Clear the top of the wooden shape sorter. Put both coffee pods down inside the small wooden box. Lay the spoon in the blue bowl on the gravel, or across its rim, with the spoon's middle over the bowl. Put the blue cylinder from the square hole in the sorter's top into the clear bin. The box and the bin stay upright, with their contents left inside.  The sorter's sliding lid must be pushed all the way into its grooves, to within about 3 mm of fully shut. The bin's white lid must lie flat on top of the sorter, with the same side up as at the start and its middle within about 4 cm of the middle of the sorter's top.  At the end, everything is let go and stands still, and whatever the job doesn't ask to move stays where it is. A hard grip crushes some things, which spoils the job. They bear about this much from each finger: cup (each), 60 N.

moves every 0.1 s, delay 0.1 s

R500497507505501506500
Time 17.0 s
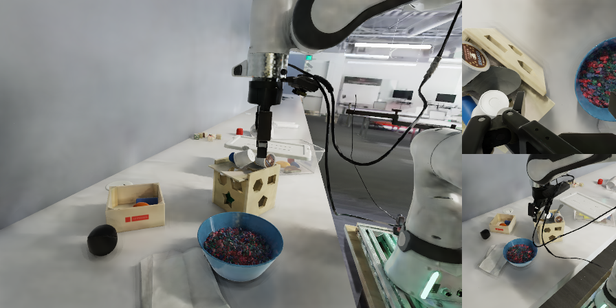C517 R521547386504600499492499400087e635453370

R501494514510503512500
R503491520515504517500
R508488523518506520500
R511486523519506522500
R513486524519506523500
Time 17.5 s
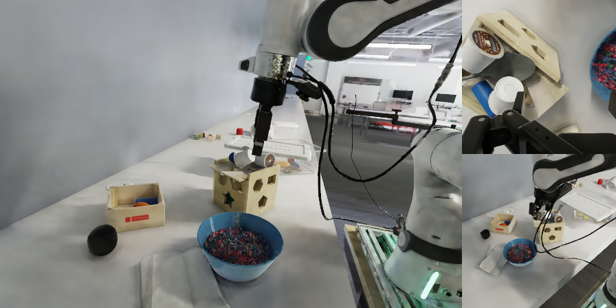C517 R519546391490599510488509401087e641454368

R513487523518506521500
R513488522517506519500
R511490519515505516500
R509492514511504511500
R508493512509503509500
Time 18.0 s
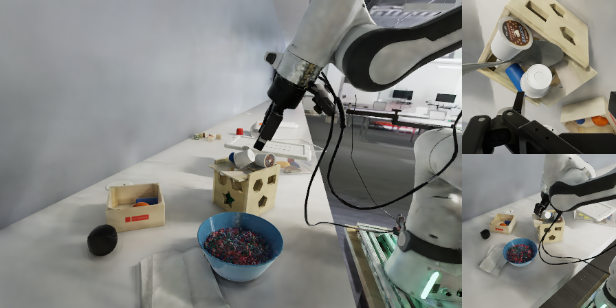C517 R520542397469590529479523405087e655459361

R506493512509503509500
R505492514509504510500
R505492514510504510500
R506493513509504510500
R506494510507503507500
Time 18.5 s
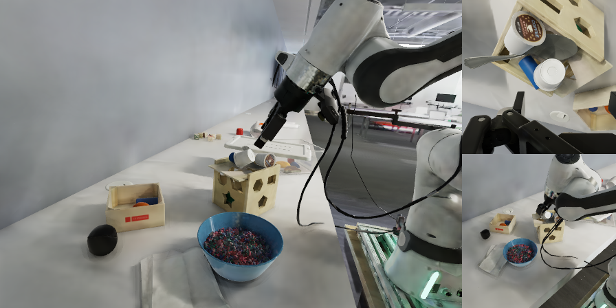C517 R521541400460584537474528408087e660461356

R505495507505502505500
R504495505504501503500
R503495505503501502500
R502496504503501502500
R502496504503501501500
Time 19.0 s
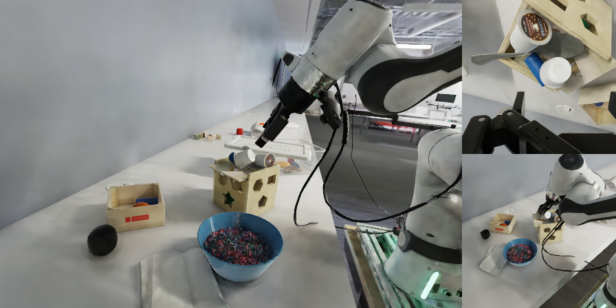C517 R522540402457581540472530409087e662463353

R502497504503501501500
R502498502
R501499501
hold
hold
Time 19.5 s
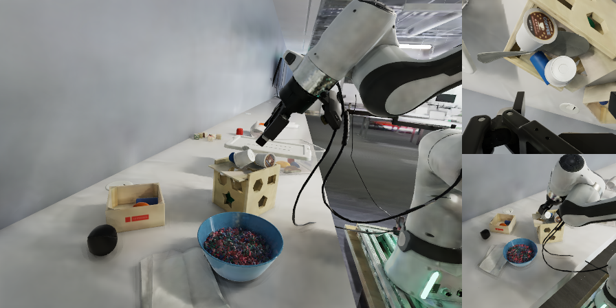C517 R522539403457579543471532410087e663464352

hold
hold
R496510503496502502470
R493520507493504504470
R489530511491506505472
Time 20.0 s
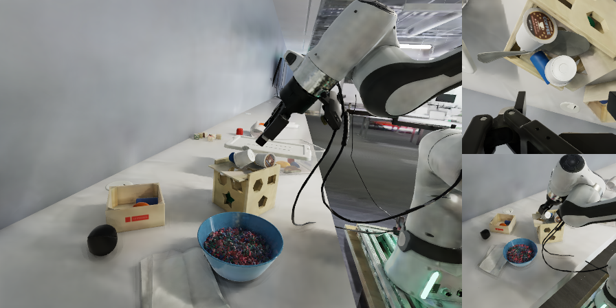C517 R522540403456579542469531410075e661463352

R487536512490506504482
R485534511490505503493
R485530509493504501500
R485524508495502500500
R486520506497501500500
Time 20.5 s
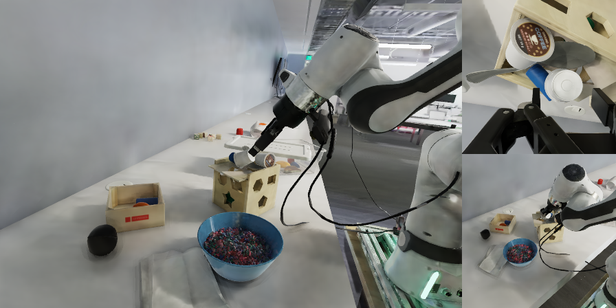C517 R519551407454580538462521410058e653460353

R487515505
R488513504
R489511504
R489509504
R489509505
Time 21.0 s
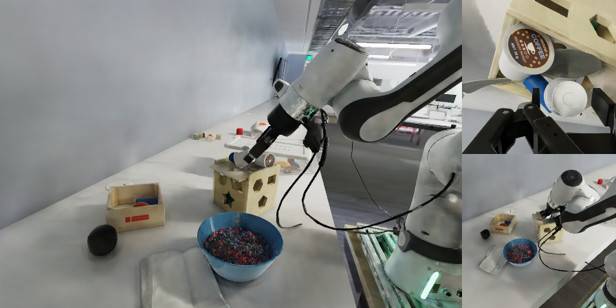C517 R517555409454580538462520410058e646457354

R489507504
R490505503
R491503502
R492501501
R492501501
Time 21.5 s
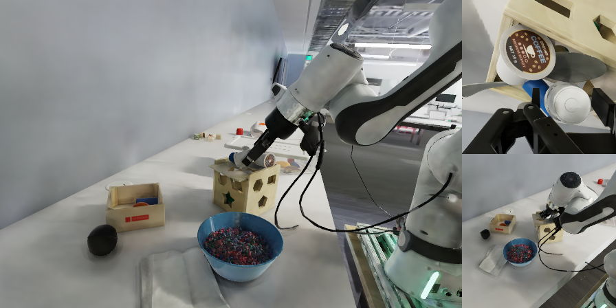C517 R516557410454581538462520410058e643457354

R494501501
R496501501
R498501501
hold
hold
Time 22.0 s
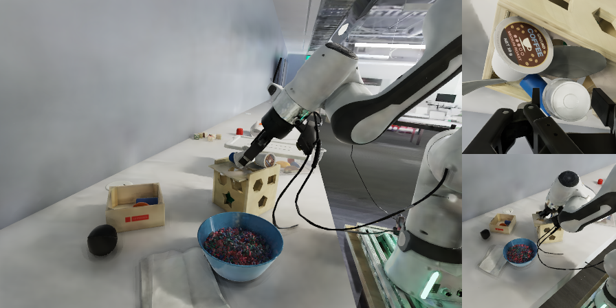C517 R514558410454581537462520410058e641456355

hold
hold
hold
hold
hold
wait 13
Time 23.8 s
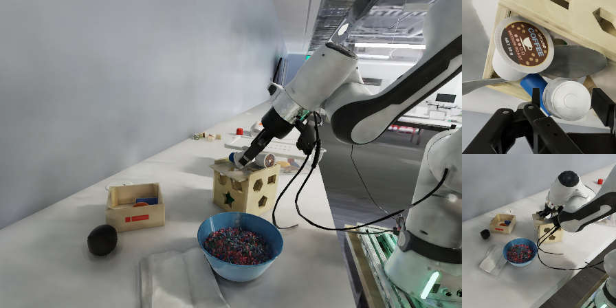C517 R514557410454581537462520410058e641456355

hold
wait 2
R499500499500500500460
R499500499500500500460
R499500499500500500460
R499500499500500500460
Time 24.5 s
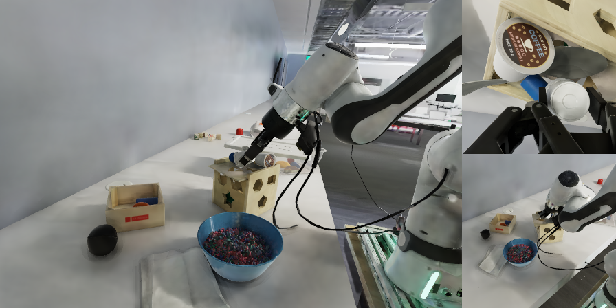C517 R514557410455581537462520410038e641456355

R499500499500500500462
R499500499500500500462
R499500499500500500462
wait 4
R497484499
R495467499
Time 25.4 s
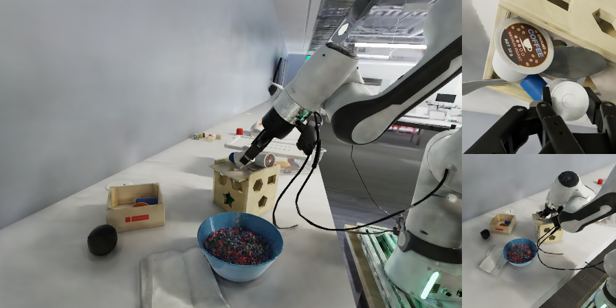C517 R514557410455581537462520410038e641456355

R481465494498495496490
R469470489496489493490
R469483489495488492490
R462497489494486491490
R455509489494484489490
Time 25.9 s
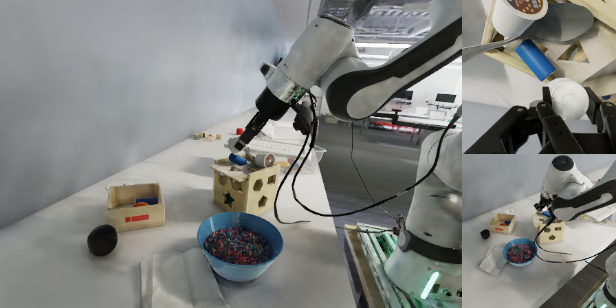C517 R509546407456583535468522408038e643456359

R451514488493484488490
R446516487493483488490
R444516487493483488490
R445516488493483488490
R445516488493483488490
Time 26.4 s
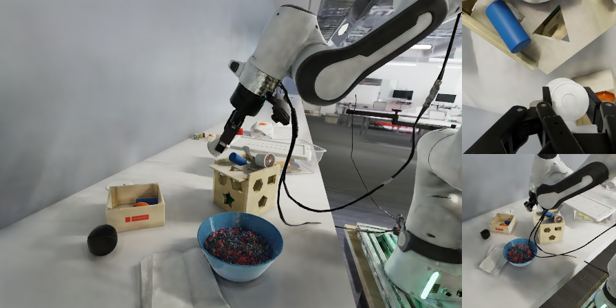C517 R494548401462589524487521403038e629453368

R444517487493482488490
R445517488493483488490
R444518488493483488490
R443519488493482488490
R444519488493483489490
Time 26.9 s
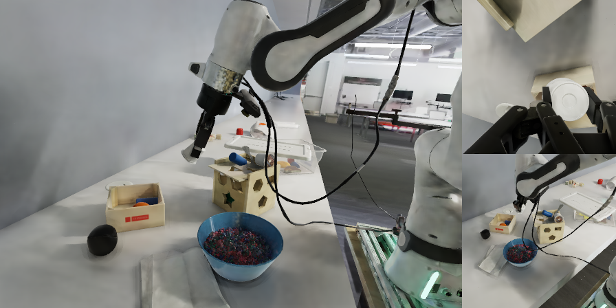C517 R477552395473595512510516402038e608456375

R444521487493482489490
R443522486493482489490
R444522486493483489490
R443523485492483489490
R443523485492483489490
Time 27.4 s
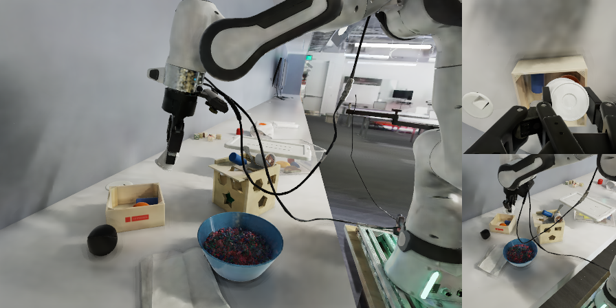C517 R463556391484599505528510405038e590463379

R445523485492483490490
R454520489493487493490
R459519490493488494490
R464517491494489495490
R467514491494490496490
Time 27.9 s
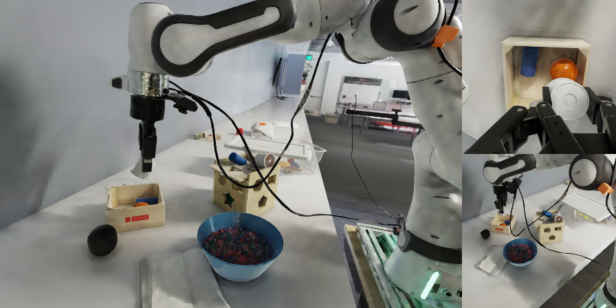C517 R451561387495600500542502409038e572475382

R470513492494491496490
R473513493495492497490
R476513494495492498490
R478513494496492498490
R480513494496493498490
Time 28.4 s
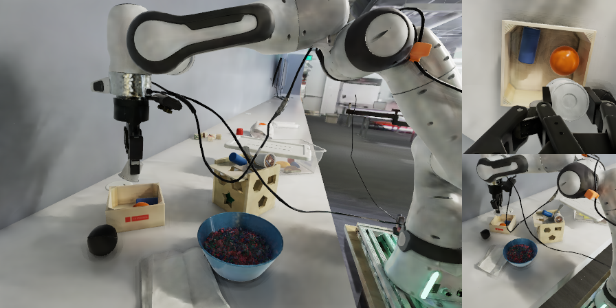C517 R444563385500600497548497412038e563485383

R480513494496493498490
R481513495496493499490
R484512496497494500490
R487511497497495500490
R490510497498496500490
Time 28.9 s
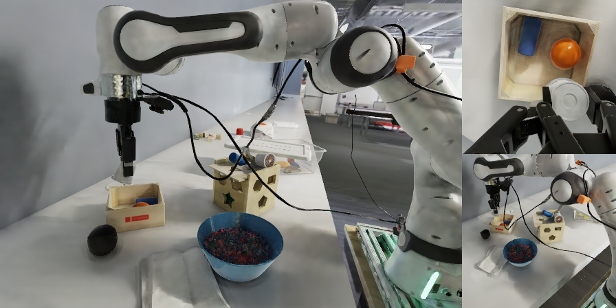C517 R440564384503600495551494414038e558493383

R491509498498496500490
R492509498498496501490
R494509498498496501490
R496507498
R497503498
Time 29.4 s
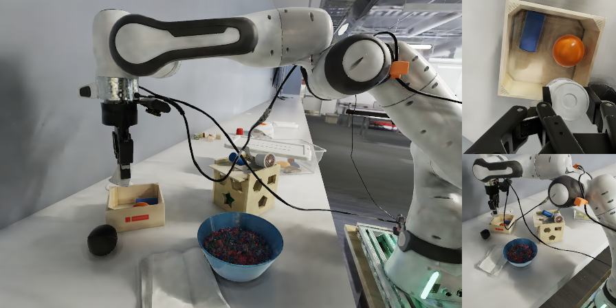C517 R439566384503600494553493416038e556496382

R498500498
R499498499
R499498500
hold
hold
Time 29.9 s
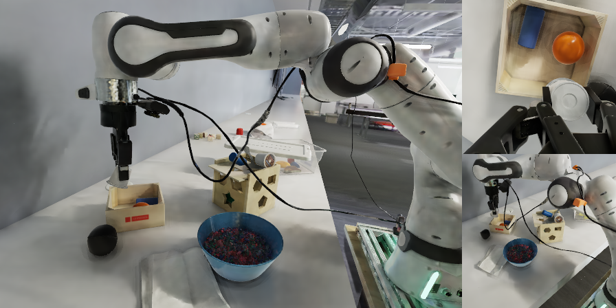C517 R438566383503600492554492416038e556497383

hold
hold
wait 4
R502511502500501499490
R502522505499502499490
R502534505
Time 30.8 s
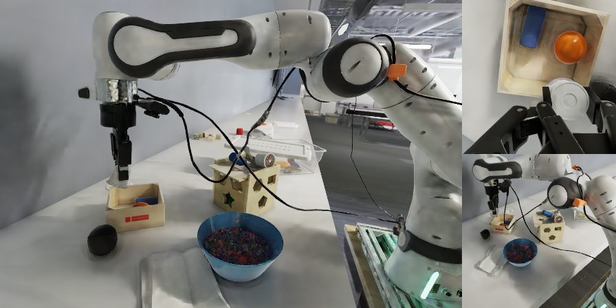C517 R438568384503600493554493416038e556497383

R501539504
R501539502
R501527501
R501522498
R502517497
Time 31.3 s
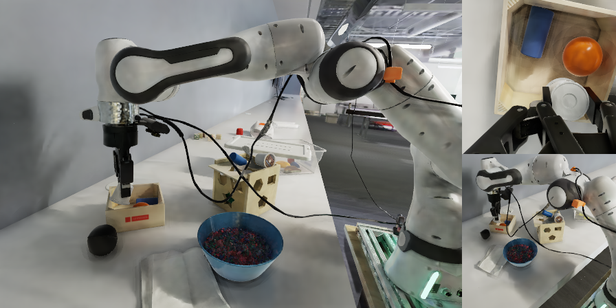C517 R438579385503600493553492416038e555499383

R502516495
R502515495
R502514495
R502512495
R502512495
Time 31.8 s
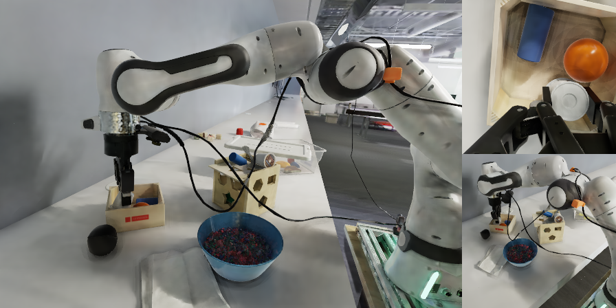C517 R439584384503600493553492416038e555499383

R502511494
R502510495
R502507495
R501505496
R501503496
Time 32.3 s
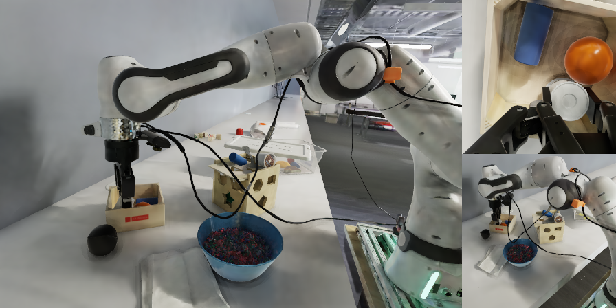C517 R439587384503600493554492416038e555499383

R501502496
R501502496
R501502496
R501501496
R500500497
R500500498
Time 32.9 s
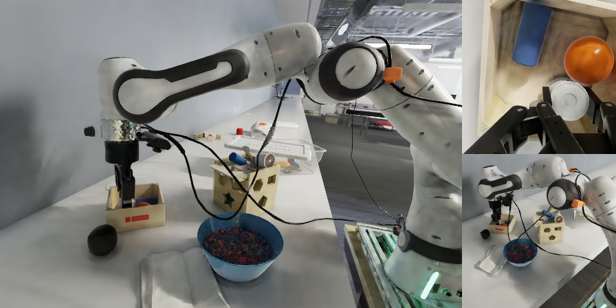C517 R439588383503600492553492416038e555499383

hold
hold
hold
hold
hold
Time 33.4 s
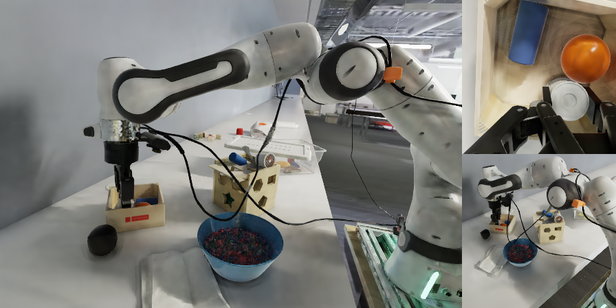C517 R439588382503600492552491415038e555499383

hold
hold
hold
hold
R500500500500499500514
R500500500500499500508
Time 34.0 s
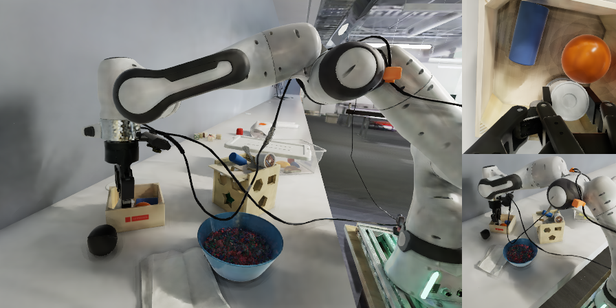C517 R439588383503600491552491415038e555499384

R500500500500499500508
hold
hold
hold
hold
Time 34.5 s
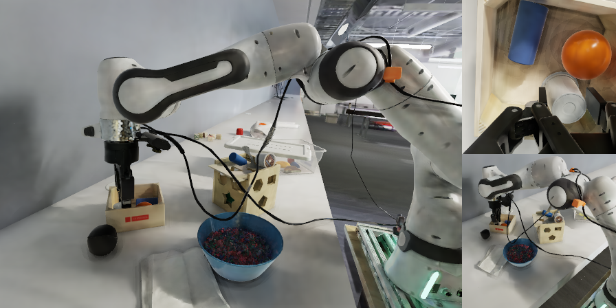C517 R439588382503600491553491415046e555499384

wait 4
R500483502
R500466503
R508447506501502500500
R517434509501504499500
R530440512502511498500
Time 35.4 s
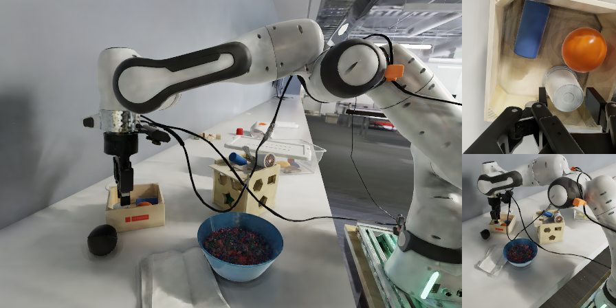C517 R439580384502600492553492416046e557496384

R541452513503518497500
R541470509502518496500
R548481509503520496500
R551486511503522496500
R548488511503521497500
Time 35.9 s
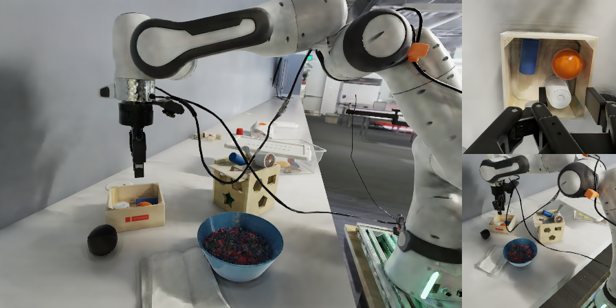C517 R448565388502600495539495408046e565483384

R550486513503522498500
R551484513502523499500
R547485512502522500500
R549484512502522500500
R551483512502523500500
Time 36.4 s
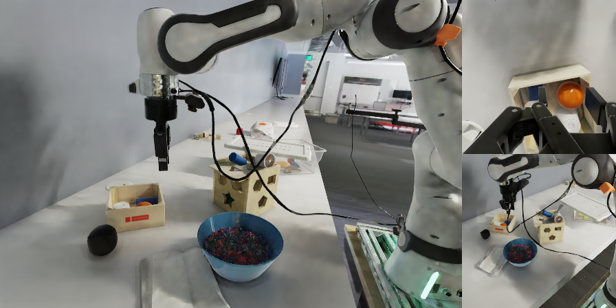C517 R462561394505600500518499402046e576472383

R547484510501522500500
R548484511501523500500
R548484511501524501500
R544485510501522501500
R546485510502523501500
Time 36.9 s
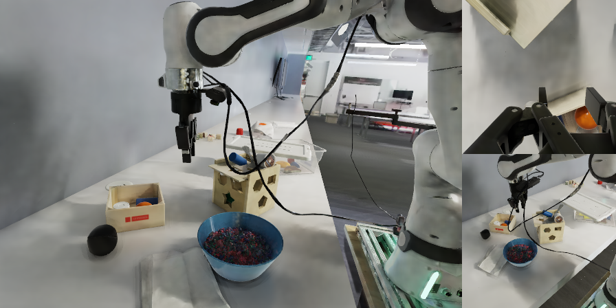C517 R478557400507600503495503400046e589463381

R547484511502524501500
R543485510502522501500
R545484512502522501500
R547483513502523500500
R544485512502521500500
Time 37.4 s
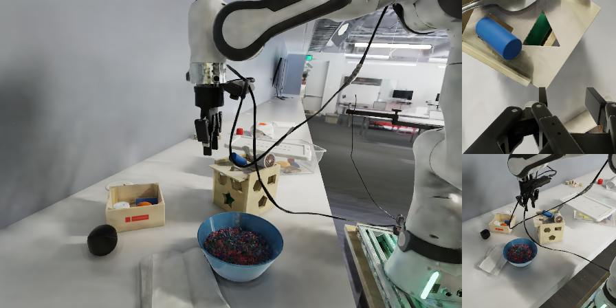C517 R493552405508600505469507405046e602458379

R547484513503522500500
R550483513503523499500
R548484512503521498500
R549482514504522498500
R548483514504522498500
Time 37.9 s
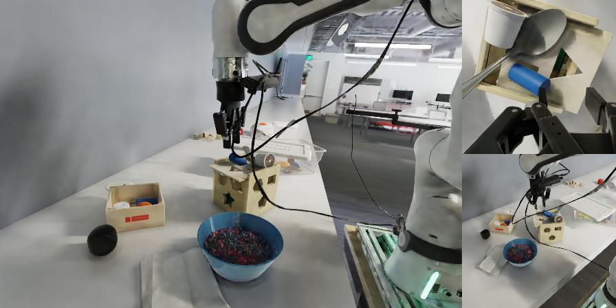C517 R505548409510599506450510414046e612455377

R546484513504521498500
R535487509502516499500
R531489507502514499500
R527490506502513499500
R526491506502512499500
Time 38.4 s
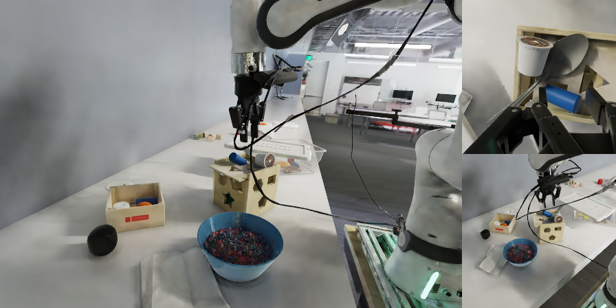C517 R517544413512599507436513424046e621453374

R524491506502511499500
R521492506501510499500
R519492505501509499500
R518492505501509499500
R517492504501509499500
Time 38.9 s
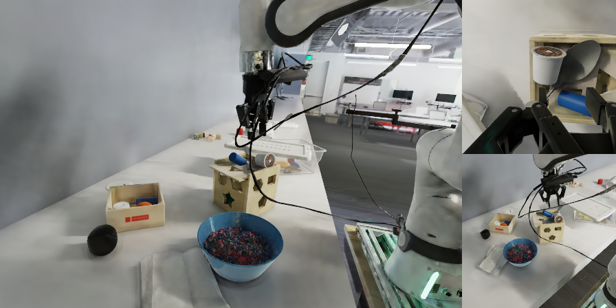C517 R522542416513599508429515431046e625453373

R517492504501508499500
R515493503501507499500
R513494502500506499500
R510495501500505499500
R509496501500505499500
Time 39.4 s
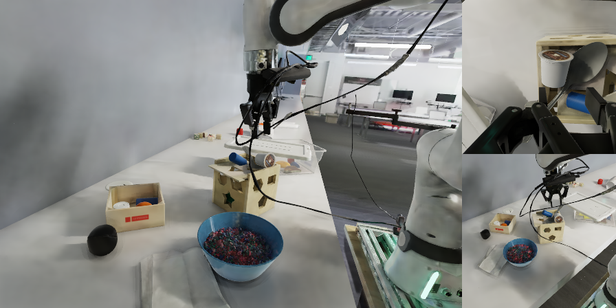C517 R525541416514599508427515434046e627453373

R508496501500504499500
R508496501500504499500
R506496501500503499500
R504496500
R502498499
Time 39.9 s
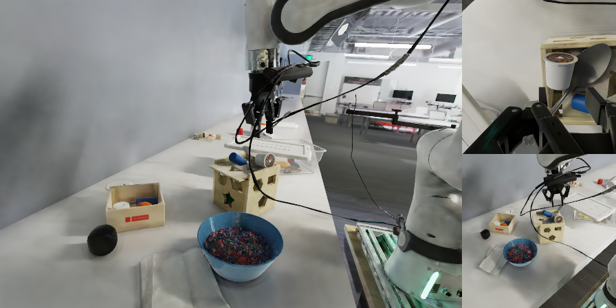C517 R527540417515599507425516436046e628453372

hold
R499500499
R498501499
hold
hold
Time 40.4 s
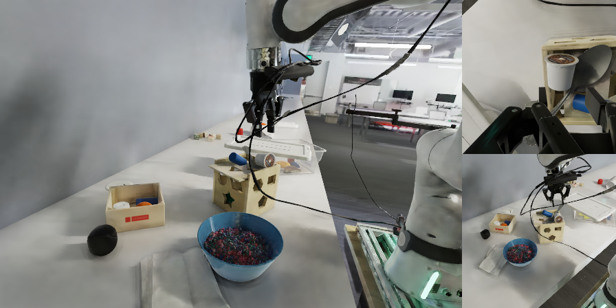C517 R527540417515599507425516436046e629453372

hold
hold
hold
R501516500501500500510
R502529500503500500510
R502534500503499501508
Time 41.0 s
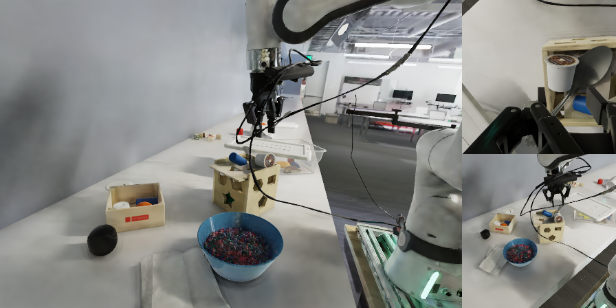C517 R528542416516598508425517437057e628453372

R500536501503499501500
R499532501
R498527502
R498523502
R497519503
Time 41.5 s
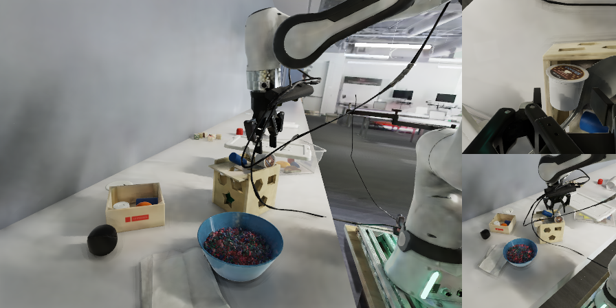C517 R530553416517598510425519436056e627453373

R497516503
R497514503
R497513504
R497513504
R497512505
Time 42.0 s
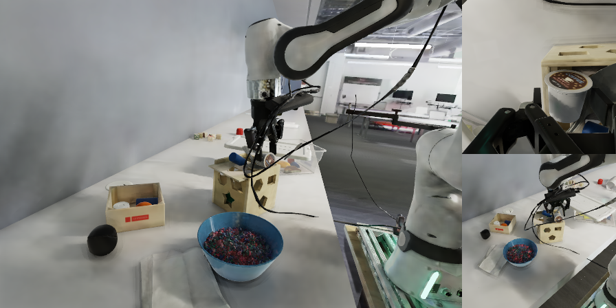C517 R530558416517598510426519436056e627453373

R496510505
R496507505
R495505504
R495503504
R495503504
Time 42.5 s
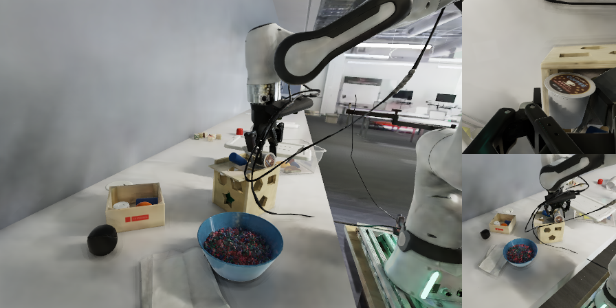C517 R531560416517598510426519436056e626453373

R495503504
R497503504
R498502503
R499501502
hold
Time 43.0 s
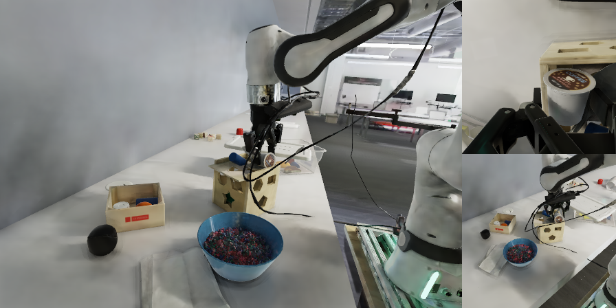C517 R530561417515598510425518437056e626453373

hold
hold
hold
hold
hold
hold
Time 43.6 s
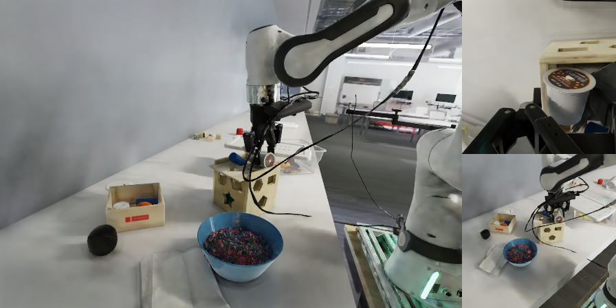C517 R529561417515598511425518436056e626453373

hold
R501499500500500500460
R500499500500500500460
R500499500500500500460
R501499500500500500460
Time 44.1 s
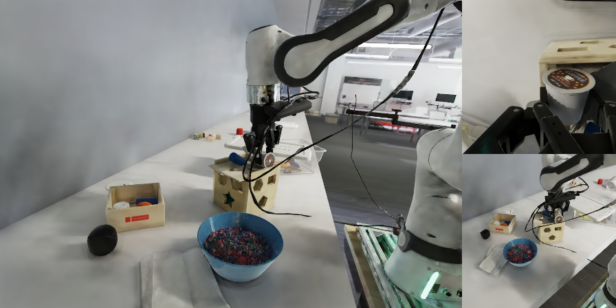C517 R529561417515598511425518436040e626453373

R501500500500500500460
R501501499500500500460
R501501499500500500460
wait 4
R499485499
R498469498
R485463496501501501490
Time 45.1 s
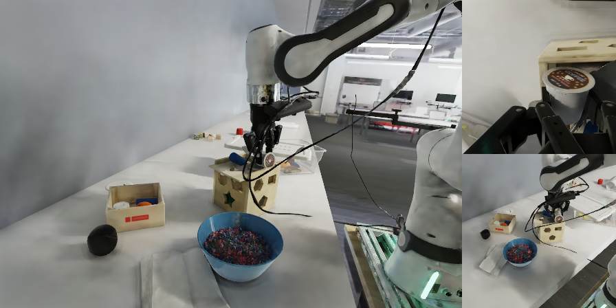C517 R529560417515598511425518437040e626453373

R472461493502502502490
R465466490502502502490
R458477488502503502490
R453486487502503501490
R450492488502504501490
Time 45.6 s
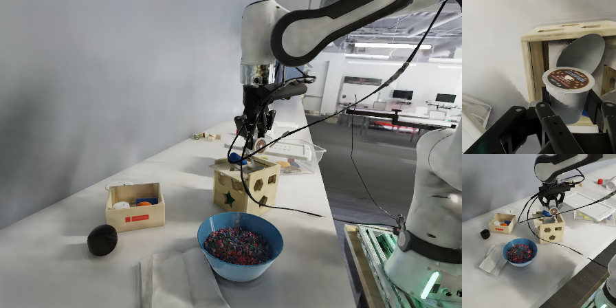C517 R520549415509598515423517438040e625453373

R447495489502504501490
R445495491502504501490
R444495492503503501490
R443497492503503502490
R443499491503503502490
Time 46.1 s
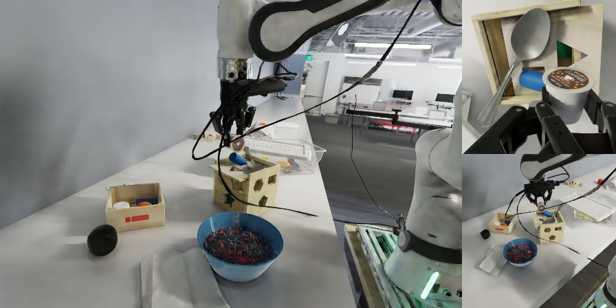C517 R501547410506598518421515441040e612455375

R443500491503504502490
R442502491504504503490
R441505491504504503490
R441507491504503503490
R441509491504503503490
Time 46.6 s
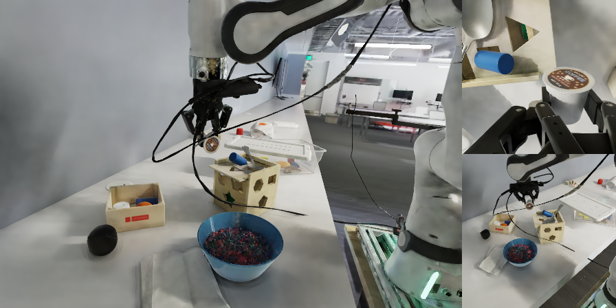C517 R486548407503597522418515444040e601458378

R441511491503503504490
R441513491503504504490
R442515491503504504490
R442517491504504504490
R442518491504503504490
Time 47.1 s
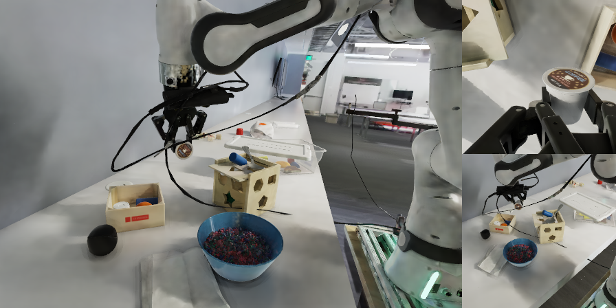C517 R467553402498596527415513448040e585465379

R442519491504503504490
R443519491504503504490
R445518492504503504490
R456514495503503503490
R462511497503503502490
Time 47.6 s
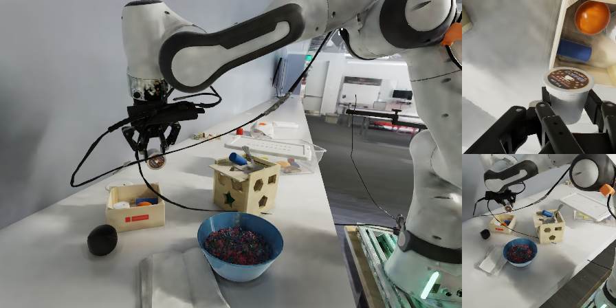C517 R452560399495595530414511451040e574474379

R467509498503502502490
R470506498503502501490
R474506498503502501490
R478505498503502500490
R483504499503502500490
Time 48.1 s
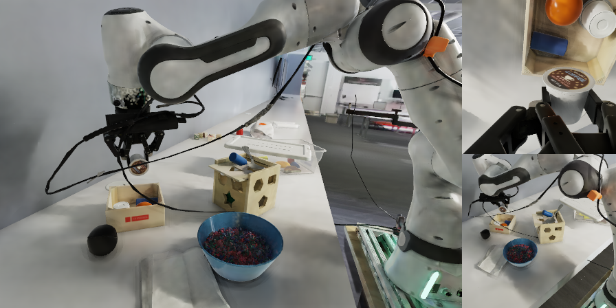C517 R442563397492595531413508452040e566481378

R485503499503502499490
R487502499503502499490
R487502499503502499490
R488503499503502499490
R491502499503502499490
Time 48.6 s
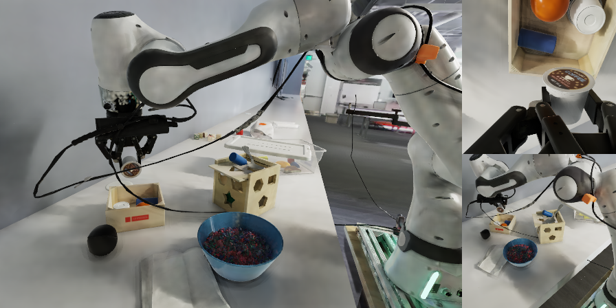C517 R437565396491594532412508453040e563486378

R494501500503502499490
R496500500503501499490
R498498501503501499490
R498498501502501498490
R498498501
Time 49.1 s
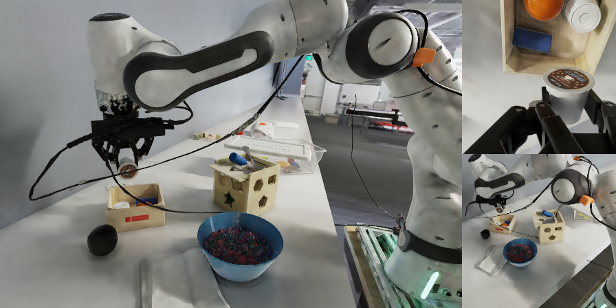C517 R436565396491594533412508453040e561487377

R498499500
R498500499
R499501499
hold
hold
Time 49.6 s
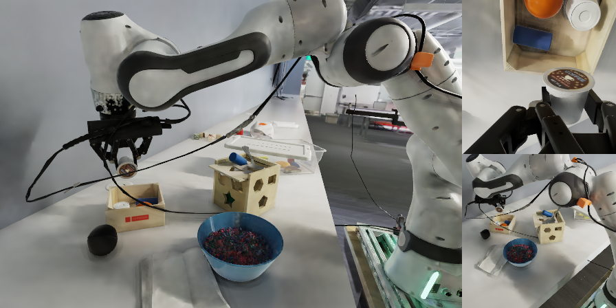C517 R435565396492593535412510454040e560489376

hold
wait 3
R502511496498501503490
R502522492497503505490
R502535492497503506490
R504540493497502505490
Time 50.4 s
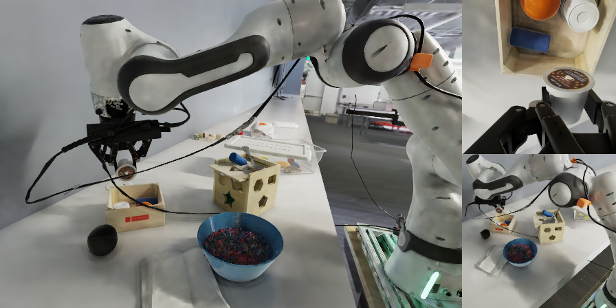C517 R435568395491593535411508455040e560489376

R505538495498502505490
R504525497498501504490
R502520498499501503490
R501517499499501503490
R500517499499500503490
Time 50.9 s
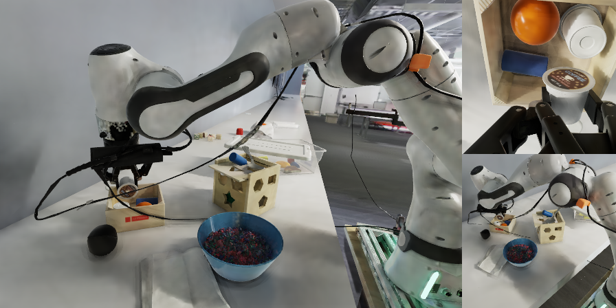C517 R436580394490594533410506457040e560490376

R499517499
R499516499
R499514499
R499513500
R499512500
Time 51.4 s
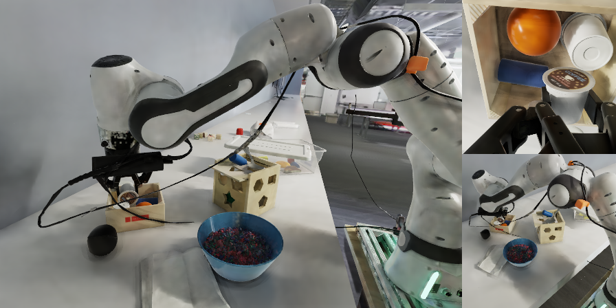C517 R436584394490594532410505456040e559491376

R499512500
R499509500
R499506499
R499504499
R499502499
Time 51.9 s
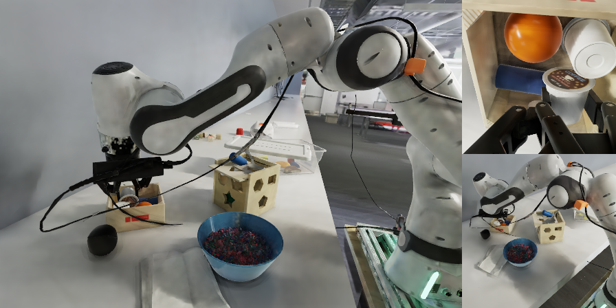C517 R436587394490594532410505456040e558492377

hold
hold
R502499502
R502497502
R503496501
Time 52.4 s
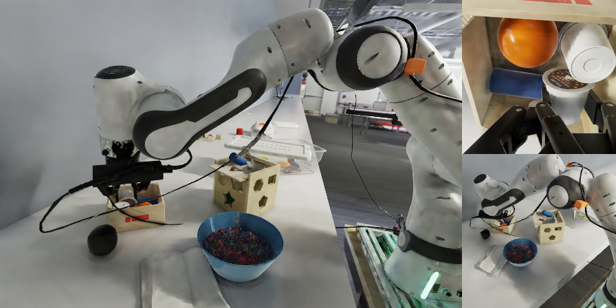C517 R436588394488594532410503456040e558491377

R502496501
R502497500
hold
hold
hold
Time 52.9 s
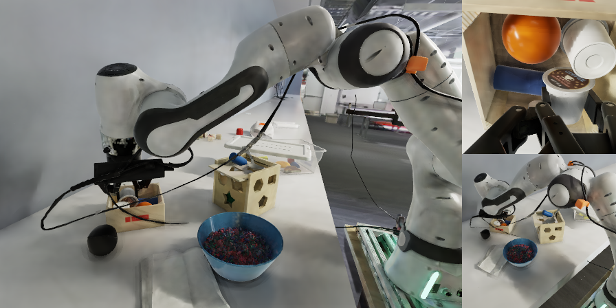C517 R436587394487594532410503456040e559491377

hold
hold
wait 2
R499501500500500500514
R499501500500500500508
R499501500500500500508
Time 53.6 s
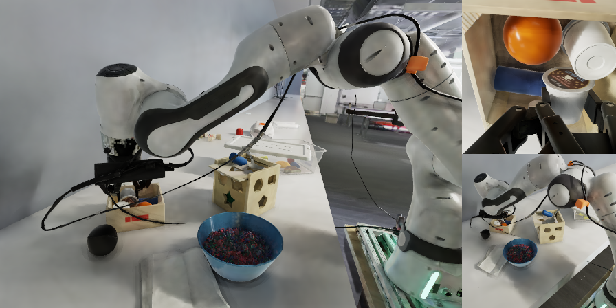C517 R436587394488594532410503456042e559490377

hold
hold
hold
hold
hold
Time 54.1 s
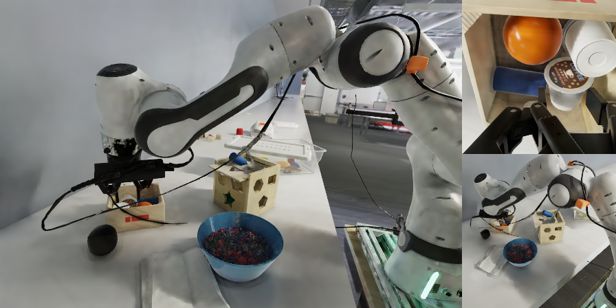C517 R436587394488594532410503456048e559490377

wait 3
R500484497
R501468494
R509450493500499499500
R519437494500497498500
R529442497501489495500
R537454500501482493500
R546469504501476491500
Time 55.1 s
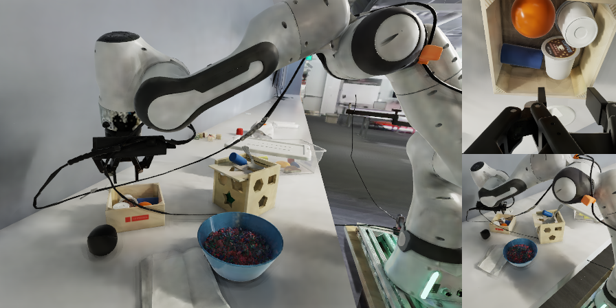C517 R437571393485593533412502453048e564484376

R552479508501474490500
R553483509501472491500
R554484509501472492500
R554484509501471492500
R555483508501471492500
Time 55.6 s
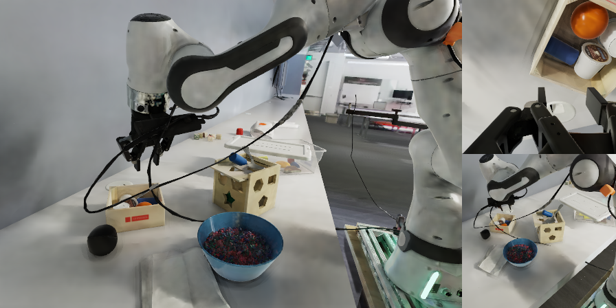C517 R452563398484593532433514427048e578471379

R555483507500471492500
R554482506499472493500
R554482506499472493500
R553482507499472493500
R553483506499472493500
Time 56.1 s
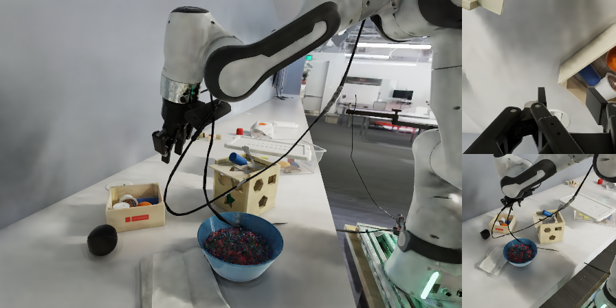C517 R465557402483594529460521411048e591462379

R552483506499472493500
R551483506499472494500
R550482507499472494500
R549482507500472495500
R549482508500472495500
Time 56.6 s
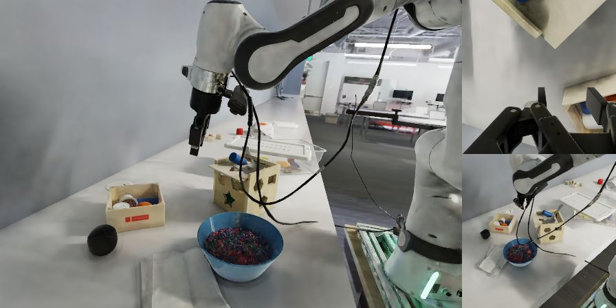C517 R483551407484595525497525403048e607456376

R549482508499472495500
R549482508499472495500
R536486505498480497500
R534487504498481497500
R532489502498482496500
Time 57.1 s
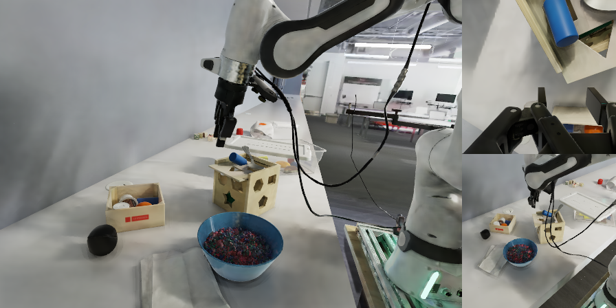C517 R495546411483596523525527407048e619453373

R531490502498482496500
R525492499498487497500
R522492498497489498500
R520493496497490498500
R520493496497490498500
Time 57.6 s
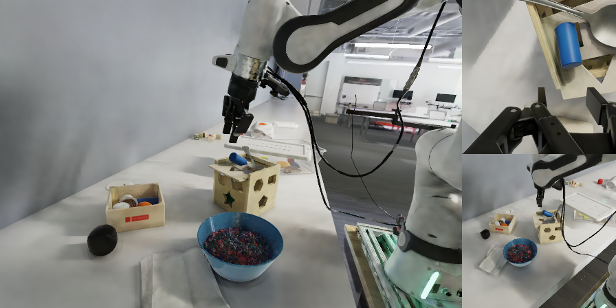C517 R502544414483596522541528413048e626453372

R519493496496491498500
R517493495496492498500
R516493495496492498500
R516493495496492498500
R514494494496493498500
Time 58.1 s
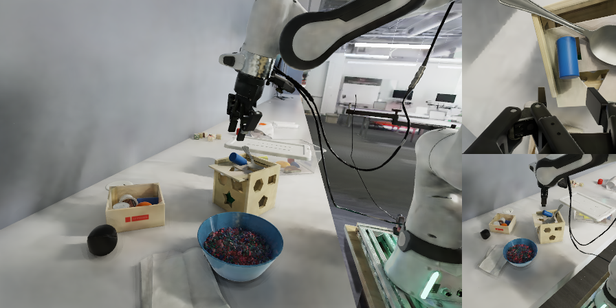C517 R506542416484596522549527417048e630453371

R512495494496495499500
R509496493496496500500
R507497492496497500500
R506497492496498500500
R505497493496498500500
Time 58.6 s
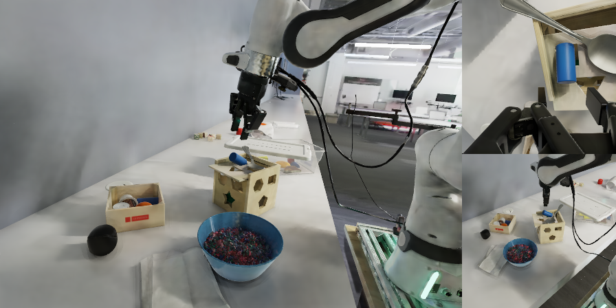C517 R508542416484596521553527419048e632453371

R505497494496498500500
R504498496
R502499498
hold
hold
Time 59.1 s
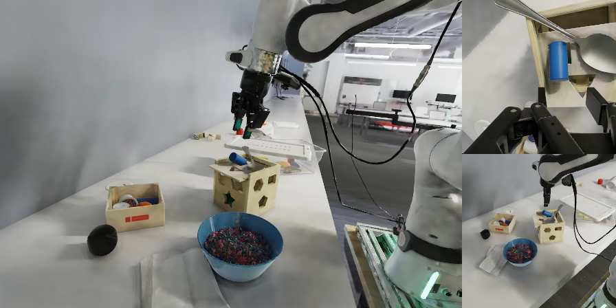C517 R510541414484597517555524420048e633453371

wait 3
R497515503501499499500
R495528504501498498500
R494533505501497498500
R490535508501497499500
R488532510
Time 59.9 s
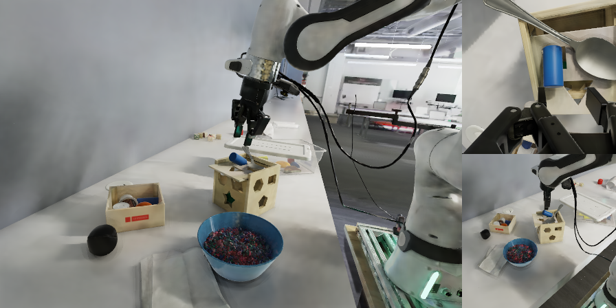C517 R510548413486598516557521420048e631453372

R488528510
R489524510
R490520509503499501500
R492516509503499501500
R492513510503499501500
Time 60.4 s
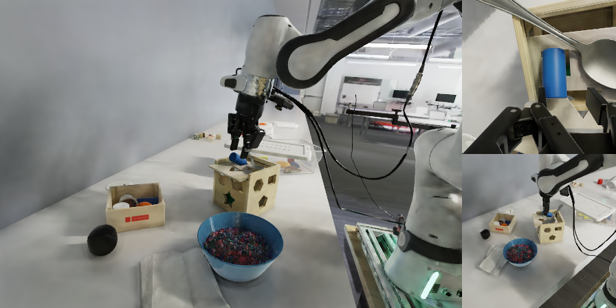C517 R509557414487598515557520420048e626453374

R492512510504499501500
R492512510504499501500
R493512510504499502500
R493510510503499502500
R494507510503500502500
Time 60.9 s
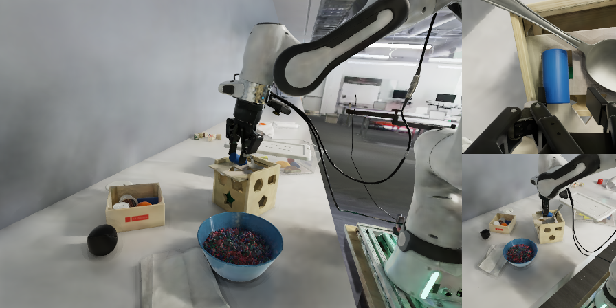C517 R508560415487598515558520421048e624453374

R494504510503500501500
R494503509504500501500
R494502508504499501500
R494502508504499501500
R495502507
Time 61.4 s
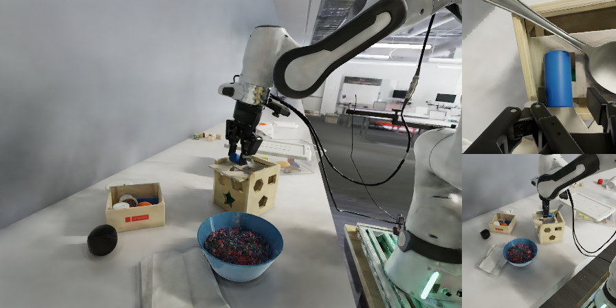C517 R508561416487598516559521422048e623453375

R496502505
R497501503
hold
hold
R499498499
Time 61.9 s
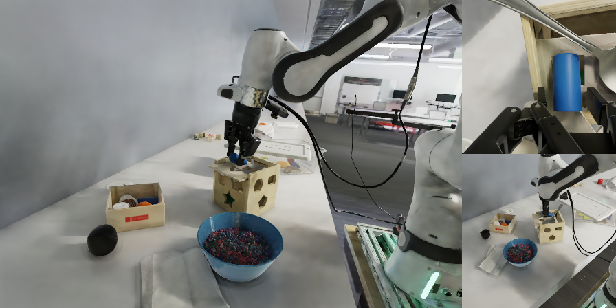C517 R507561417486597518558523422048e622453375

hold
hold
hold
hold
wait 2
R501500499499500500460
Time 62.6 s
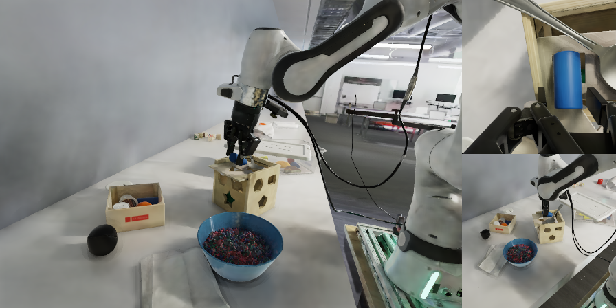C517 R506561417486597518558523422048e622453375

R501500499499500500460
R501500499499500500460
R501500499499500500464
R501501499499500500472
R501501499499500500472
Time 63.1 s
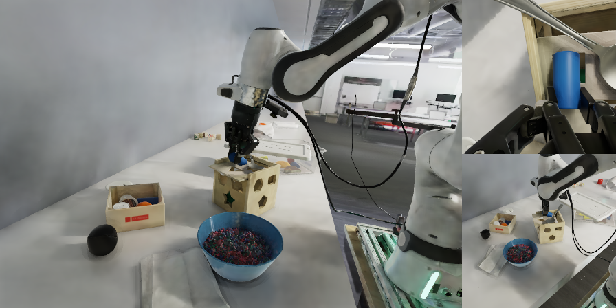C517 R506561417486597518558523422028e622453375

R501501499499500500472
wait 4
R501488499
R501476499
R501458499
R501444499
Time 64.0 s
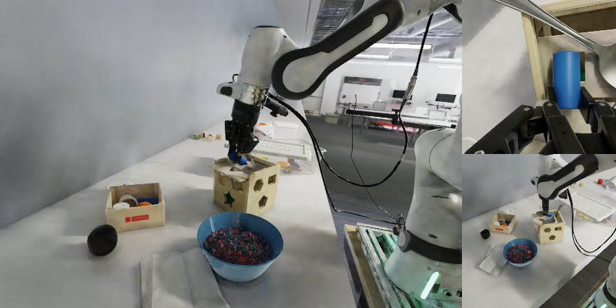C517 R506559417486597517557522421028e622453375

R502453498
R502469497
R502486496
R502495496
R501498496
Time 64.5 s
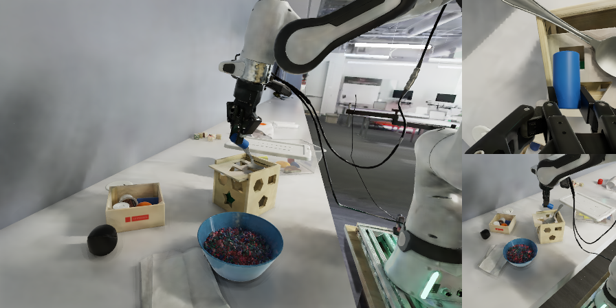C517 R507547418485597518557523421028e627453373

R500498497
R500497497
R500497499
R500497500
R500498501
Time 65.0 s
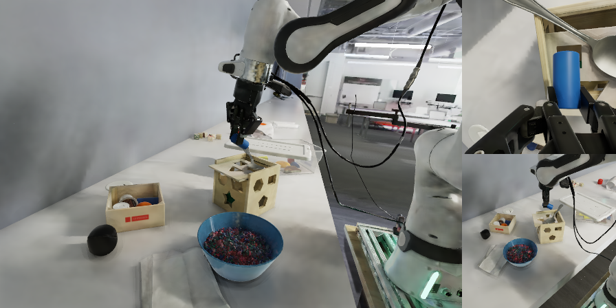C517 R507546417486597517558522422022e627453373

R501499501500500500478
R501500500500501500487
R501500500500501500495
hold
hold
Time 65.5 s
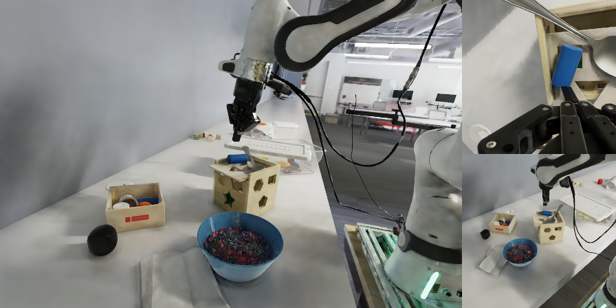C517 R507546417486597517558522422000e627453373

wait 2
R500500500500500500540
R500500500500500500540
R500500500500500500538
R500500500500500500528
R500500500500500500519
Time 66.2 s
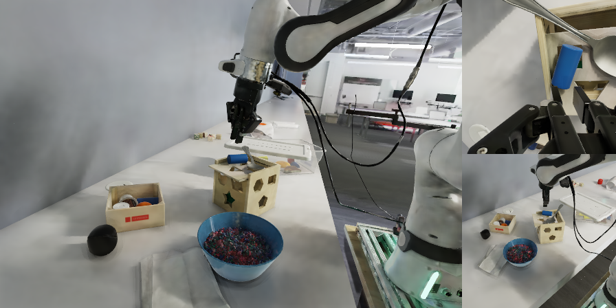C517 R507546417486597517558522422025e627453373

R500500500500500500510
hold
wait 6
R504507502498506503500
R508514504496511505500
R511521506494516508500
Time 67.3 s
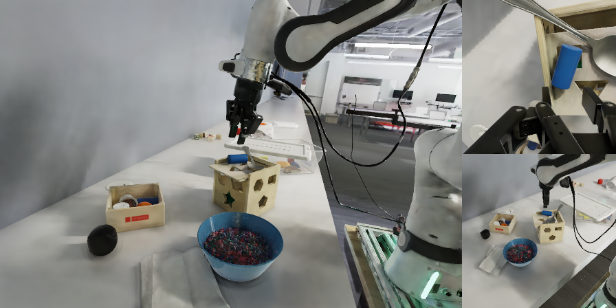C517 R507547417486598516555521419040e628453373

R511525507494518510500
R508527506496514509500
R504525506498509506500
R501521504500505505500
R498518504500503504500
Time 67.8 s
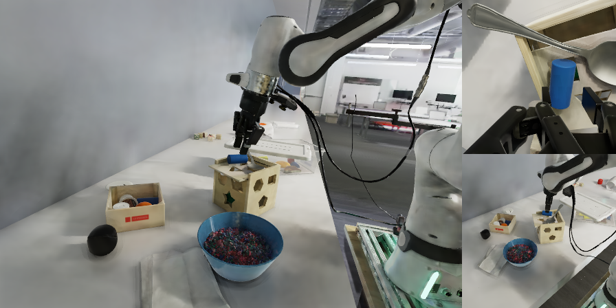C517 R511555419482598513541519411040e629453374

R497516505500502503500
R496515506500502503500
R495515506501502502500
R495516506
R494516506
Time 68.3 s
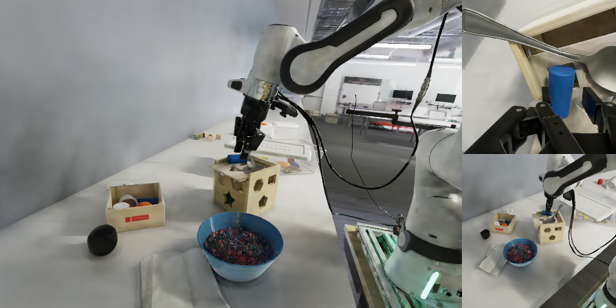C517 R511558419481597512540519410040e628453374

R495513506
R495510506
R496507506
R496506506
R496505506
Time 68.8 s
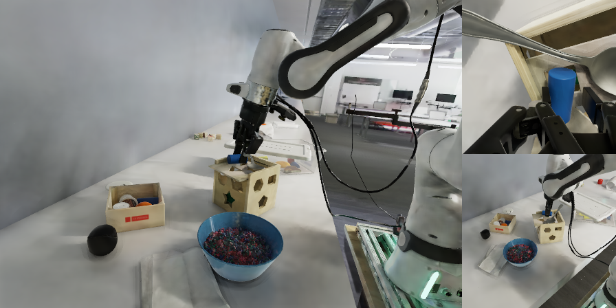C517 R510561419481598512540519410040e626453374

R496505506
R497505505
R498504503
R499503501
hold
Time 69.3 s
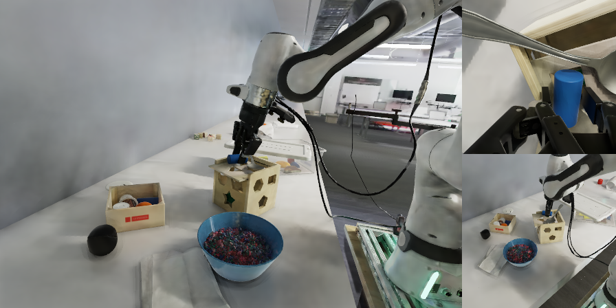C517 R510562420480597513538520410040e625453375

hold
hold
hold
hold
hold
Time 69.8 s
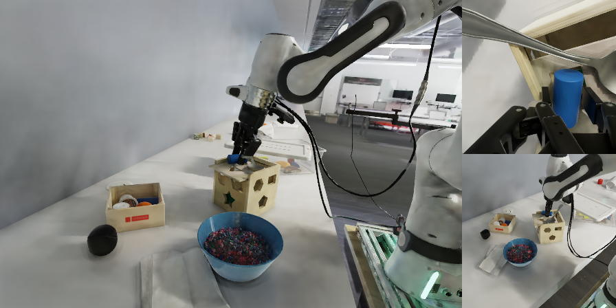C517 R509562420480597513538520410040e625453375

hold
hold
R500499500500500501460
R500499500500500501460
R500499499500500500462
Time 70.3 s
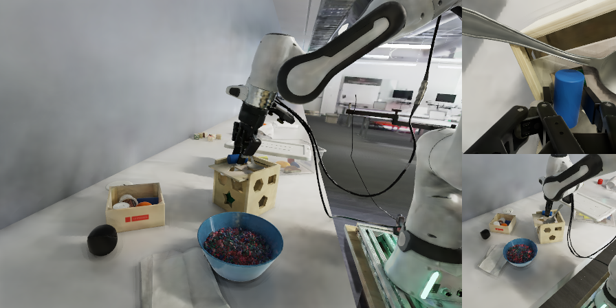C517 R509562421480597514538521410033e625453375

R501499499499500500472
R501499499499500500472
R501499499499500500472
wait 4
R501487499
R501475499
R502459499
R501446498
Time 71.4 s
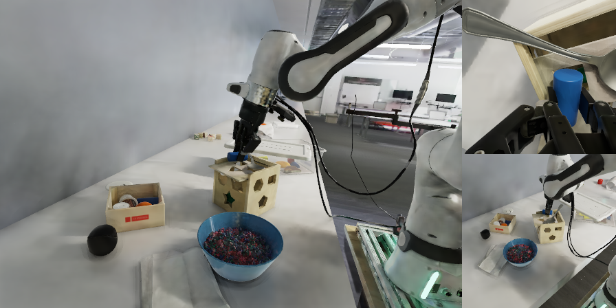C517 R509559421479597514538521410028e627453374

R500457498
R499473497
R498490496
R498499496499498498490
R497502496499498498490
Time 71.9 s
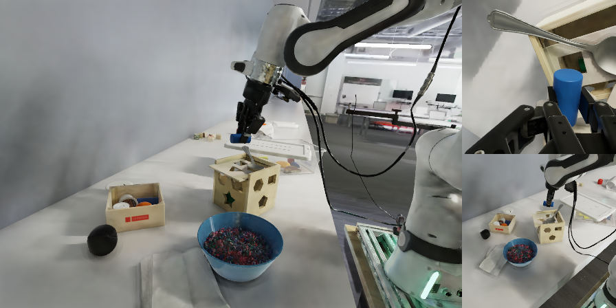C517 R510547421478596515537522410028e633453372

R496501497
R495500499
R496500501
R497501501
R498501501
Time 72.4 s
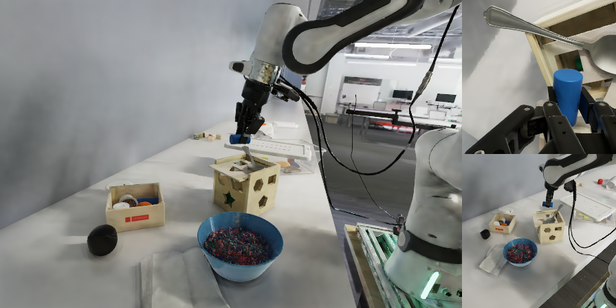C517 R510547420479597514538521410028e632453372

hold
hold
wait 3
R502499505499503500490e500500500
R504499520498510500490e494500502
R507498542496522500490e485500505
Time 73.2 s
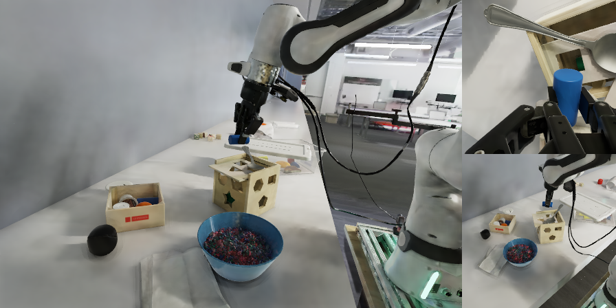C517 R509547421480597513538520410028e630453373

R512499569494535499490e475500509
R518500592491547499490e465501516
R526502609489556498490e458503525
R536504620488563498490e455506535
R547507626488567499490e456509544
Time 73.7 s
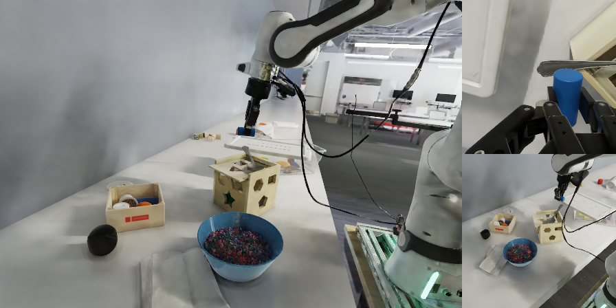C517 R519546453488599511484509402028e623454378

R557509625488569499490e461512551
R566511620488569499490e468515555
R571511610488566499490e475517556
R571511597489561500490e484518556
R565510580490553500490e492518552
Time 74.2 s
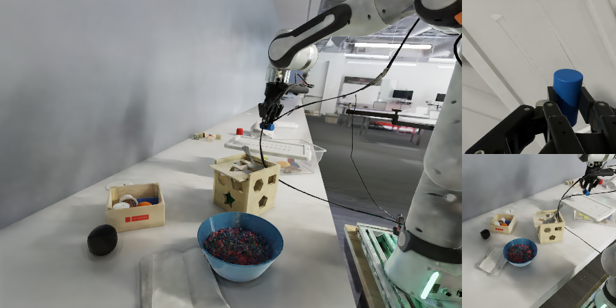C517 R544548492494600505421498438028e613457392

R552509561492543500490e497516543
R533506540494531500490e498513531
R514503521496519500490e498508519
R501501509498511500490
R497500503499507500490
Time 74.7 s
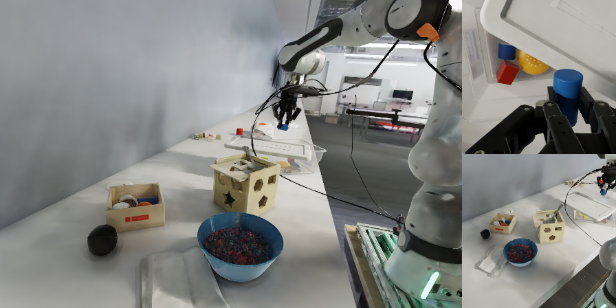C517 R561551512494600499403494477028e612461404

R498500501499505499490
R499500501499505499490
R500501501499504499490
R501501502500503499490
R502501502
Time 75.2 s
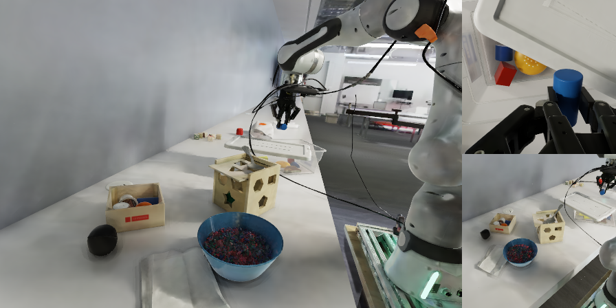C517 R560551512494600498402494480028e612461405

R503501502
R502500501
hold
hold
hold
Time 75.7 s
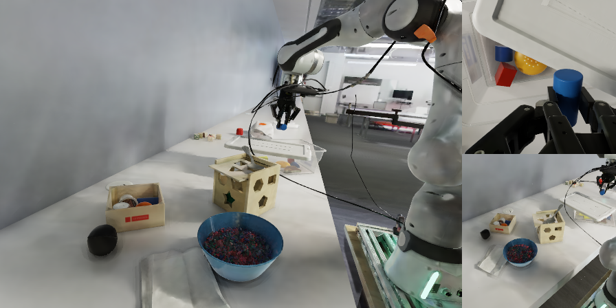C517 R560551512494600498402494482028e612462406

R502500500
R502500500
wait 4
R513506505
R526511510500499499490
R529513511
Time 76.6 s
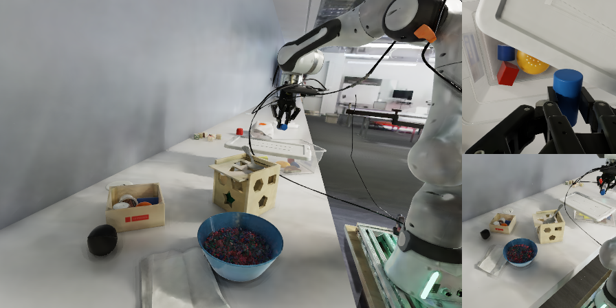C517 R563551513496600498402495482028e612462406

R533522513500498498490
R532529513501497498490
R533535514501496498490
R523543511501496499490
R514548508502496500490
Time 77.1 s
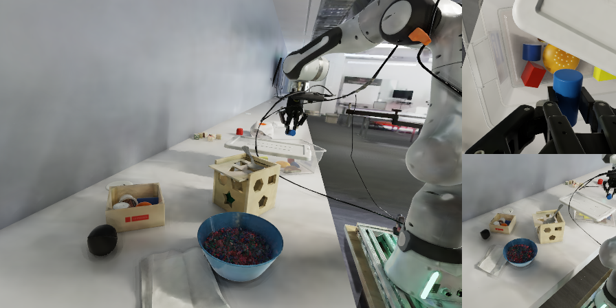C517 R575560517499600497401499483028e613463410

R505550505502496501490
R501542502502497501490
R501536501502497501490
R500530501502497501490
R500526501502497501490
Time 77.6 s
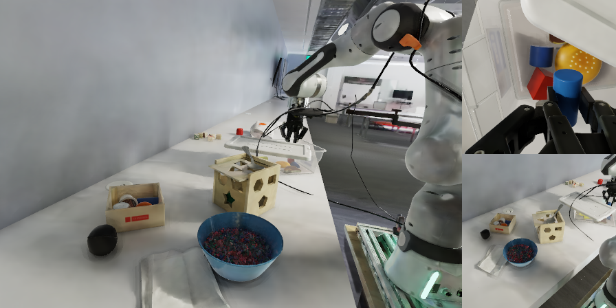C517 R576576518500600497402499482028e612466414

R500523501502497502490
R499520501502497502490
R499517501502497502490
R499514501502497502490
R499513501502497502490
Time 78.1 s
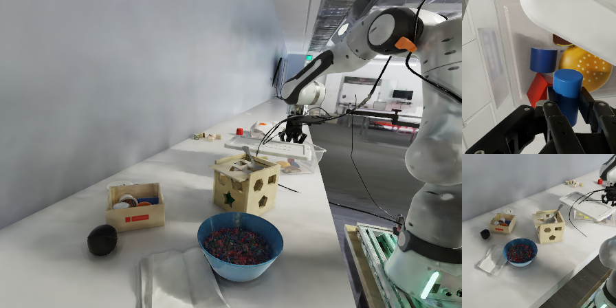C517 R576582518500600497402499482028e611468416

R499513501502498502490
R499513501502498502490
R499511501501498502490
R498508500501498502490
R498505501501498502490
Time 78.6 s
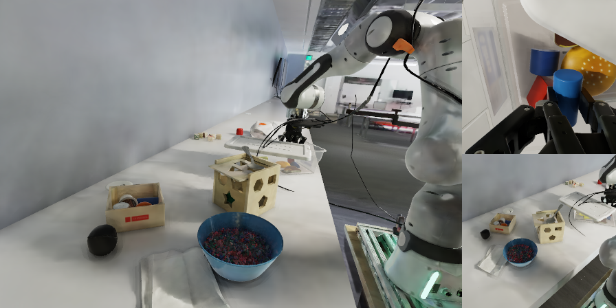C517 R576585518500600497402499482028e610468417

R498504501502498502490
R498504501502498502490
R498504501502498502490
R498504500
R499504498
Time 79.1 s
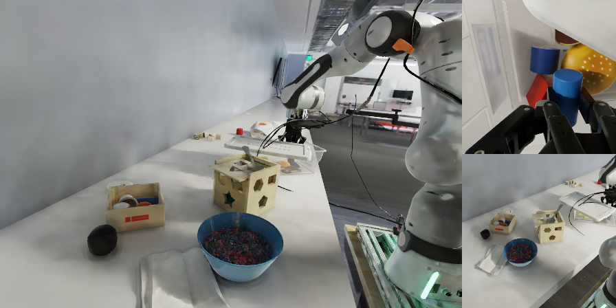C517 R576585519500600498402499480028e610469417

R499503497
R500503497
R501502497
R502501497
R502500498
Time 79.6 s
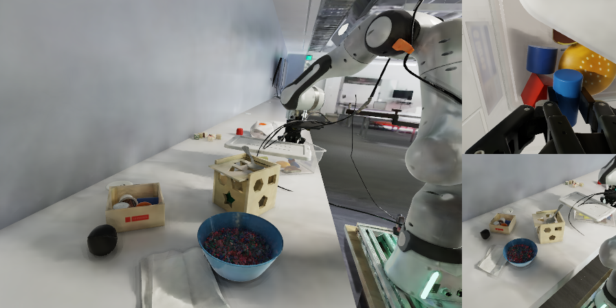C517 R575587518498600498402498480028e610469417

R501498500
R500497501
R500497501
R499497501
R499497501
R499497501
R499497501
R499497501
R499497501
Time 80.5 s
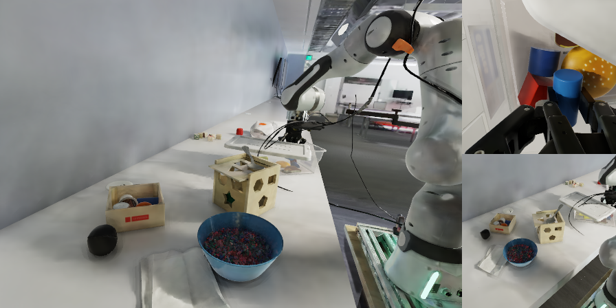C517 R576587518498600498402498480028e610468417

hold
hold
hold
hold
hold
R500501500499500500514
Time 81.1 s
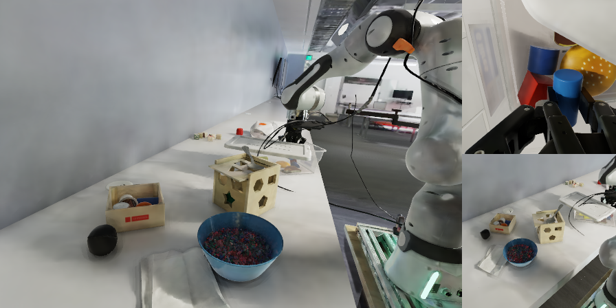C517 R576586518498600499402498480028e610468417

R500501500499500500510
R500501500499500500510
hold
hold
hold
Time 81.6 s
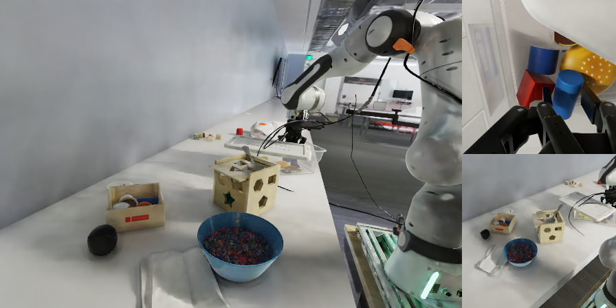C517 R576586518498600499402498480038e610468417

hold
hold
hold
hold
hold
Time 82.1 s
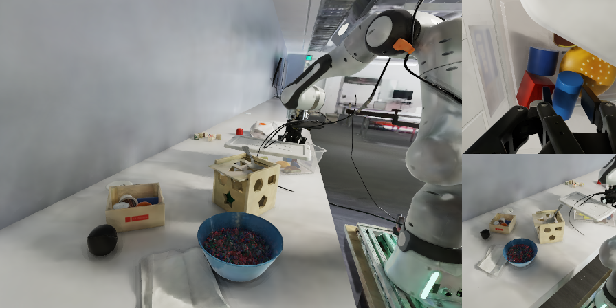C517 R576586518498600498402498480038e610468417

R500488501
R500474501
R501455500
R502441499
R503431497
R503428495
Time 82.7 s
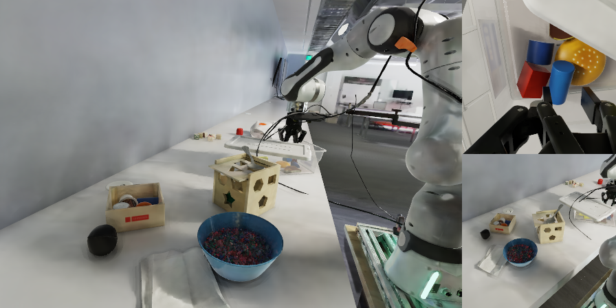C517 R575576519498600497402497480038e611467415

R504448495
R504470495
R505490496
R505500497
R505501498
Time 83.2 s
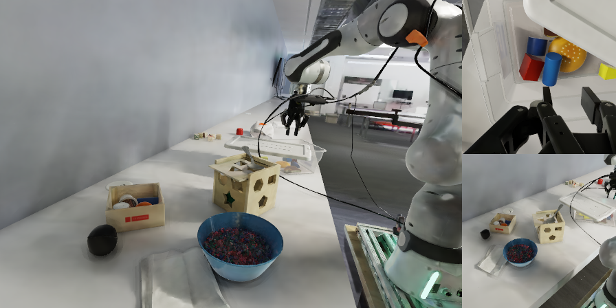C517 R575560519497600498402497479038e613463410

R505501498
R504501498
R504501498
R503500499
R502499499
R502499500
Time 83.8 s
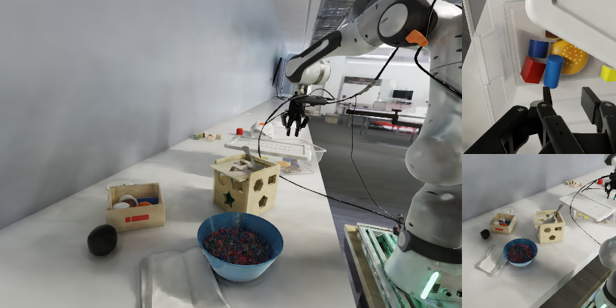C517 R576561518497600497402497480038e613463410

R501498500
hold
hold
hold
hold
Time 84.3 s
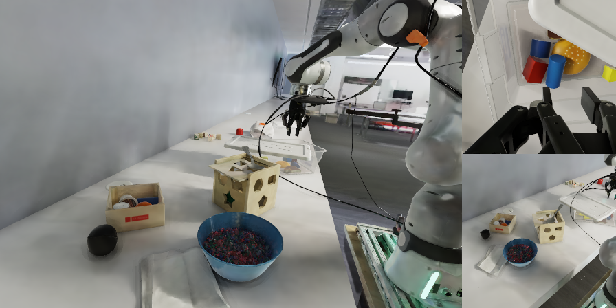C517 R576560518498600497402498480038e613463410

hold
hold
R491499496e499499497
R472495484e496496490
R446488464501501500500e493492479
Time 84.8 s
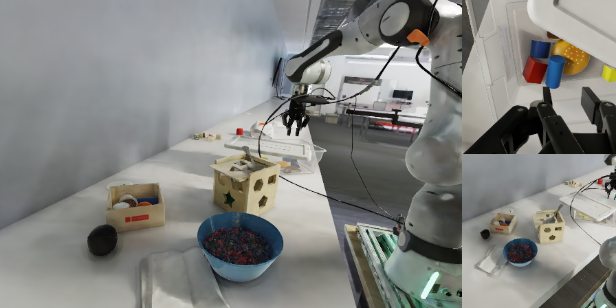C517 R575560518498600498402498480038e613463408

R420480440e491487467
R402473415501502499500e493484456
R429478431e497487465
R432476417e502486461
R438476405499503498500e508487459
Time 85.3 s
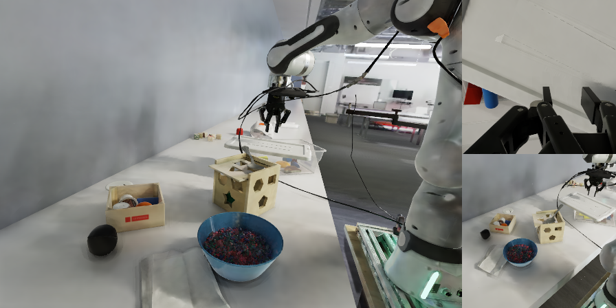C517 R542552493498600500402498481038e610459396

R436475387499504498500e512487456
R440475378499503498500e517488455
R455477384500503498500e521489460
R473481405500503498500e522492469
R490487436499502498500e518495480
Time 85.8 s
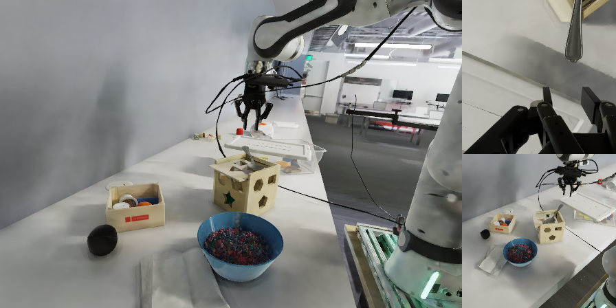C517 R519545455499600501401499484038e613455384

R501493467499502498500e511497490
R506498489498501498500
R507500500498501498500
R505501501498501498500
R503500500
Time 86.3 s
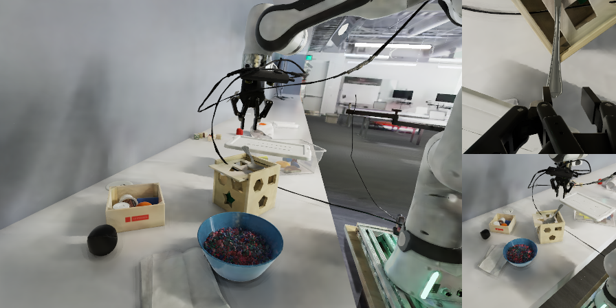C517 R517542443499600502401499486038e618454379

R502499499
hold
hold
R498498500
R498498501
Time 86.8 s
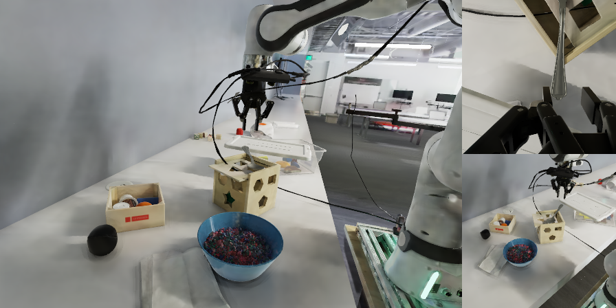C517 R519542443500600500401500486038e618454379

R498499501
R498500501
R498501501
R498502501
R498502501
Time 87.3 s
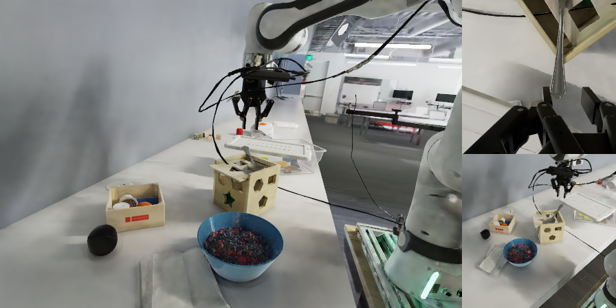C517 R518542443500600500401500486038e618454379

R499502500
R499501500
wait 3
R500514499
R499528498500499500500
R499534497
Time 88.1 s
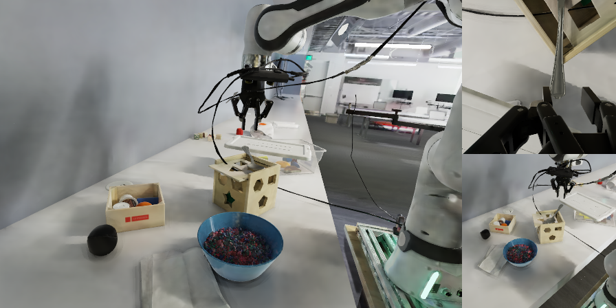C517 R518543443501600500401501486038e617454380

R499538498
R499535499
R499530499
R500525499
R500520499502499503500
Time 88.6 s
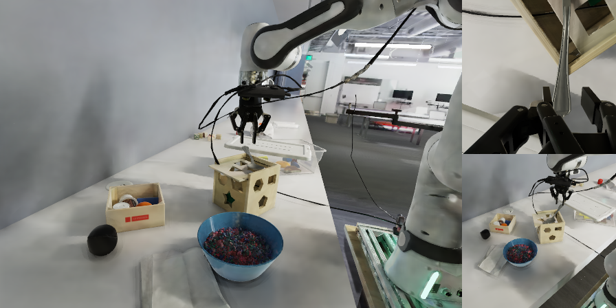C517 R518555442503600499401503486038e614455381

R500517499502499503500
R500514499
R500513499
R500513500
R500513500
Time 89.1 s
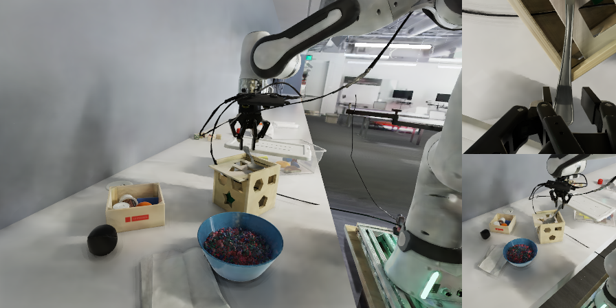C517 R518560442502600499401502486038e613455382

R500512500
R500509500
R500506500
R501504500
R501503500
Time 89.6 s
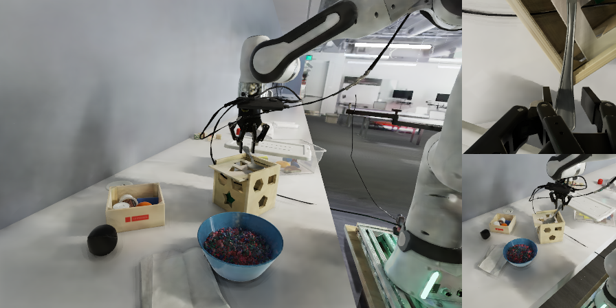C517 R517562442502600500401502486038e612455382

R501503499
R502501499
R502499499
R502497499
R502497499
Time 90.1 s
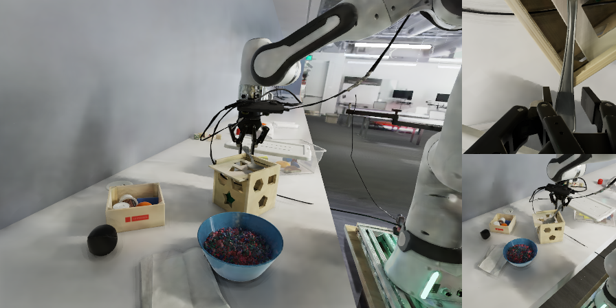C517 R517564442500600500401500486038e612455382

R502497499
R501498499
hold
hold
hold
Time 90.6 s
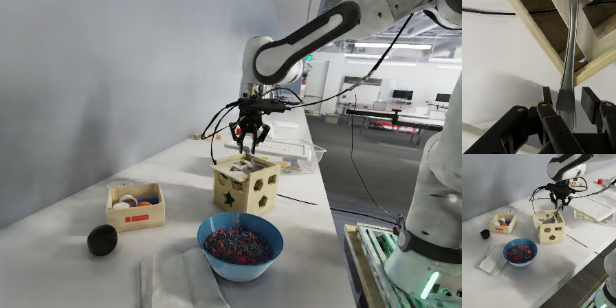C517 R518563442500600501401500485038e613455382

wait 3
R500501501499500499462
R500501501499500499462
R500501501499500499464
R500501501499500499474
R500501501499500499481
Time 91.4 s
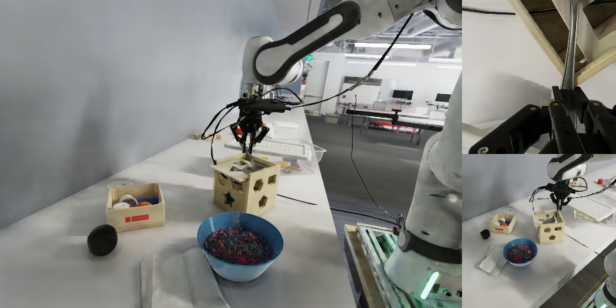C517 R518563442500600501401500485018e613455382

R500501501499500499482
R500501501499500499482
hold
hold
hold
hold
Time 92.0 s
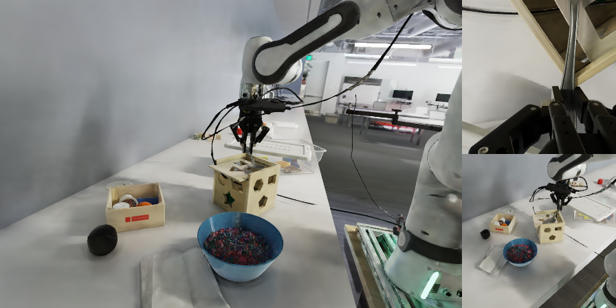C517 R518563442501600500401501485018e613455382

R499489500
R499476499
R499459499
R499445499
R500453498
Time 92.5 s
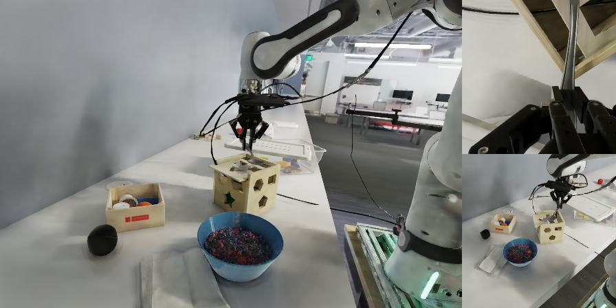C517 R518558443502600499401502485018e613455382

R502467497
R503483497
R503493497
R503495497
R503495497
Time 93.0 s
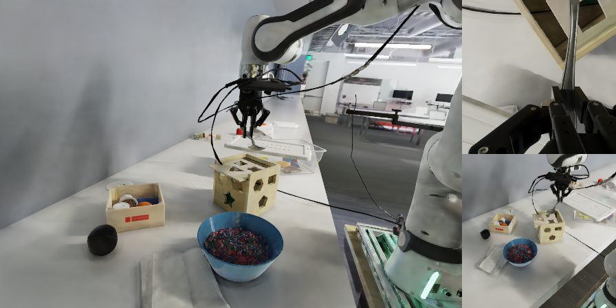C517 R517549443501600500401501485018e615454381

R503495497
R503496497
R503497497
R502499497
R502500498
R501501498
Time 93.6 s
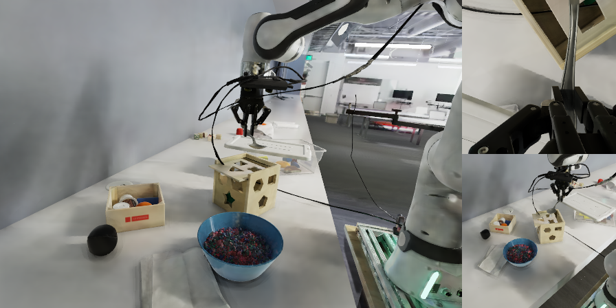C517 R518548442501600500401501484018e616454380

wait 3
R498500500
R498500501
R498500501
R498500501
R498500501
R498500501
R498500501
R498500501
R498500501
R498500501
R492502493501497501490e498500500
R475506470501489501490e494501499
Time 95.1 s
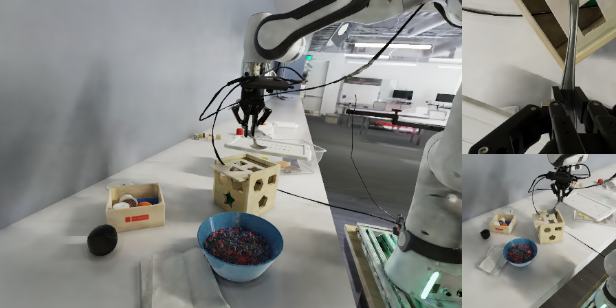C517 R518548442501600500401501484018e616454379

R454512435501477501490e487502498
R437519396501465500490e480503496
R450518414501472500490e482503497
R451522398501468499490e479504495
R457523389501463500490e477504492
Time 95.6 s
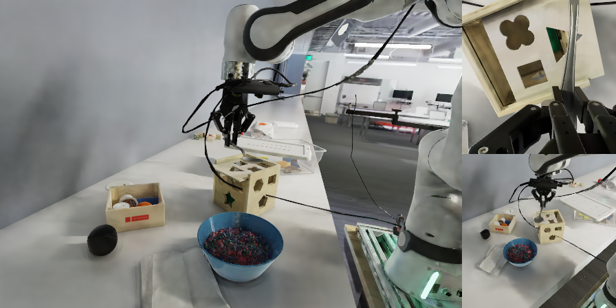C517 R502551414499600500410499456018e613454377

R461524374501459500490e476505489
R470523376501461500490e478505487
R481517408502471500490e482504490
R489511453502483500490e488503495
R493505489502492500490
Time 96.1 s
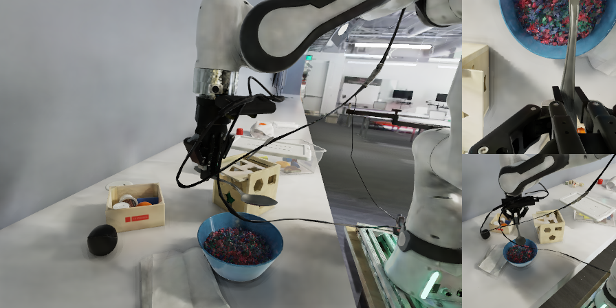C517 R491558367498600499439498421018e607456373

R494503507502496500490
R495502510502498500490
R495502508
R495502507
R496502506
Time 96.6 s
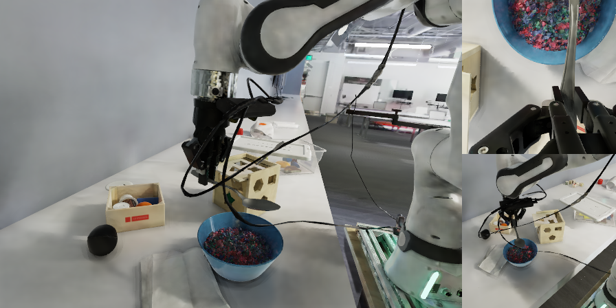C517 R491558368498600499441498419018e606456372

R497502504
R498501502
hold
hold
hold
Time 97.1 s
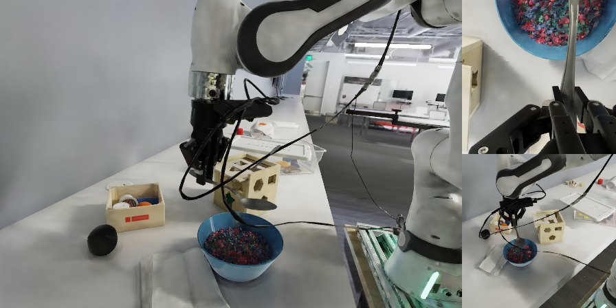C517 R489559369498600501442499419018e605456373

hold
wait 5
R500515500
R500528501
R499533501
R499537500
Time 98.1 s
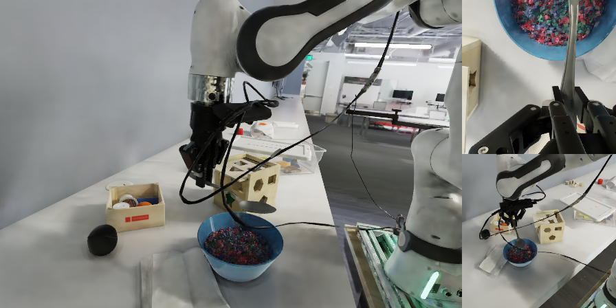C517 R489563369498600501442499418018e603457373

R499534500
R499529500
R500524500
R500520500
R501516500
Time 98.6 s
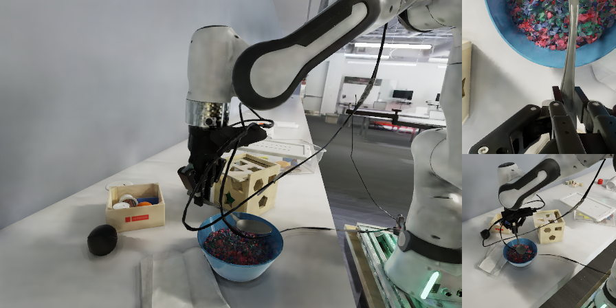C517 R489573369499600500443500418018e599458374

R501514499
R501513499
R501513500
R501513500
R501511500
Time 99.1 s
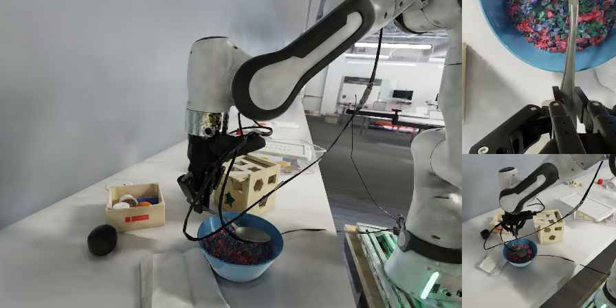C517 R489577369498600500443500418018e597459375

R501508500
R501505500
R501503500
R501503500
R502503500
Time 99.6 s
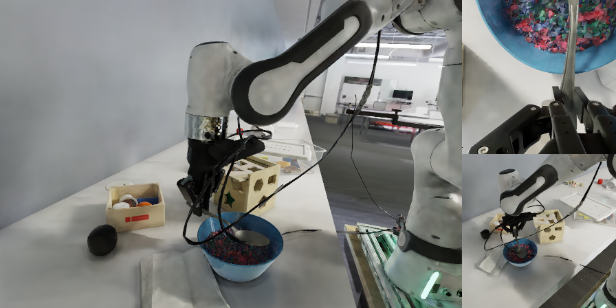C517 R488578369498600501443499418018e596459375

R502502500
hold
hold
hold
hold
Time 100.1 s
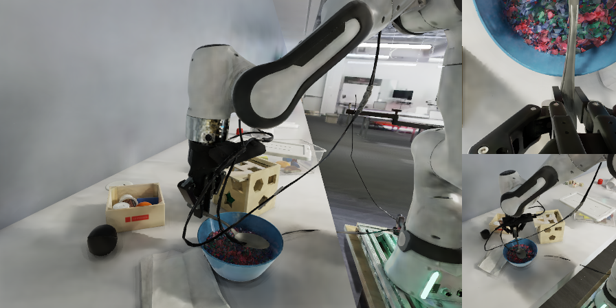C517 R489579369498600501442499419018e596459375

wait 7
R500499500500500500520
R500499500500500500520
R501500500500500500520
R501500500500500500512
hold
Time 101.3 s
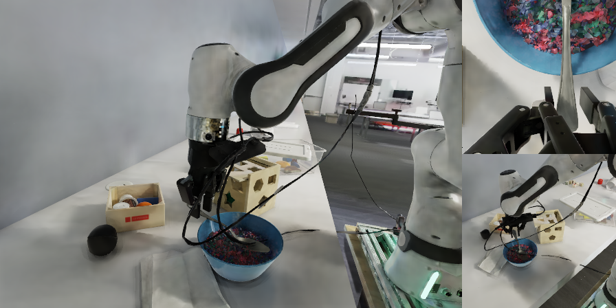C517 R489579369498600501442499419036e596459375

hold
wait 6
R499491500
R499482500
R500469500
R501459499
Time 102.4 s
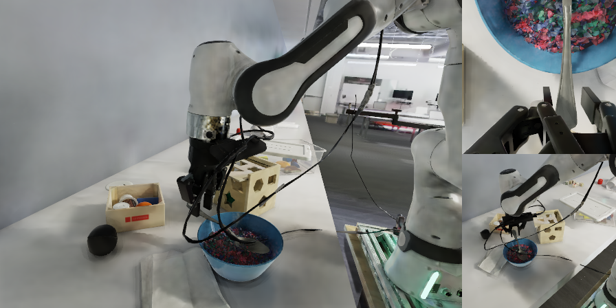C517 R489577370497600501442499419037e598459374

R502467499
R501478497
R501491496498499497500
R501498495498499497500
R500500495498499497500
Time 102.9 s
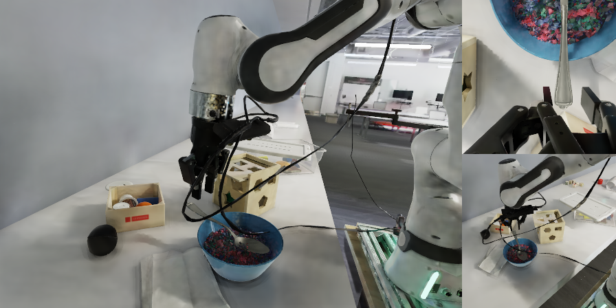C517 R489568371495600503441500419037e603457373

R500500495498499497500
R499500495498499497500
R497500495498499498500
R496501496
R497502498
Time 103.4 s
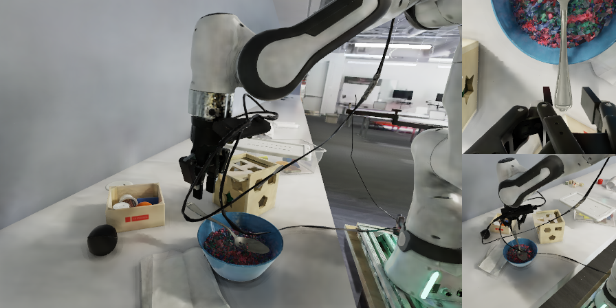C517 R490567370498600502442500419037e602457373

R498502499
hold
hold
hold
hold
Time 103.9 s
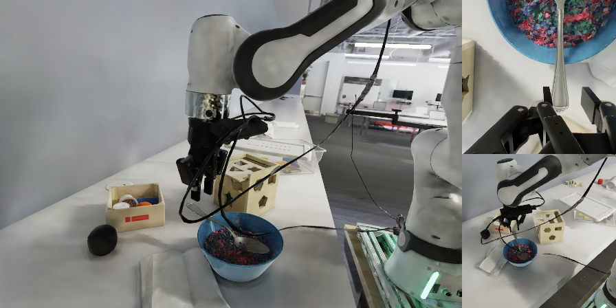C517 R489568369498600501442500418037e602457374

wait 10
R504496507500493503500
R507492513499486507500
R510490518499481510500
R512489522499478512500
R513489523500477513500
R514489523500477514500
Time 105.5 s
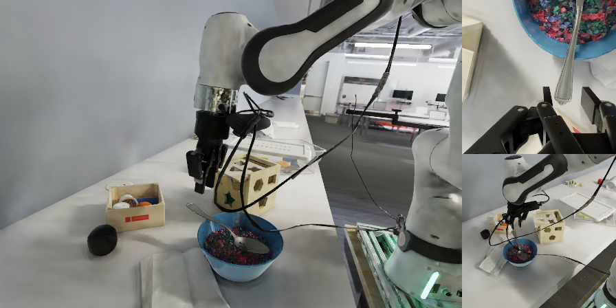C517 R490565373492600498459495409037e607456373

R514489523500477514500
R514489523500476514500
R513489523500476514500
R513489523501476515500
R512489522501476515500
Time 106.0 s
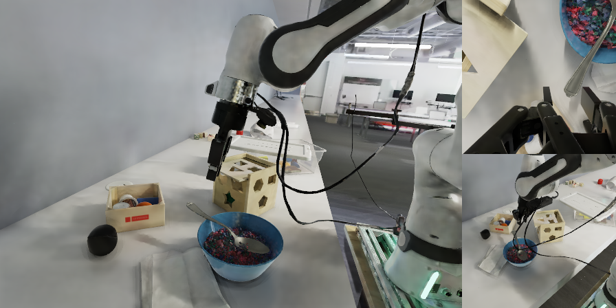C517 R494560381479597491490489401037e617454373

R512489521501476514500
R512489520501476514500
R511489520500477514500
R511489520500477514500
R511490520501477514500
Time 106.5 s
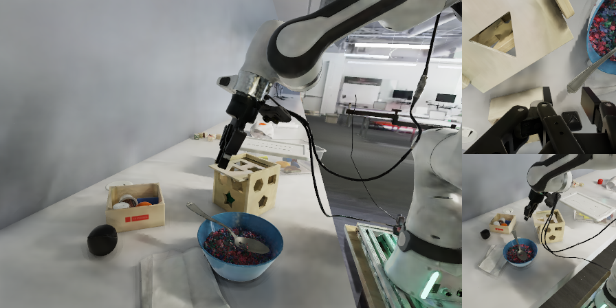C517 R498555390467592480525488404037e626453374

R511490519501477514500
R512490518500476513500
R510493512500483509500
R509493511500484508500
R508494509500485508500
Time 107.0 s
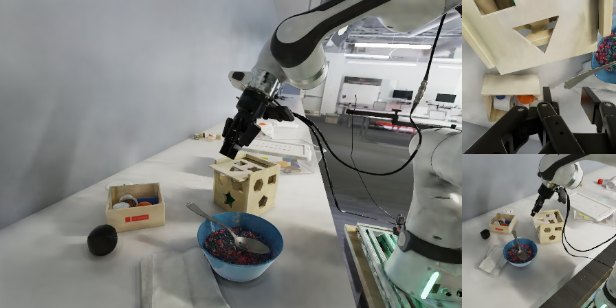C517 R501552396461588471549493413037e630453376

R507494509500486508500
R505496508500490506500
R503496508500491505500
R502496507500492504500
R502496508500491504500
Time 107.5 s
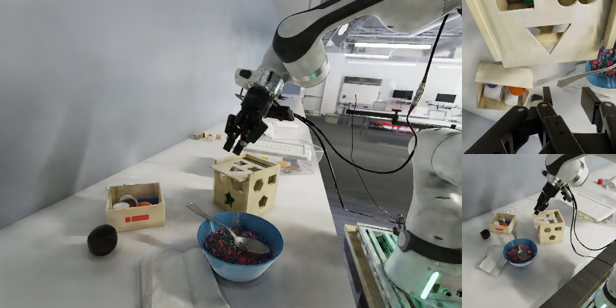C517 R503549399460584464563497422037e632453378

R502496510500491505500
R502496511499491505500
R501497509499494504500
R499499507500496502500
R497500504
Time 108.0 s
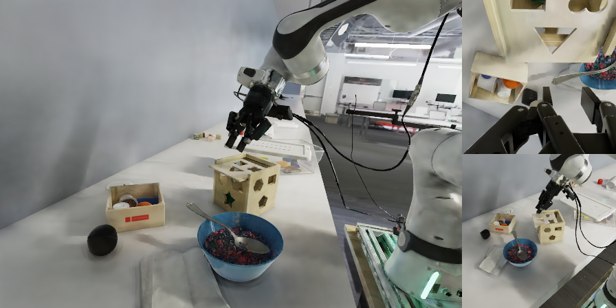C517 R505548401460582460570499429037e633453379

R497501503
R497502503
R498503504
R498503505
R498503504
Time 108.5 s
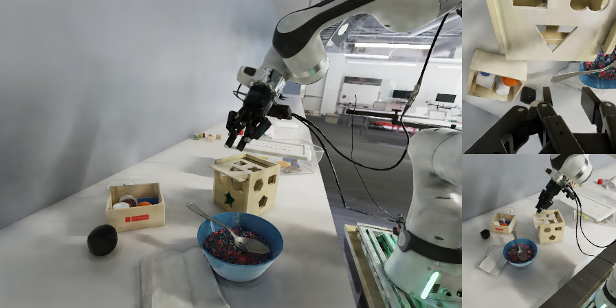C517 R505547401460582459571500430037e632453379

R498503503
R498503502
R498502502
R499501502
hold
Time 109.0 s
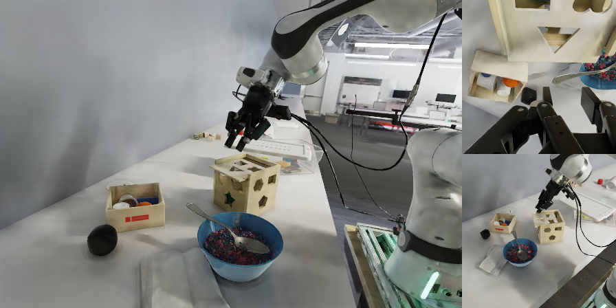C517 R504548401460582459571500430037e631453380

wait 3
R494513496
R488525491
R487527489
R484535485
R482538483
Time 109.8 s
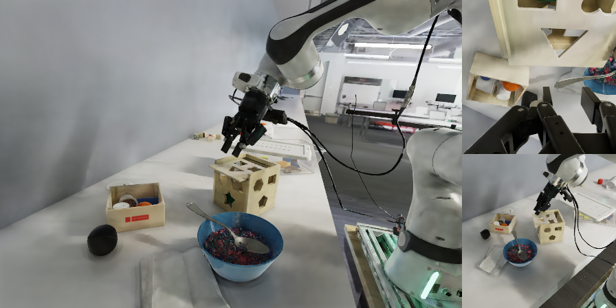C517 R502553400461583460572500430037e627453380

R481539482
R485532484
R494521493
R502510502
R508501508499502502500
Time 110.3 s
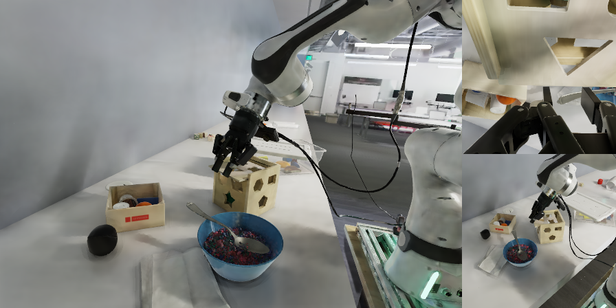C517 R497565395462583460572500431037e618454380

R511497511498502502500
R511497509498502502500
R513497507498502502500
R515497504
R516497503
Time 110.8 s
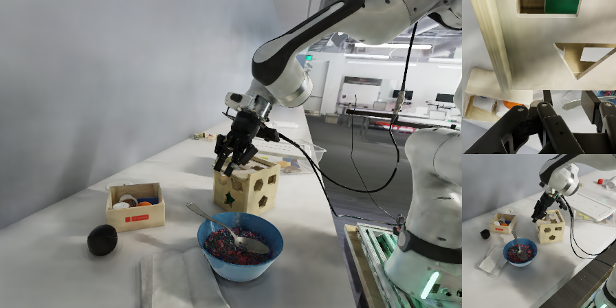C517 R498565400461583461571501430037e618454381

R514496501
R514496500
R514496500
R516496501
R516496502
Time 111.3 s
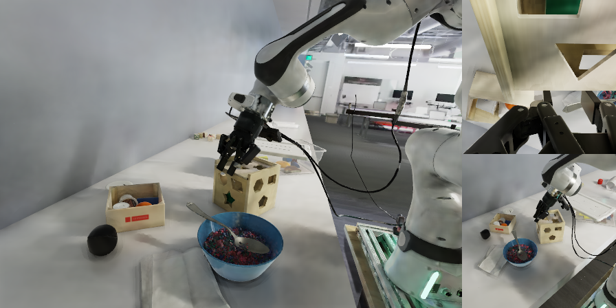C517 R500565402460583462570501429037e619454381

R515496500
R513496498
R512497497
R512497496
R512497496
R512497496
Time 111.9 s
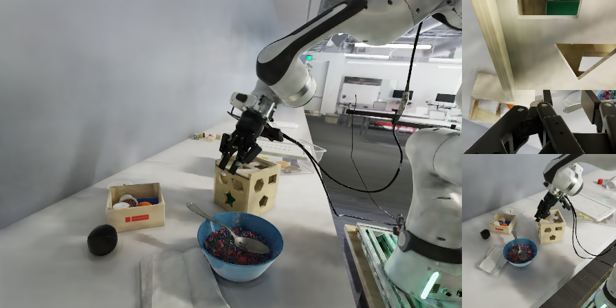C517 R501565403459583461570501429037e621454381

R511498497
R508498497
R504499498
hold
R499501499
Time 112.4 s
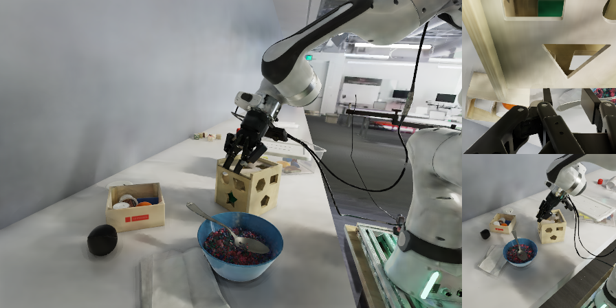C517 R504564402459582460570500429037e623453381

R498502500
R497501500
R497501500
R497501501
R497501501
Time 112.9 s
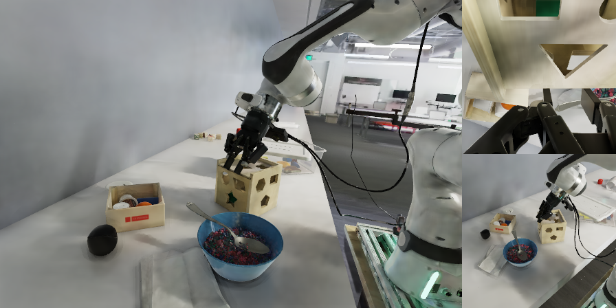C517 R505564402459582459571500429037e623453381

R497501501
R497501501
R497501501
R497501501
R497500502
R497500502
R497499502
R498499501
hold
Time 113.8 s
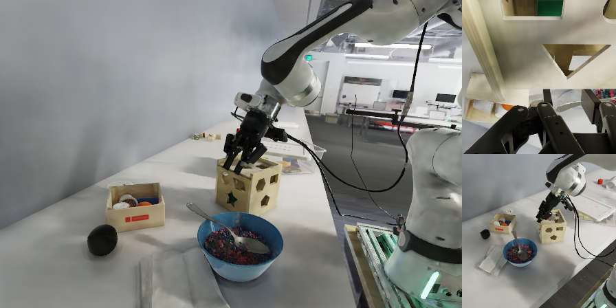C517 R504565402460582460571500429037e623453381

hold
hold
hold
R503488503500500500512
R506476506500500500512
R511460509500500500510
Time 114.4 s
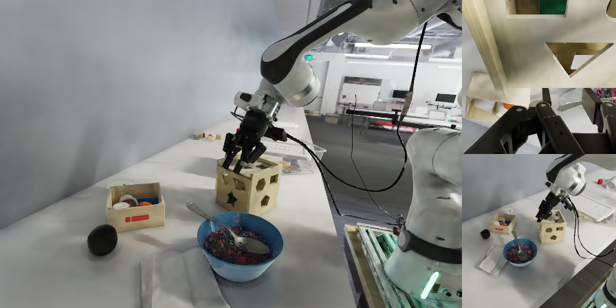C517 R503564403459582460571501429044e623453381

R517448510
R517456505
R515470501
R513486497
R511497496500499497500
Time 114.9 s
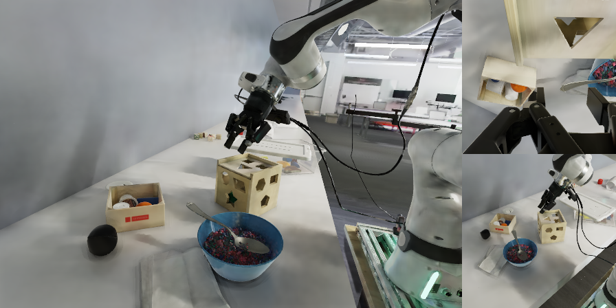C517 R505550407457581460570502429050e630453380

R510501496500499497500
R510501496500499497500
R508500497
R506499497
R505498498
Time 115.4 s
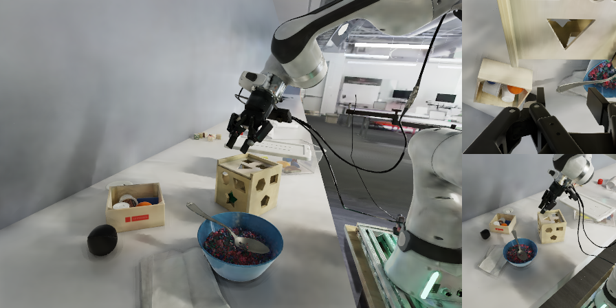C517 R507550406459582460571500429050e631453380

R503498499
R502499499
hold
hold
hold
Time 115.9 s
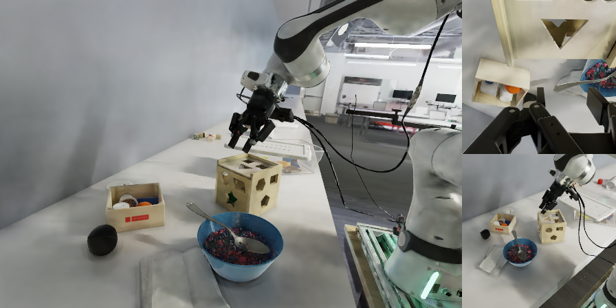C517 R508550405459582460571500430050e633453380

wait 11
R499501503500501499500e498500500
R501501509500504497500e496500499
R503501518501507494500e494499498
R507501528502511490500e491499497
R509501537502515486500e488499496
R512501545502519483500e484499496
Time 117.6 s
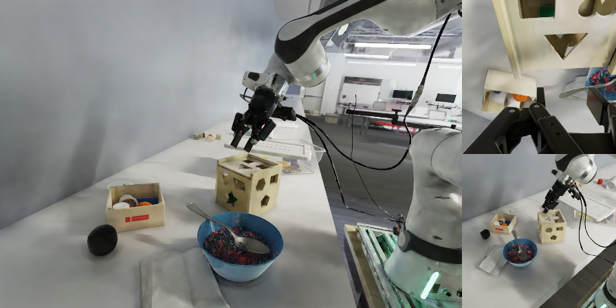C517 R510550411461585464565498424050e632453379

R516501552502523481500e481499496
R520502558503526480500e479499497
R524502562504529479500e478500499
R527501563504531478500e477500502
R530500564504532478500e477501504
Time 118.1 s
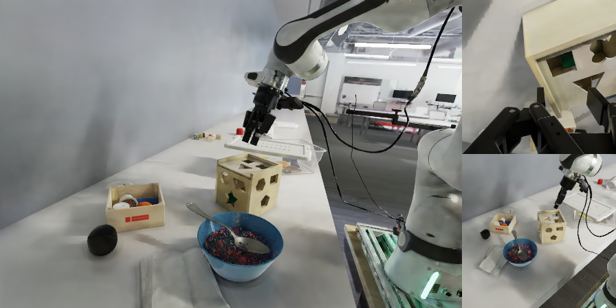C517 R519551432472594479537490408050e628453377

R532499563505533479500e477501506
R532498560505532481500e478501508
R531498556506531483500e480502509
R529497549505528485500e483502510
R525496541505524487500e485502510
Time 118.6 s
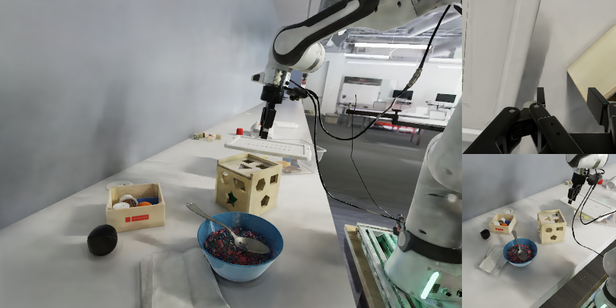C517 R533551455490599494495494400050e623453378

R519496532504519490500e487502509
R511497521502513493500e490502507
R504498511501508495500e492501506
R499499504500504497500
R497499501
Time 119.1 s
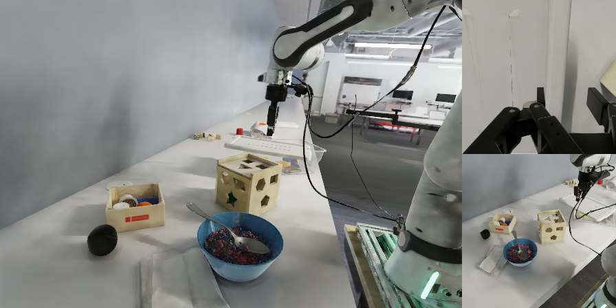C517 R540550465498600500474500403050e621454380

R497499500
R497499500
R497499500
R497499500
R498499501
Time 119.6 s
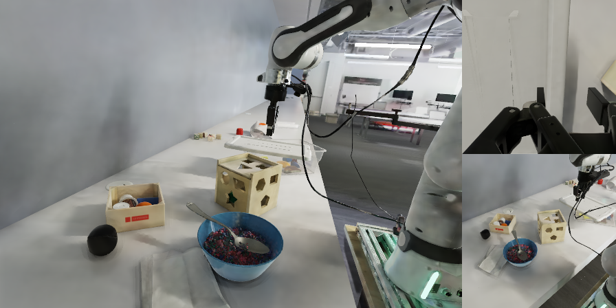C517 R540550465499600500473500404050e620454380

hold
hold
hold
hold
hold
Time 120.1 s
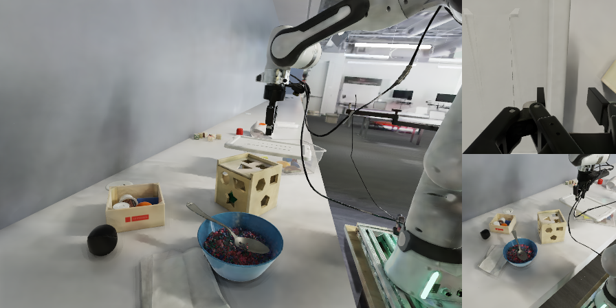C517 R539550465500600500473500404050e619454382

hold
R499514500
R499525500
R499528501
R498531502
R498528502
R498525502
R498521501
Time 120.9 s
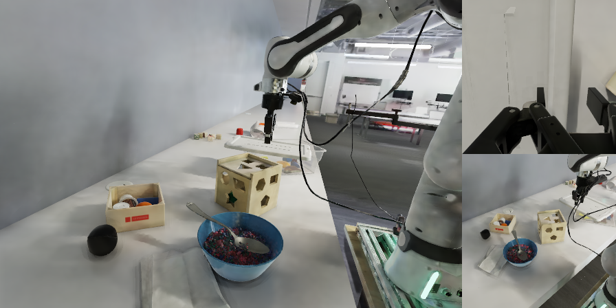C517 R539559465502600498473499404050e616455384

R499518501
R499515501
R499514501
R499513501
R499514501
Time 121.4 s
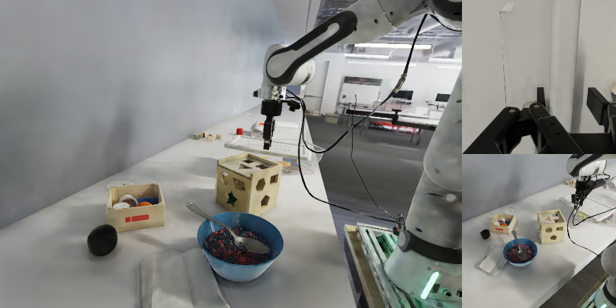C517 R539563465502600498473499404050e615455385

R499512500
R499509500
R499506500
R499504501
R499504501
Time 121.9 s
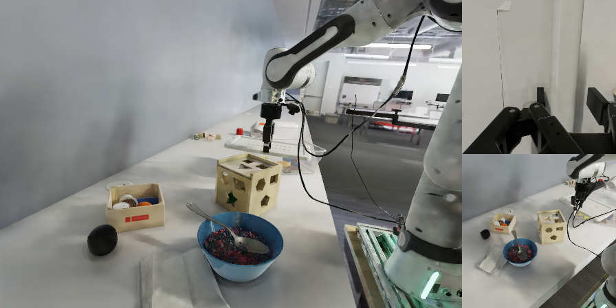C517 R539566466502600499473499404050e614455386

R500503500
R501502499
R502501498
R502501498
R502501498
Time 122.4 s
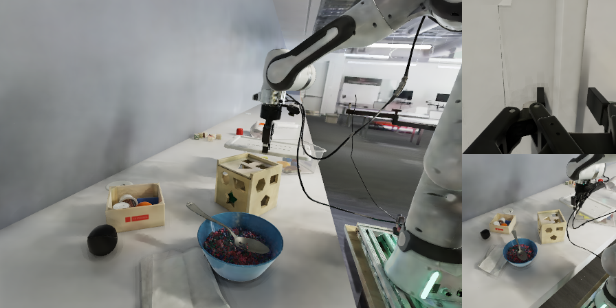C517 R538567466500600500473500404050e614455386

R502501498
R502501498
R502501498
R502501498
R501501499
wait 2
R501501499499500499460
R501501499499500499460
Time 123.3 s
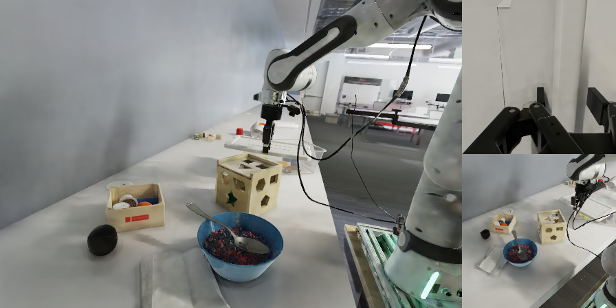C517 R539567466500600500473500404048e615455385

R501501499499500499460
R500502498499500499463
R500503498499500499472
R500503498499500499478
R500503498499500499478
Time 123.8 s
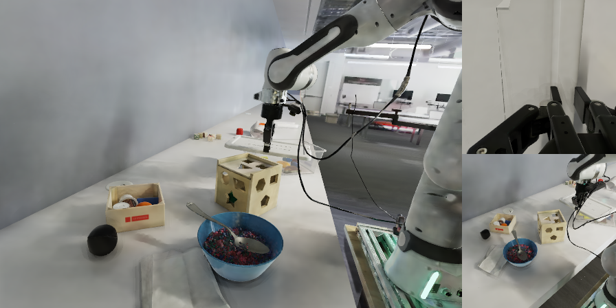C517 R539566466500600501473501404021e615455385

R500503498499500499479
R500503498
R500503498
R500503498
R500503498
R500491498
R500479498
R500461498
R498444500
R495448503
R494460504
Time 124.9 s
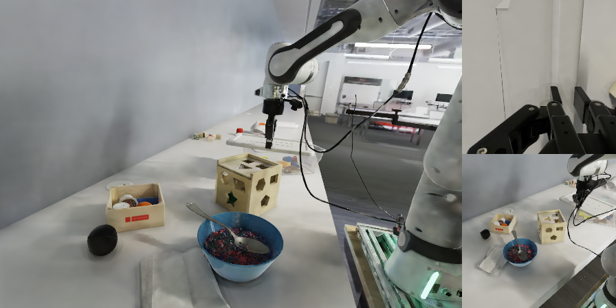C517 R540558465501600499473499404021e617454383

R495475504
R495485503
R495489504
R495489504
R495492503
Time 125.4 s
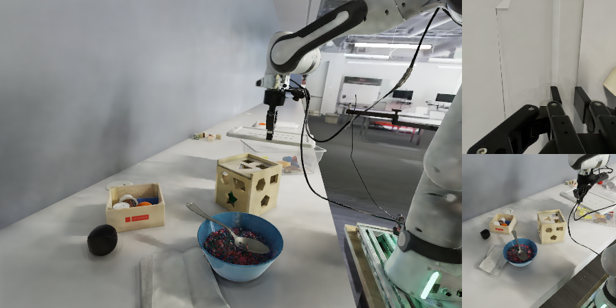C517 R540553465501600500473500404021e619454382

R497496502
R498499501
hold
R499502500
R499502500
R500502501
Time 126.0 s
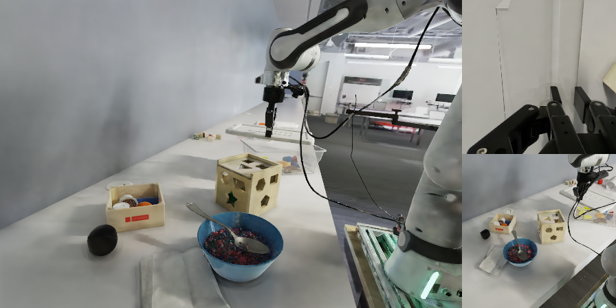C517 R539551465500600500473500404021e619454382

hold
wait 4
R497500497e501500499
R487499486500502500490e501500497
R473499469500504500490e501499494
R459498448500506500490e501499491
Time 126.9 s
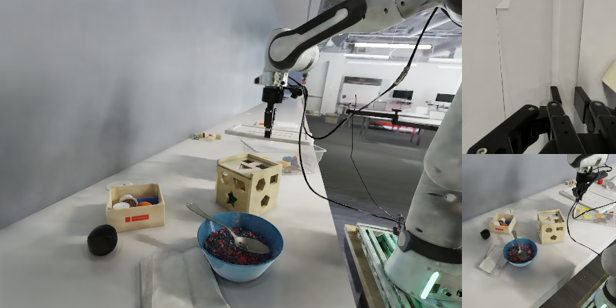C517 R536552463501600500472500404021e618454381

R450497429501508500490e502499488
R447495413501510500490e505498486
R450494402501511500490e508498485
R458493397501512500490e511498484
R469493398501512500490e514497485
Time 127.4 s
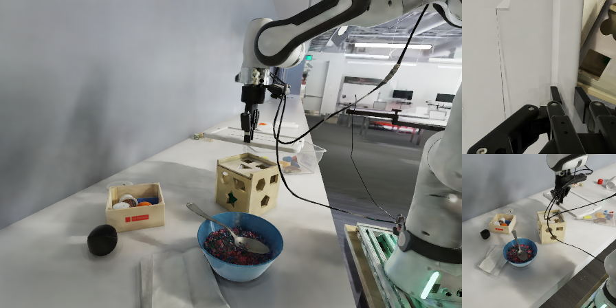C517 R516551436500600500462500408021e617454379

R480494405501512500490e516497486
R490495416501510500490e517498488
R498496433501509500490e517498491
R505497455501506500490e516498493
R509498477501504500490e514498495
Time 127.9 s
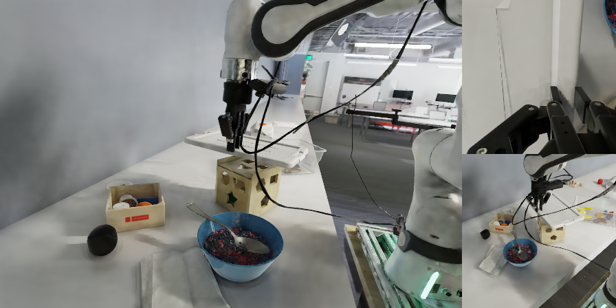C517 R505549402500600500450500413021e618454375

R511499492
R512500499
R511500499
R511500499
R510499499
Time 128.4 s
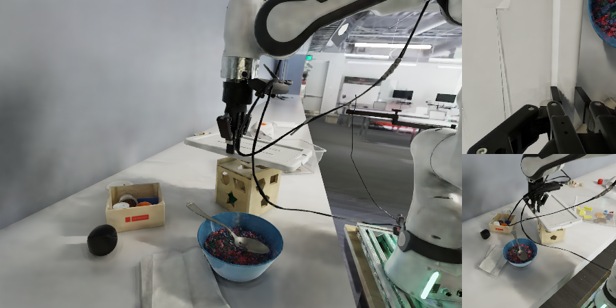C517 R505549398500600500448500415021e619453375

R507499500
R504499500
hold
hold
R498501500
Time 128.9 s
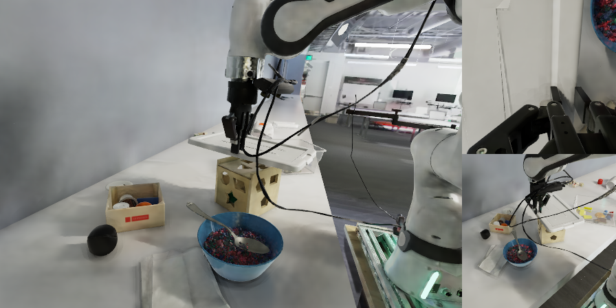C517 R508549398500600501448501415021e622453374

R498501500
R498501500
R498501500
R498501500
R498501500
R498501500
R498501501
R498501501
R498501501
R498501500
R497500500
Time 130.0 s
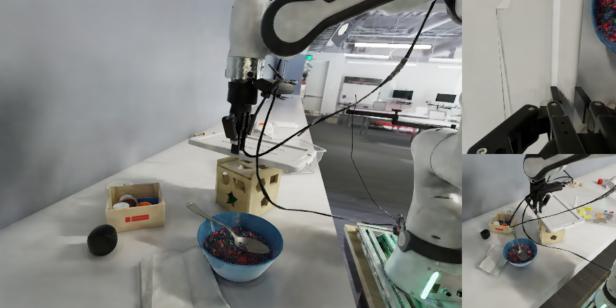C517 R508549398500600501448501415021e622453374

R497500500
R497499500
R497499500
R498499500
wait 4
R499508500
R499514500
R500516500
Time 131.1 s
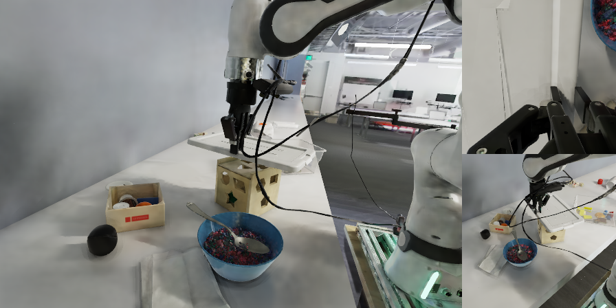C517 R507550398500600501448501415021e621453374

R502518499
R503517499
R504515499
R504513499
R504512499
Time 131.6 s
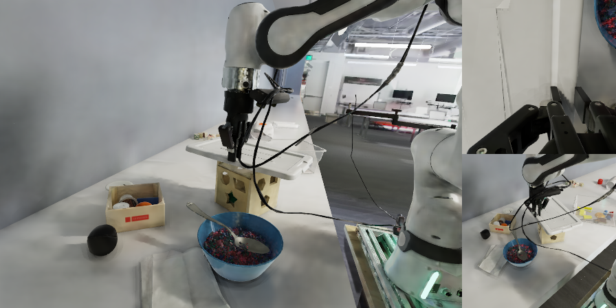C517 R506555398501600501448501415021e618454375

R504512499
R504512499
R505510499
R505507499
R505504499
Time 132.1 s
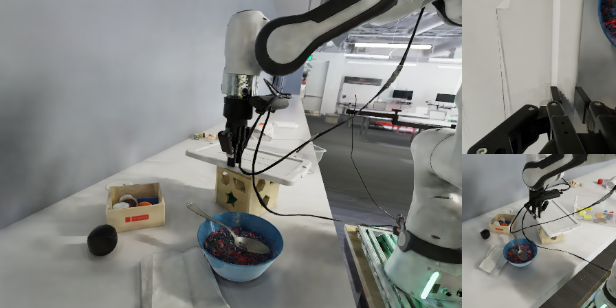C517 R506558398501600501448501415022e617454375

R504502499
R504502499
R504502499
R504501499
R503499500
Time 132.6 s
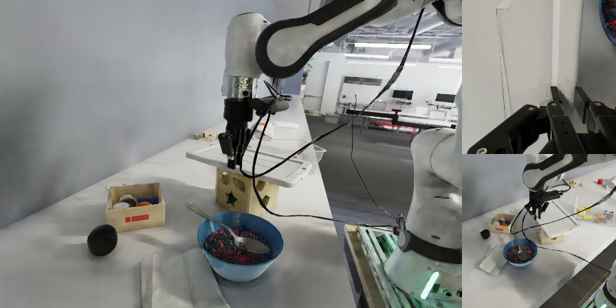C517 R506559398500600501448501415022e617454375

R503499500
R503499500
R502499500
hold
hold
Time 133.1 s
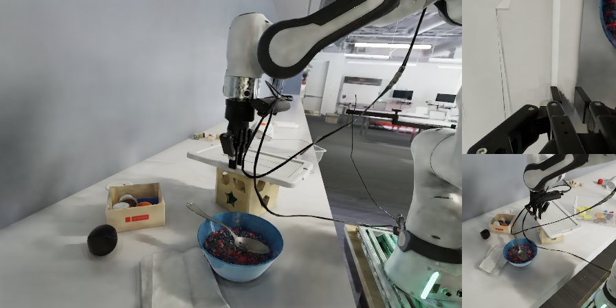C517 R507559398500600501448501415022e618454375

hold
hold
hold
R499499500500500500523
R499499500500500500523
R499499500500500500523
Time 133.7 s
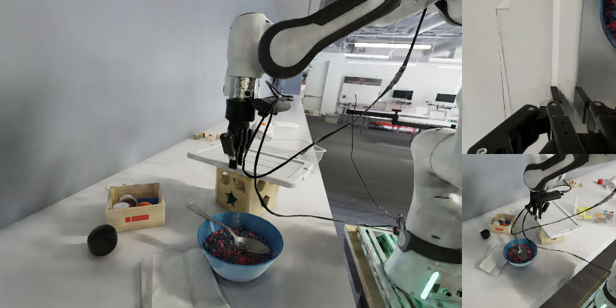C517 R507559398500600501448501415025e618454375

R500500500500500500517
R500501500500500500507
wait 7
R500488500
R501474500
R512460498
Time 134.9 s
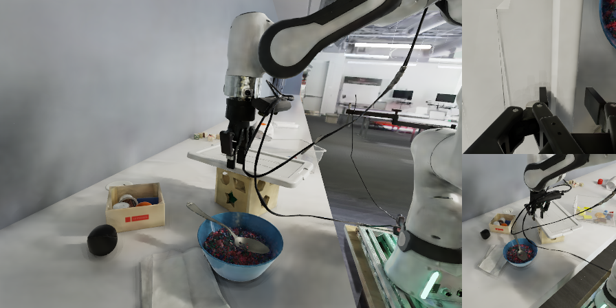C517 R507558398500600501448500415045e619453375

R525450495
R532456493
R532466493
R529479493
R526489494
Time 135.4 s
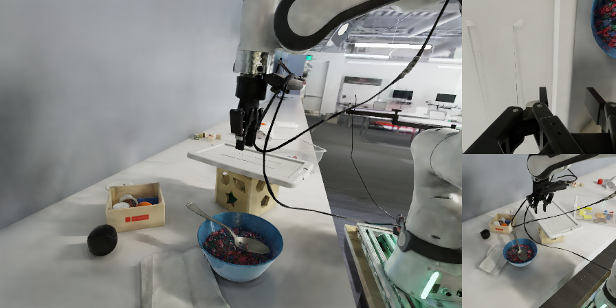C517 R513545397498600501448500415045e628453373

R522494494
R519495495
R517495495
R517494495
R517494495
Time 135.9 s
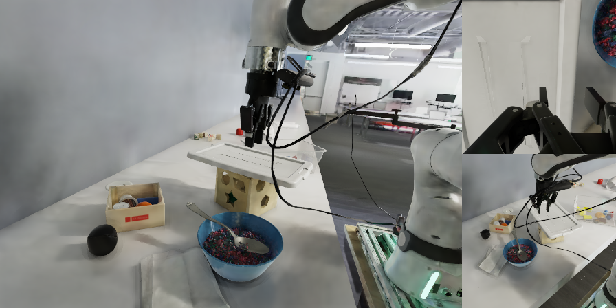C517 R518543396498600501448500415045e635453371

R515494496
R512495496
R510496497
R508497497
R508497497
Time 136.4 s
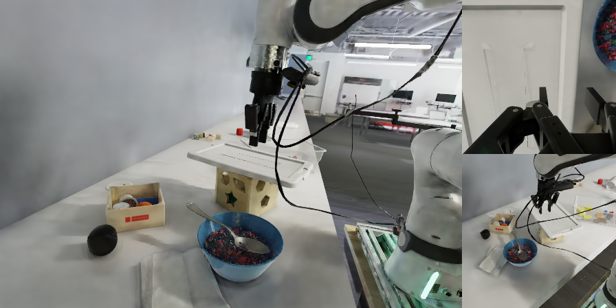C517 R520542395499600501448500415045e637453371

R506497497
R504498498
R501498498
R500500499
hold
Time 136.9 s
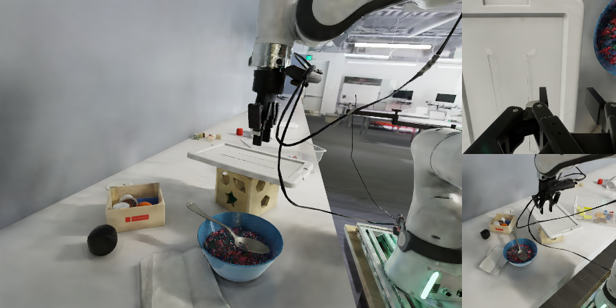C517 R522541395500600501448501415045e638454371

hold
hold
hold
hold
hold
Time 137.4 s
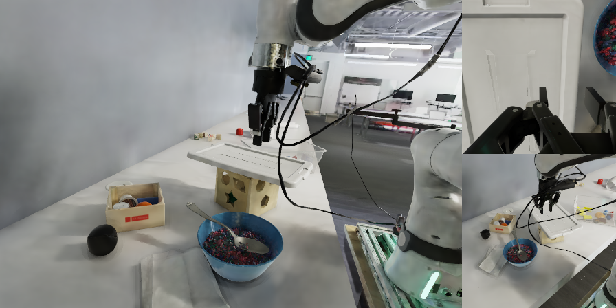C517 R522541395500600501448501415045e638454371

hold
hold
hold
hold
hold
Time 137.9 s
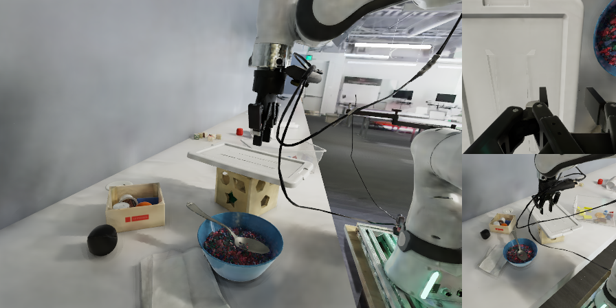C517 R522541395500600501448501415045e638454371

hold
hold
hold
hold
hold
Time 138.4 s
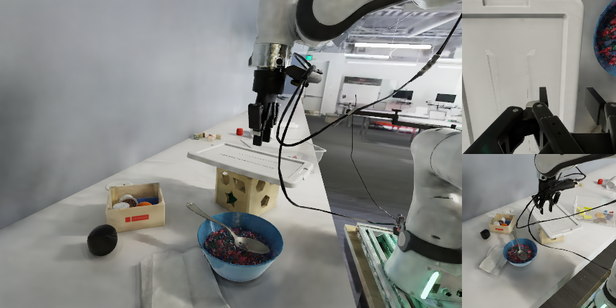C517 R522541395500600501448501415045e638454371

done
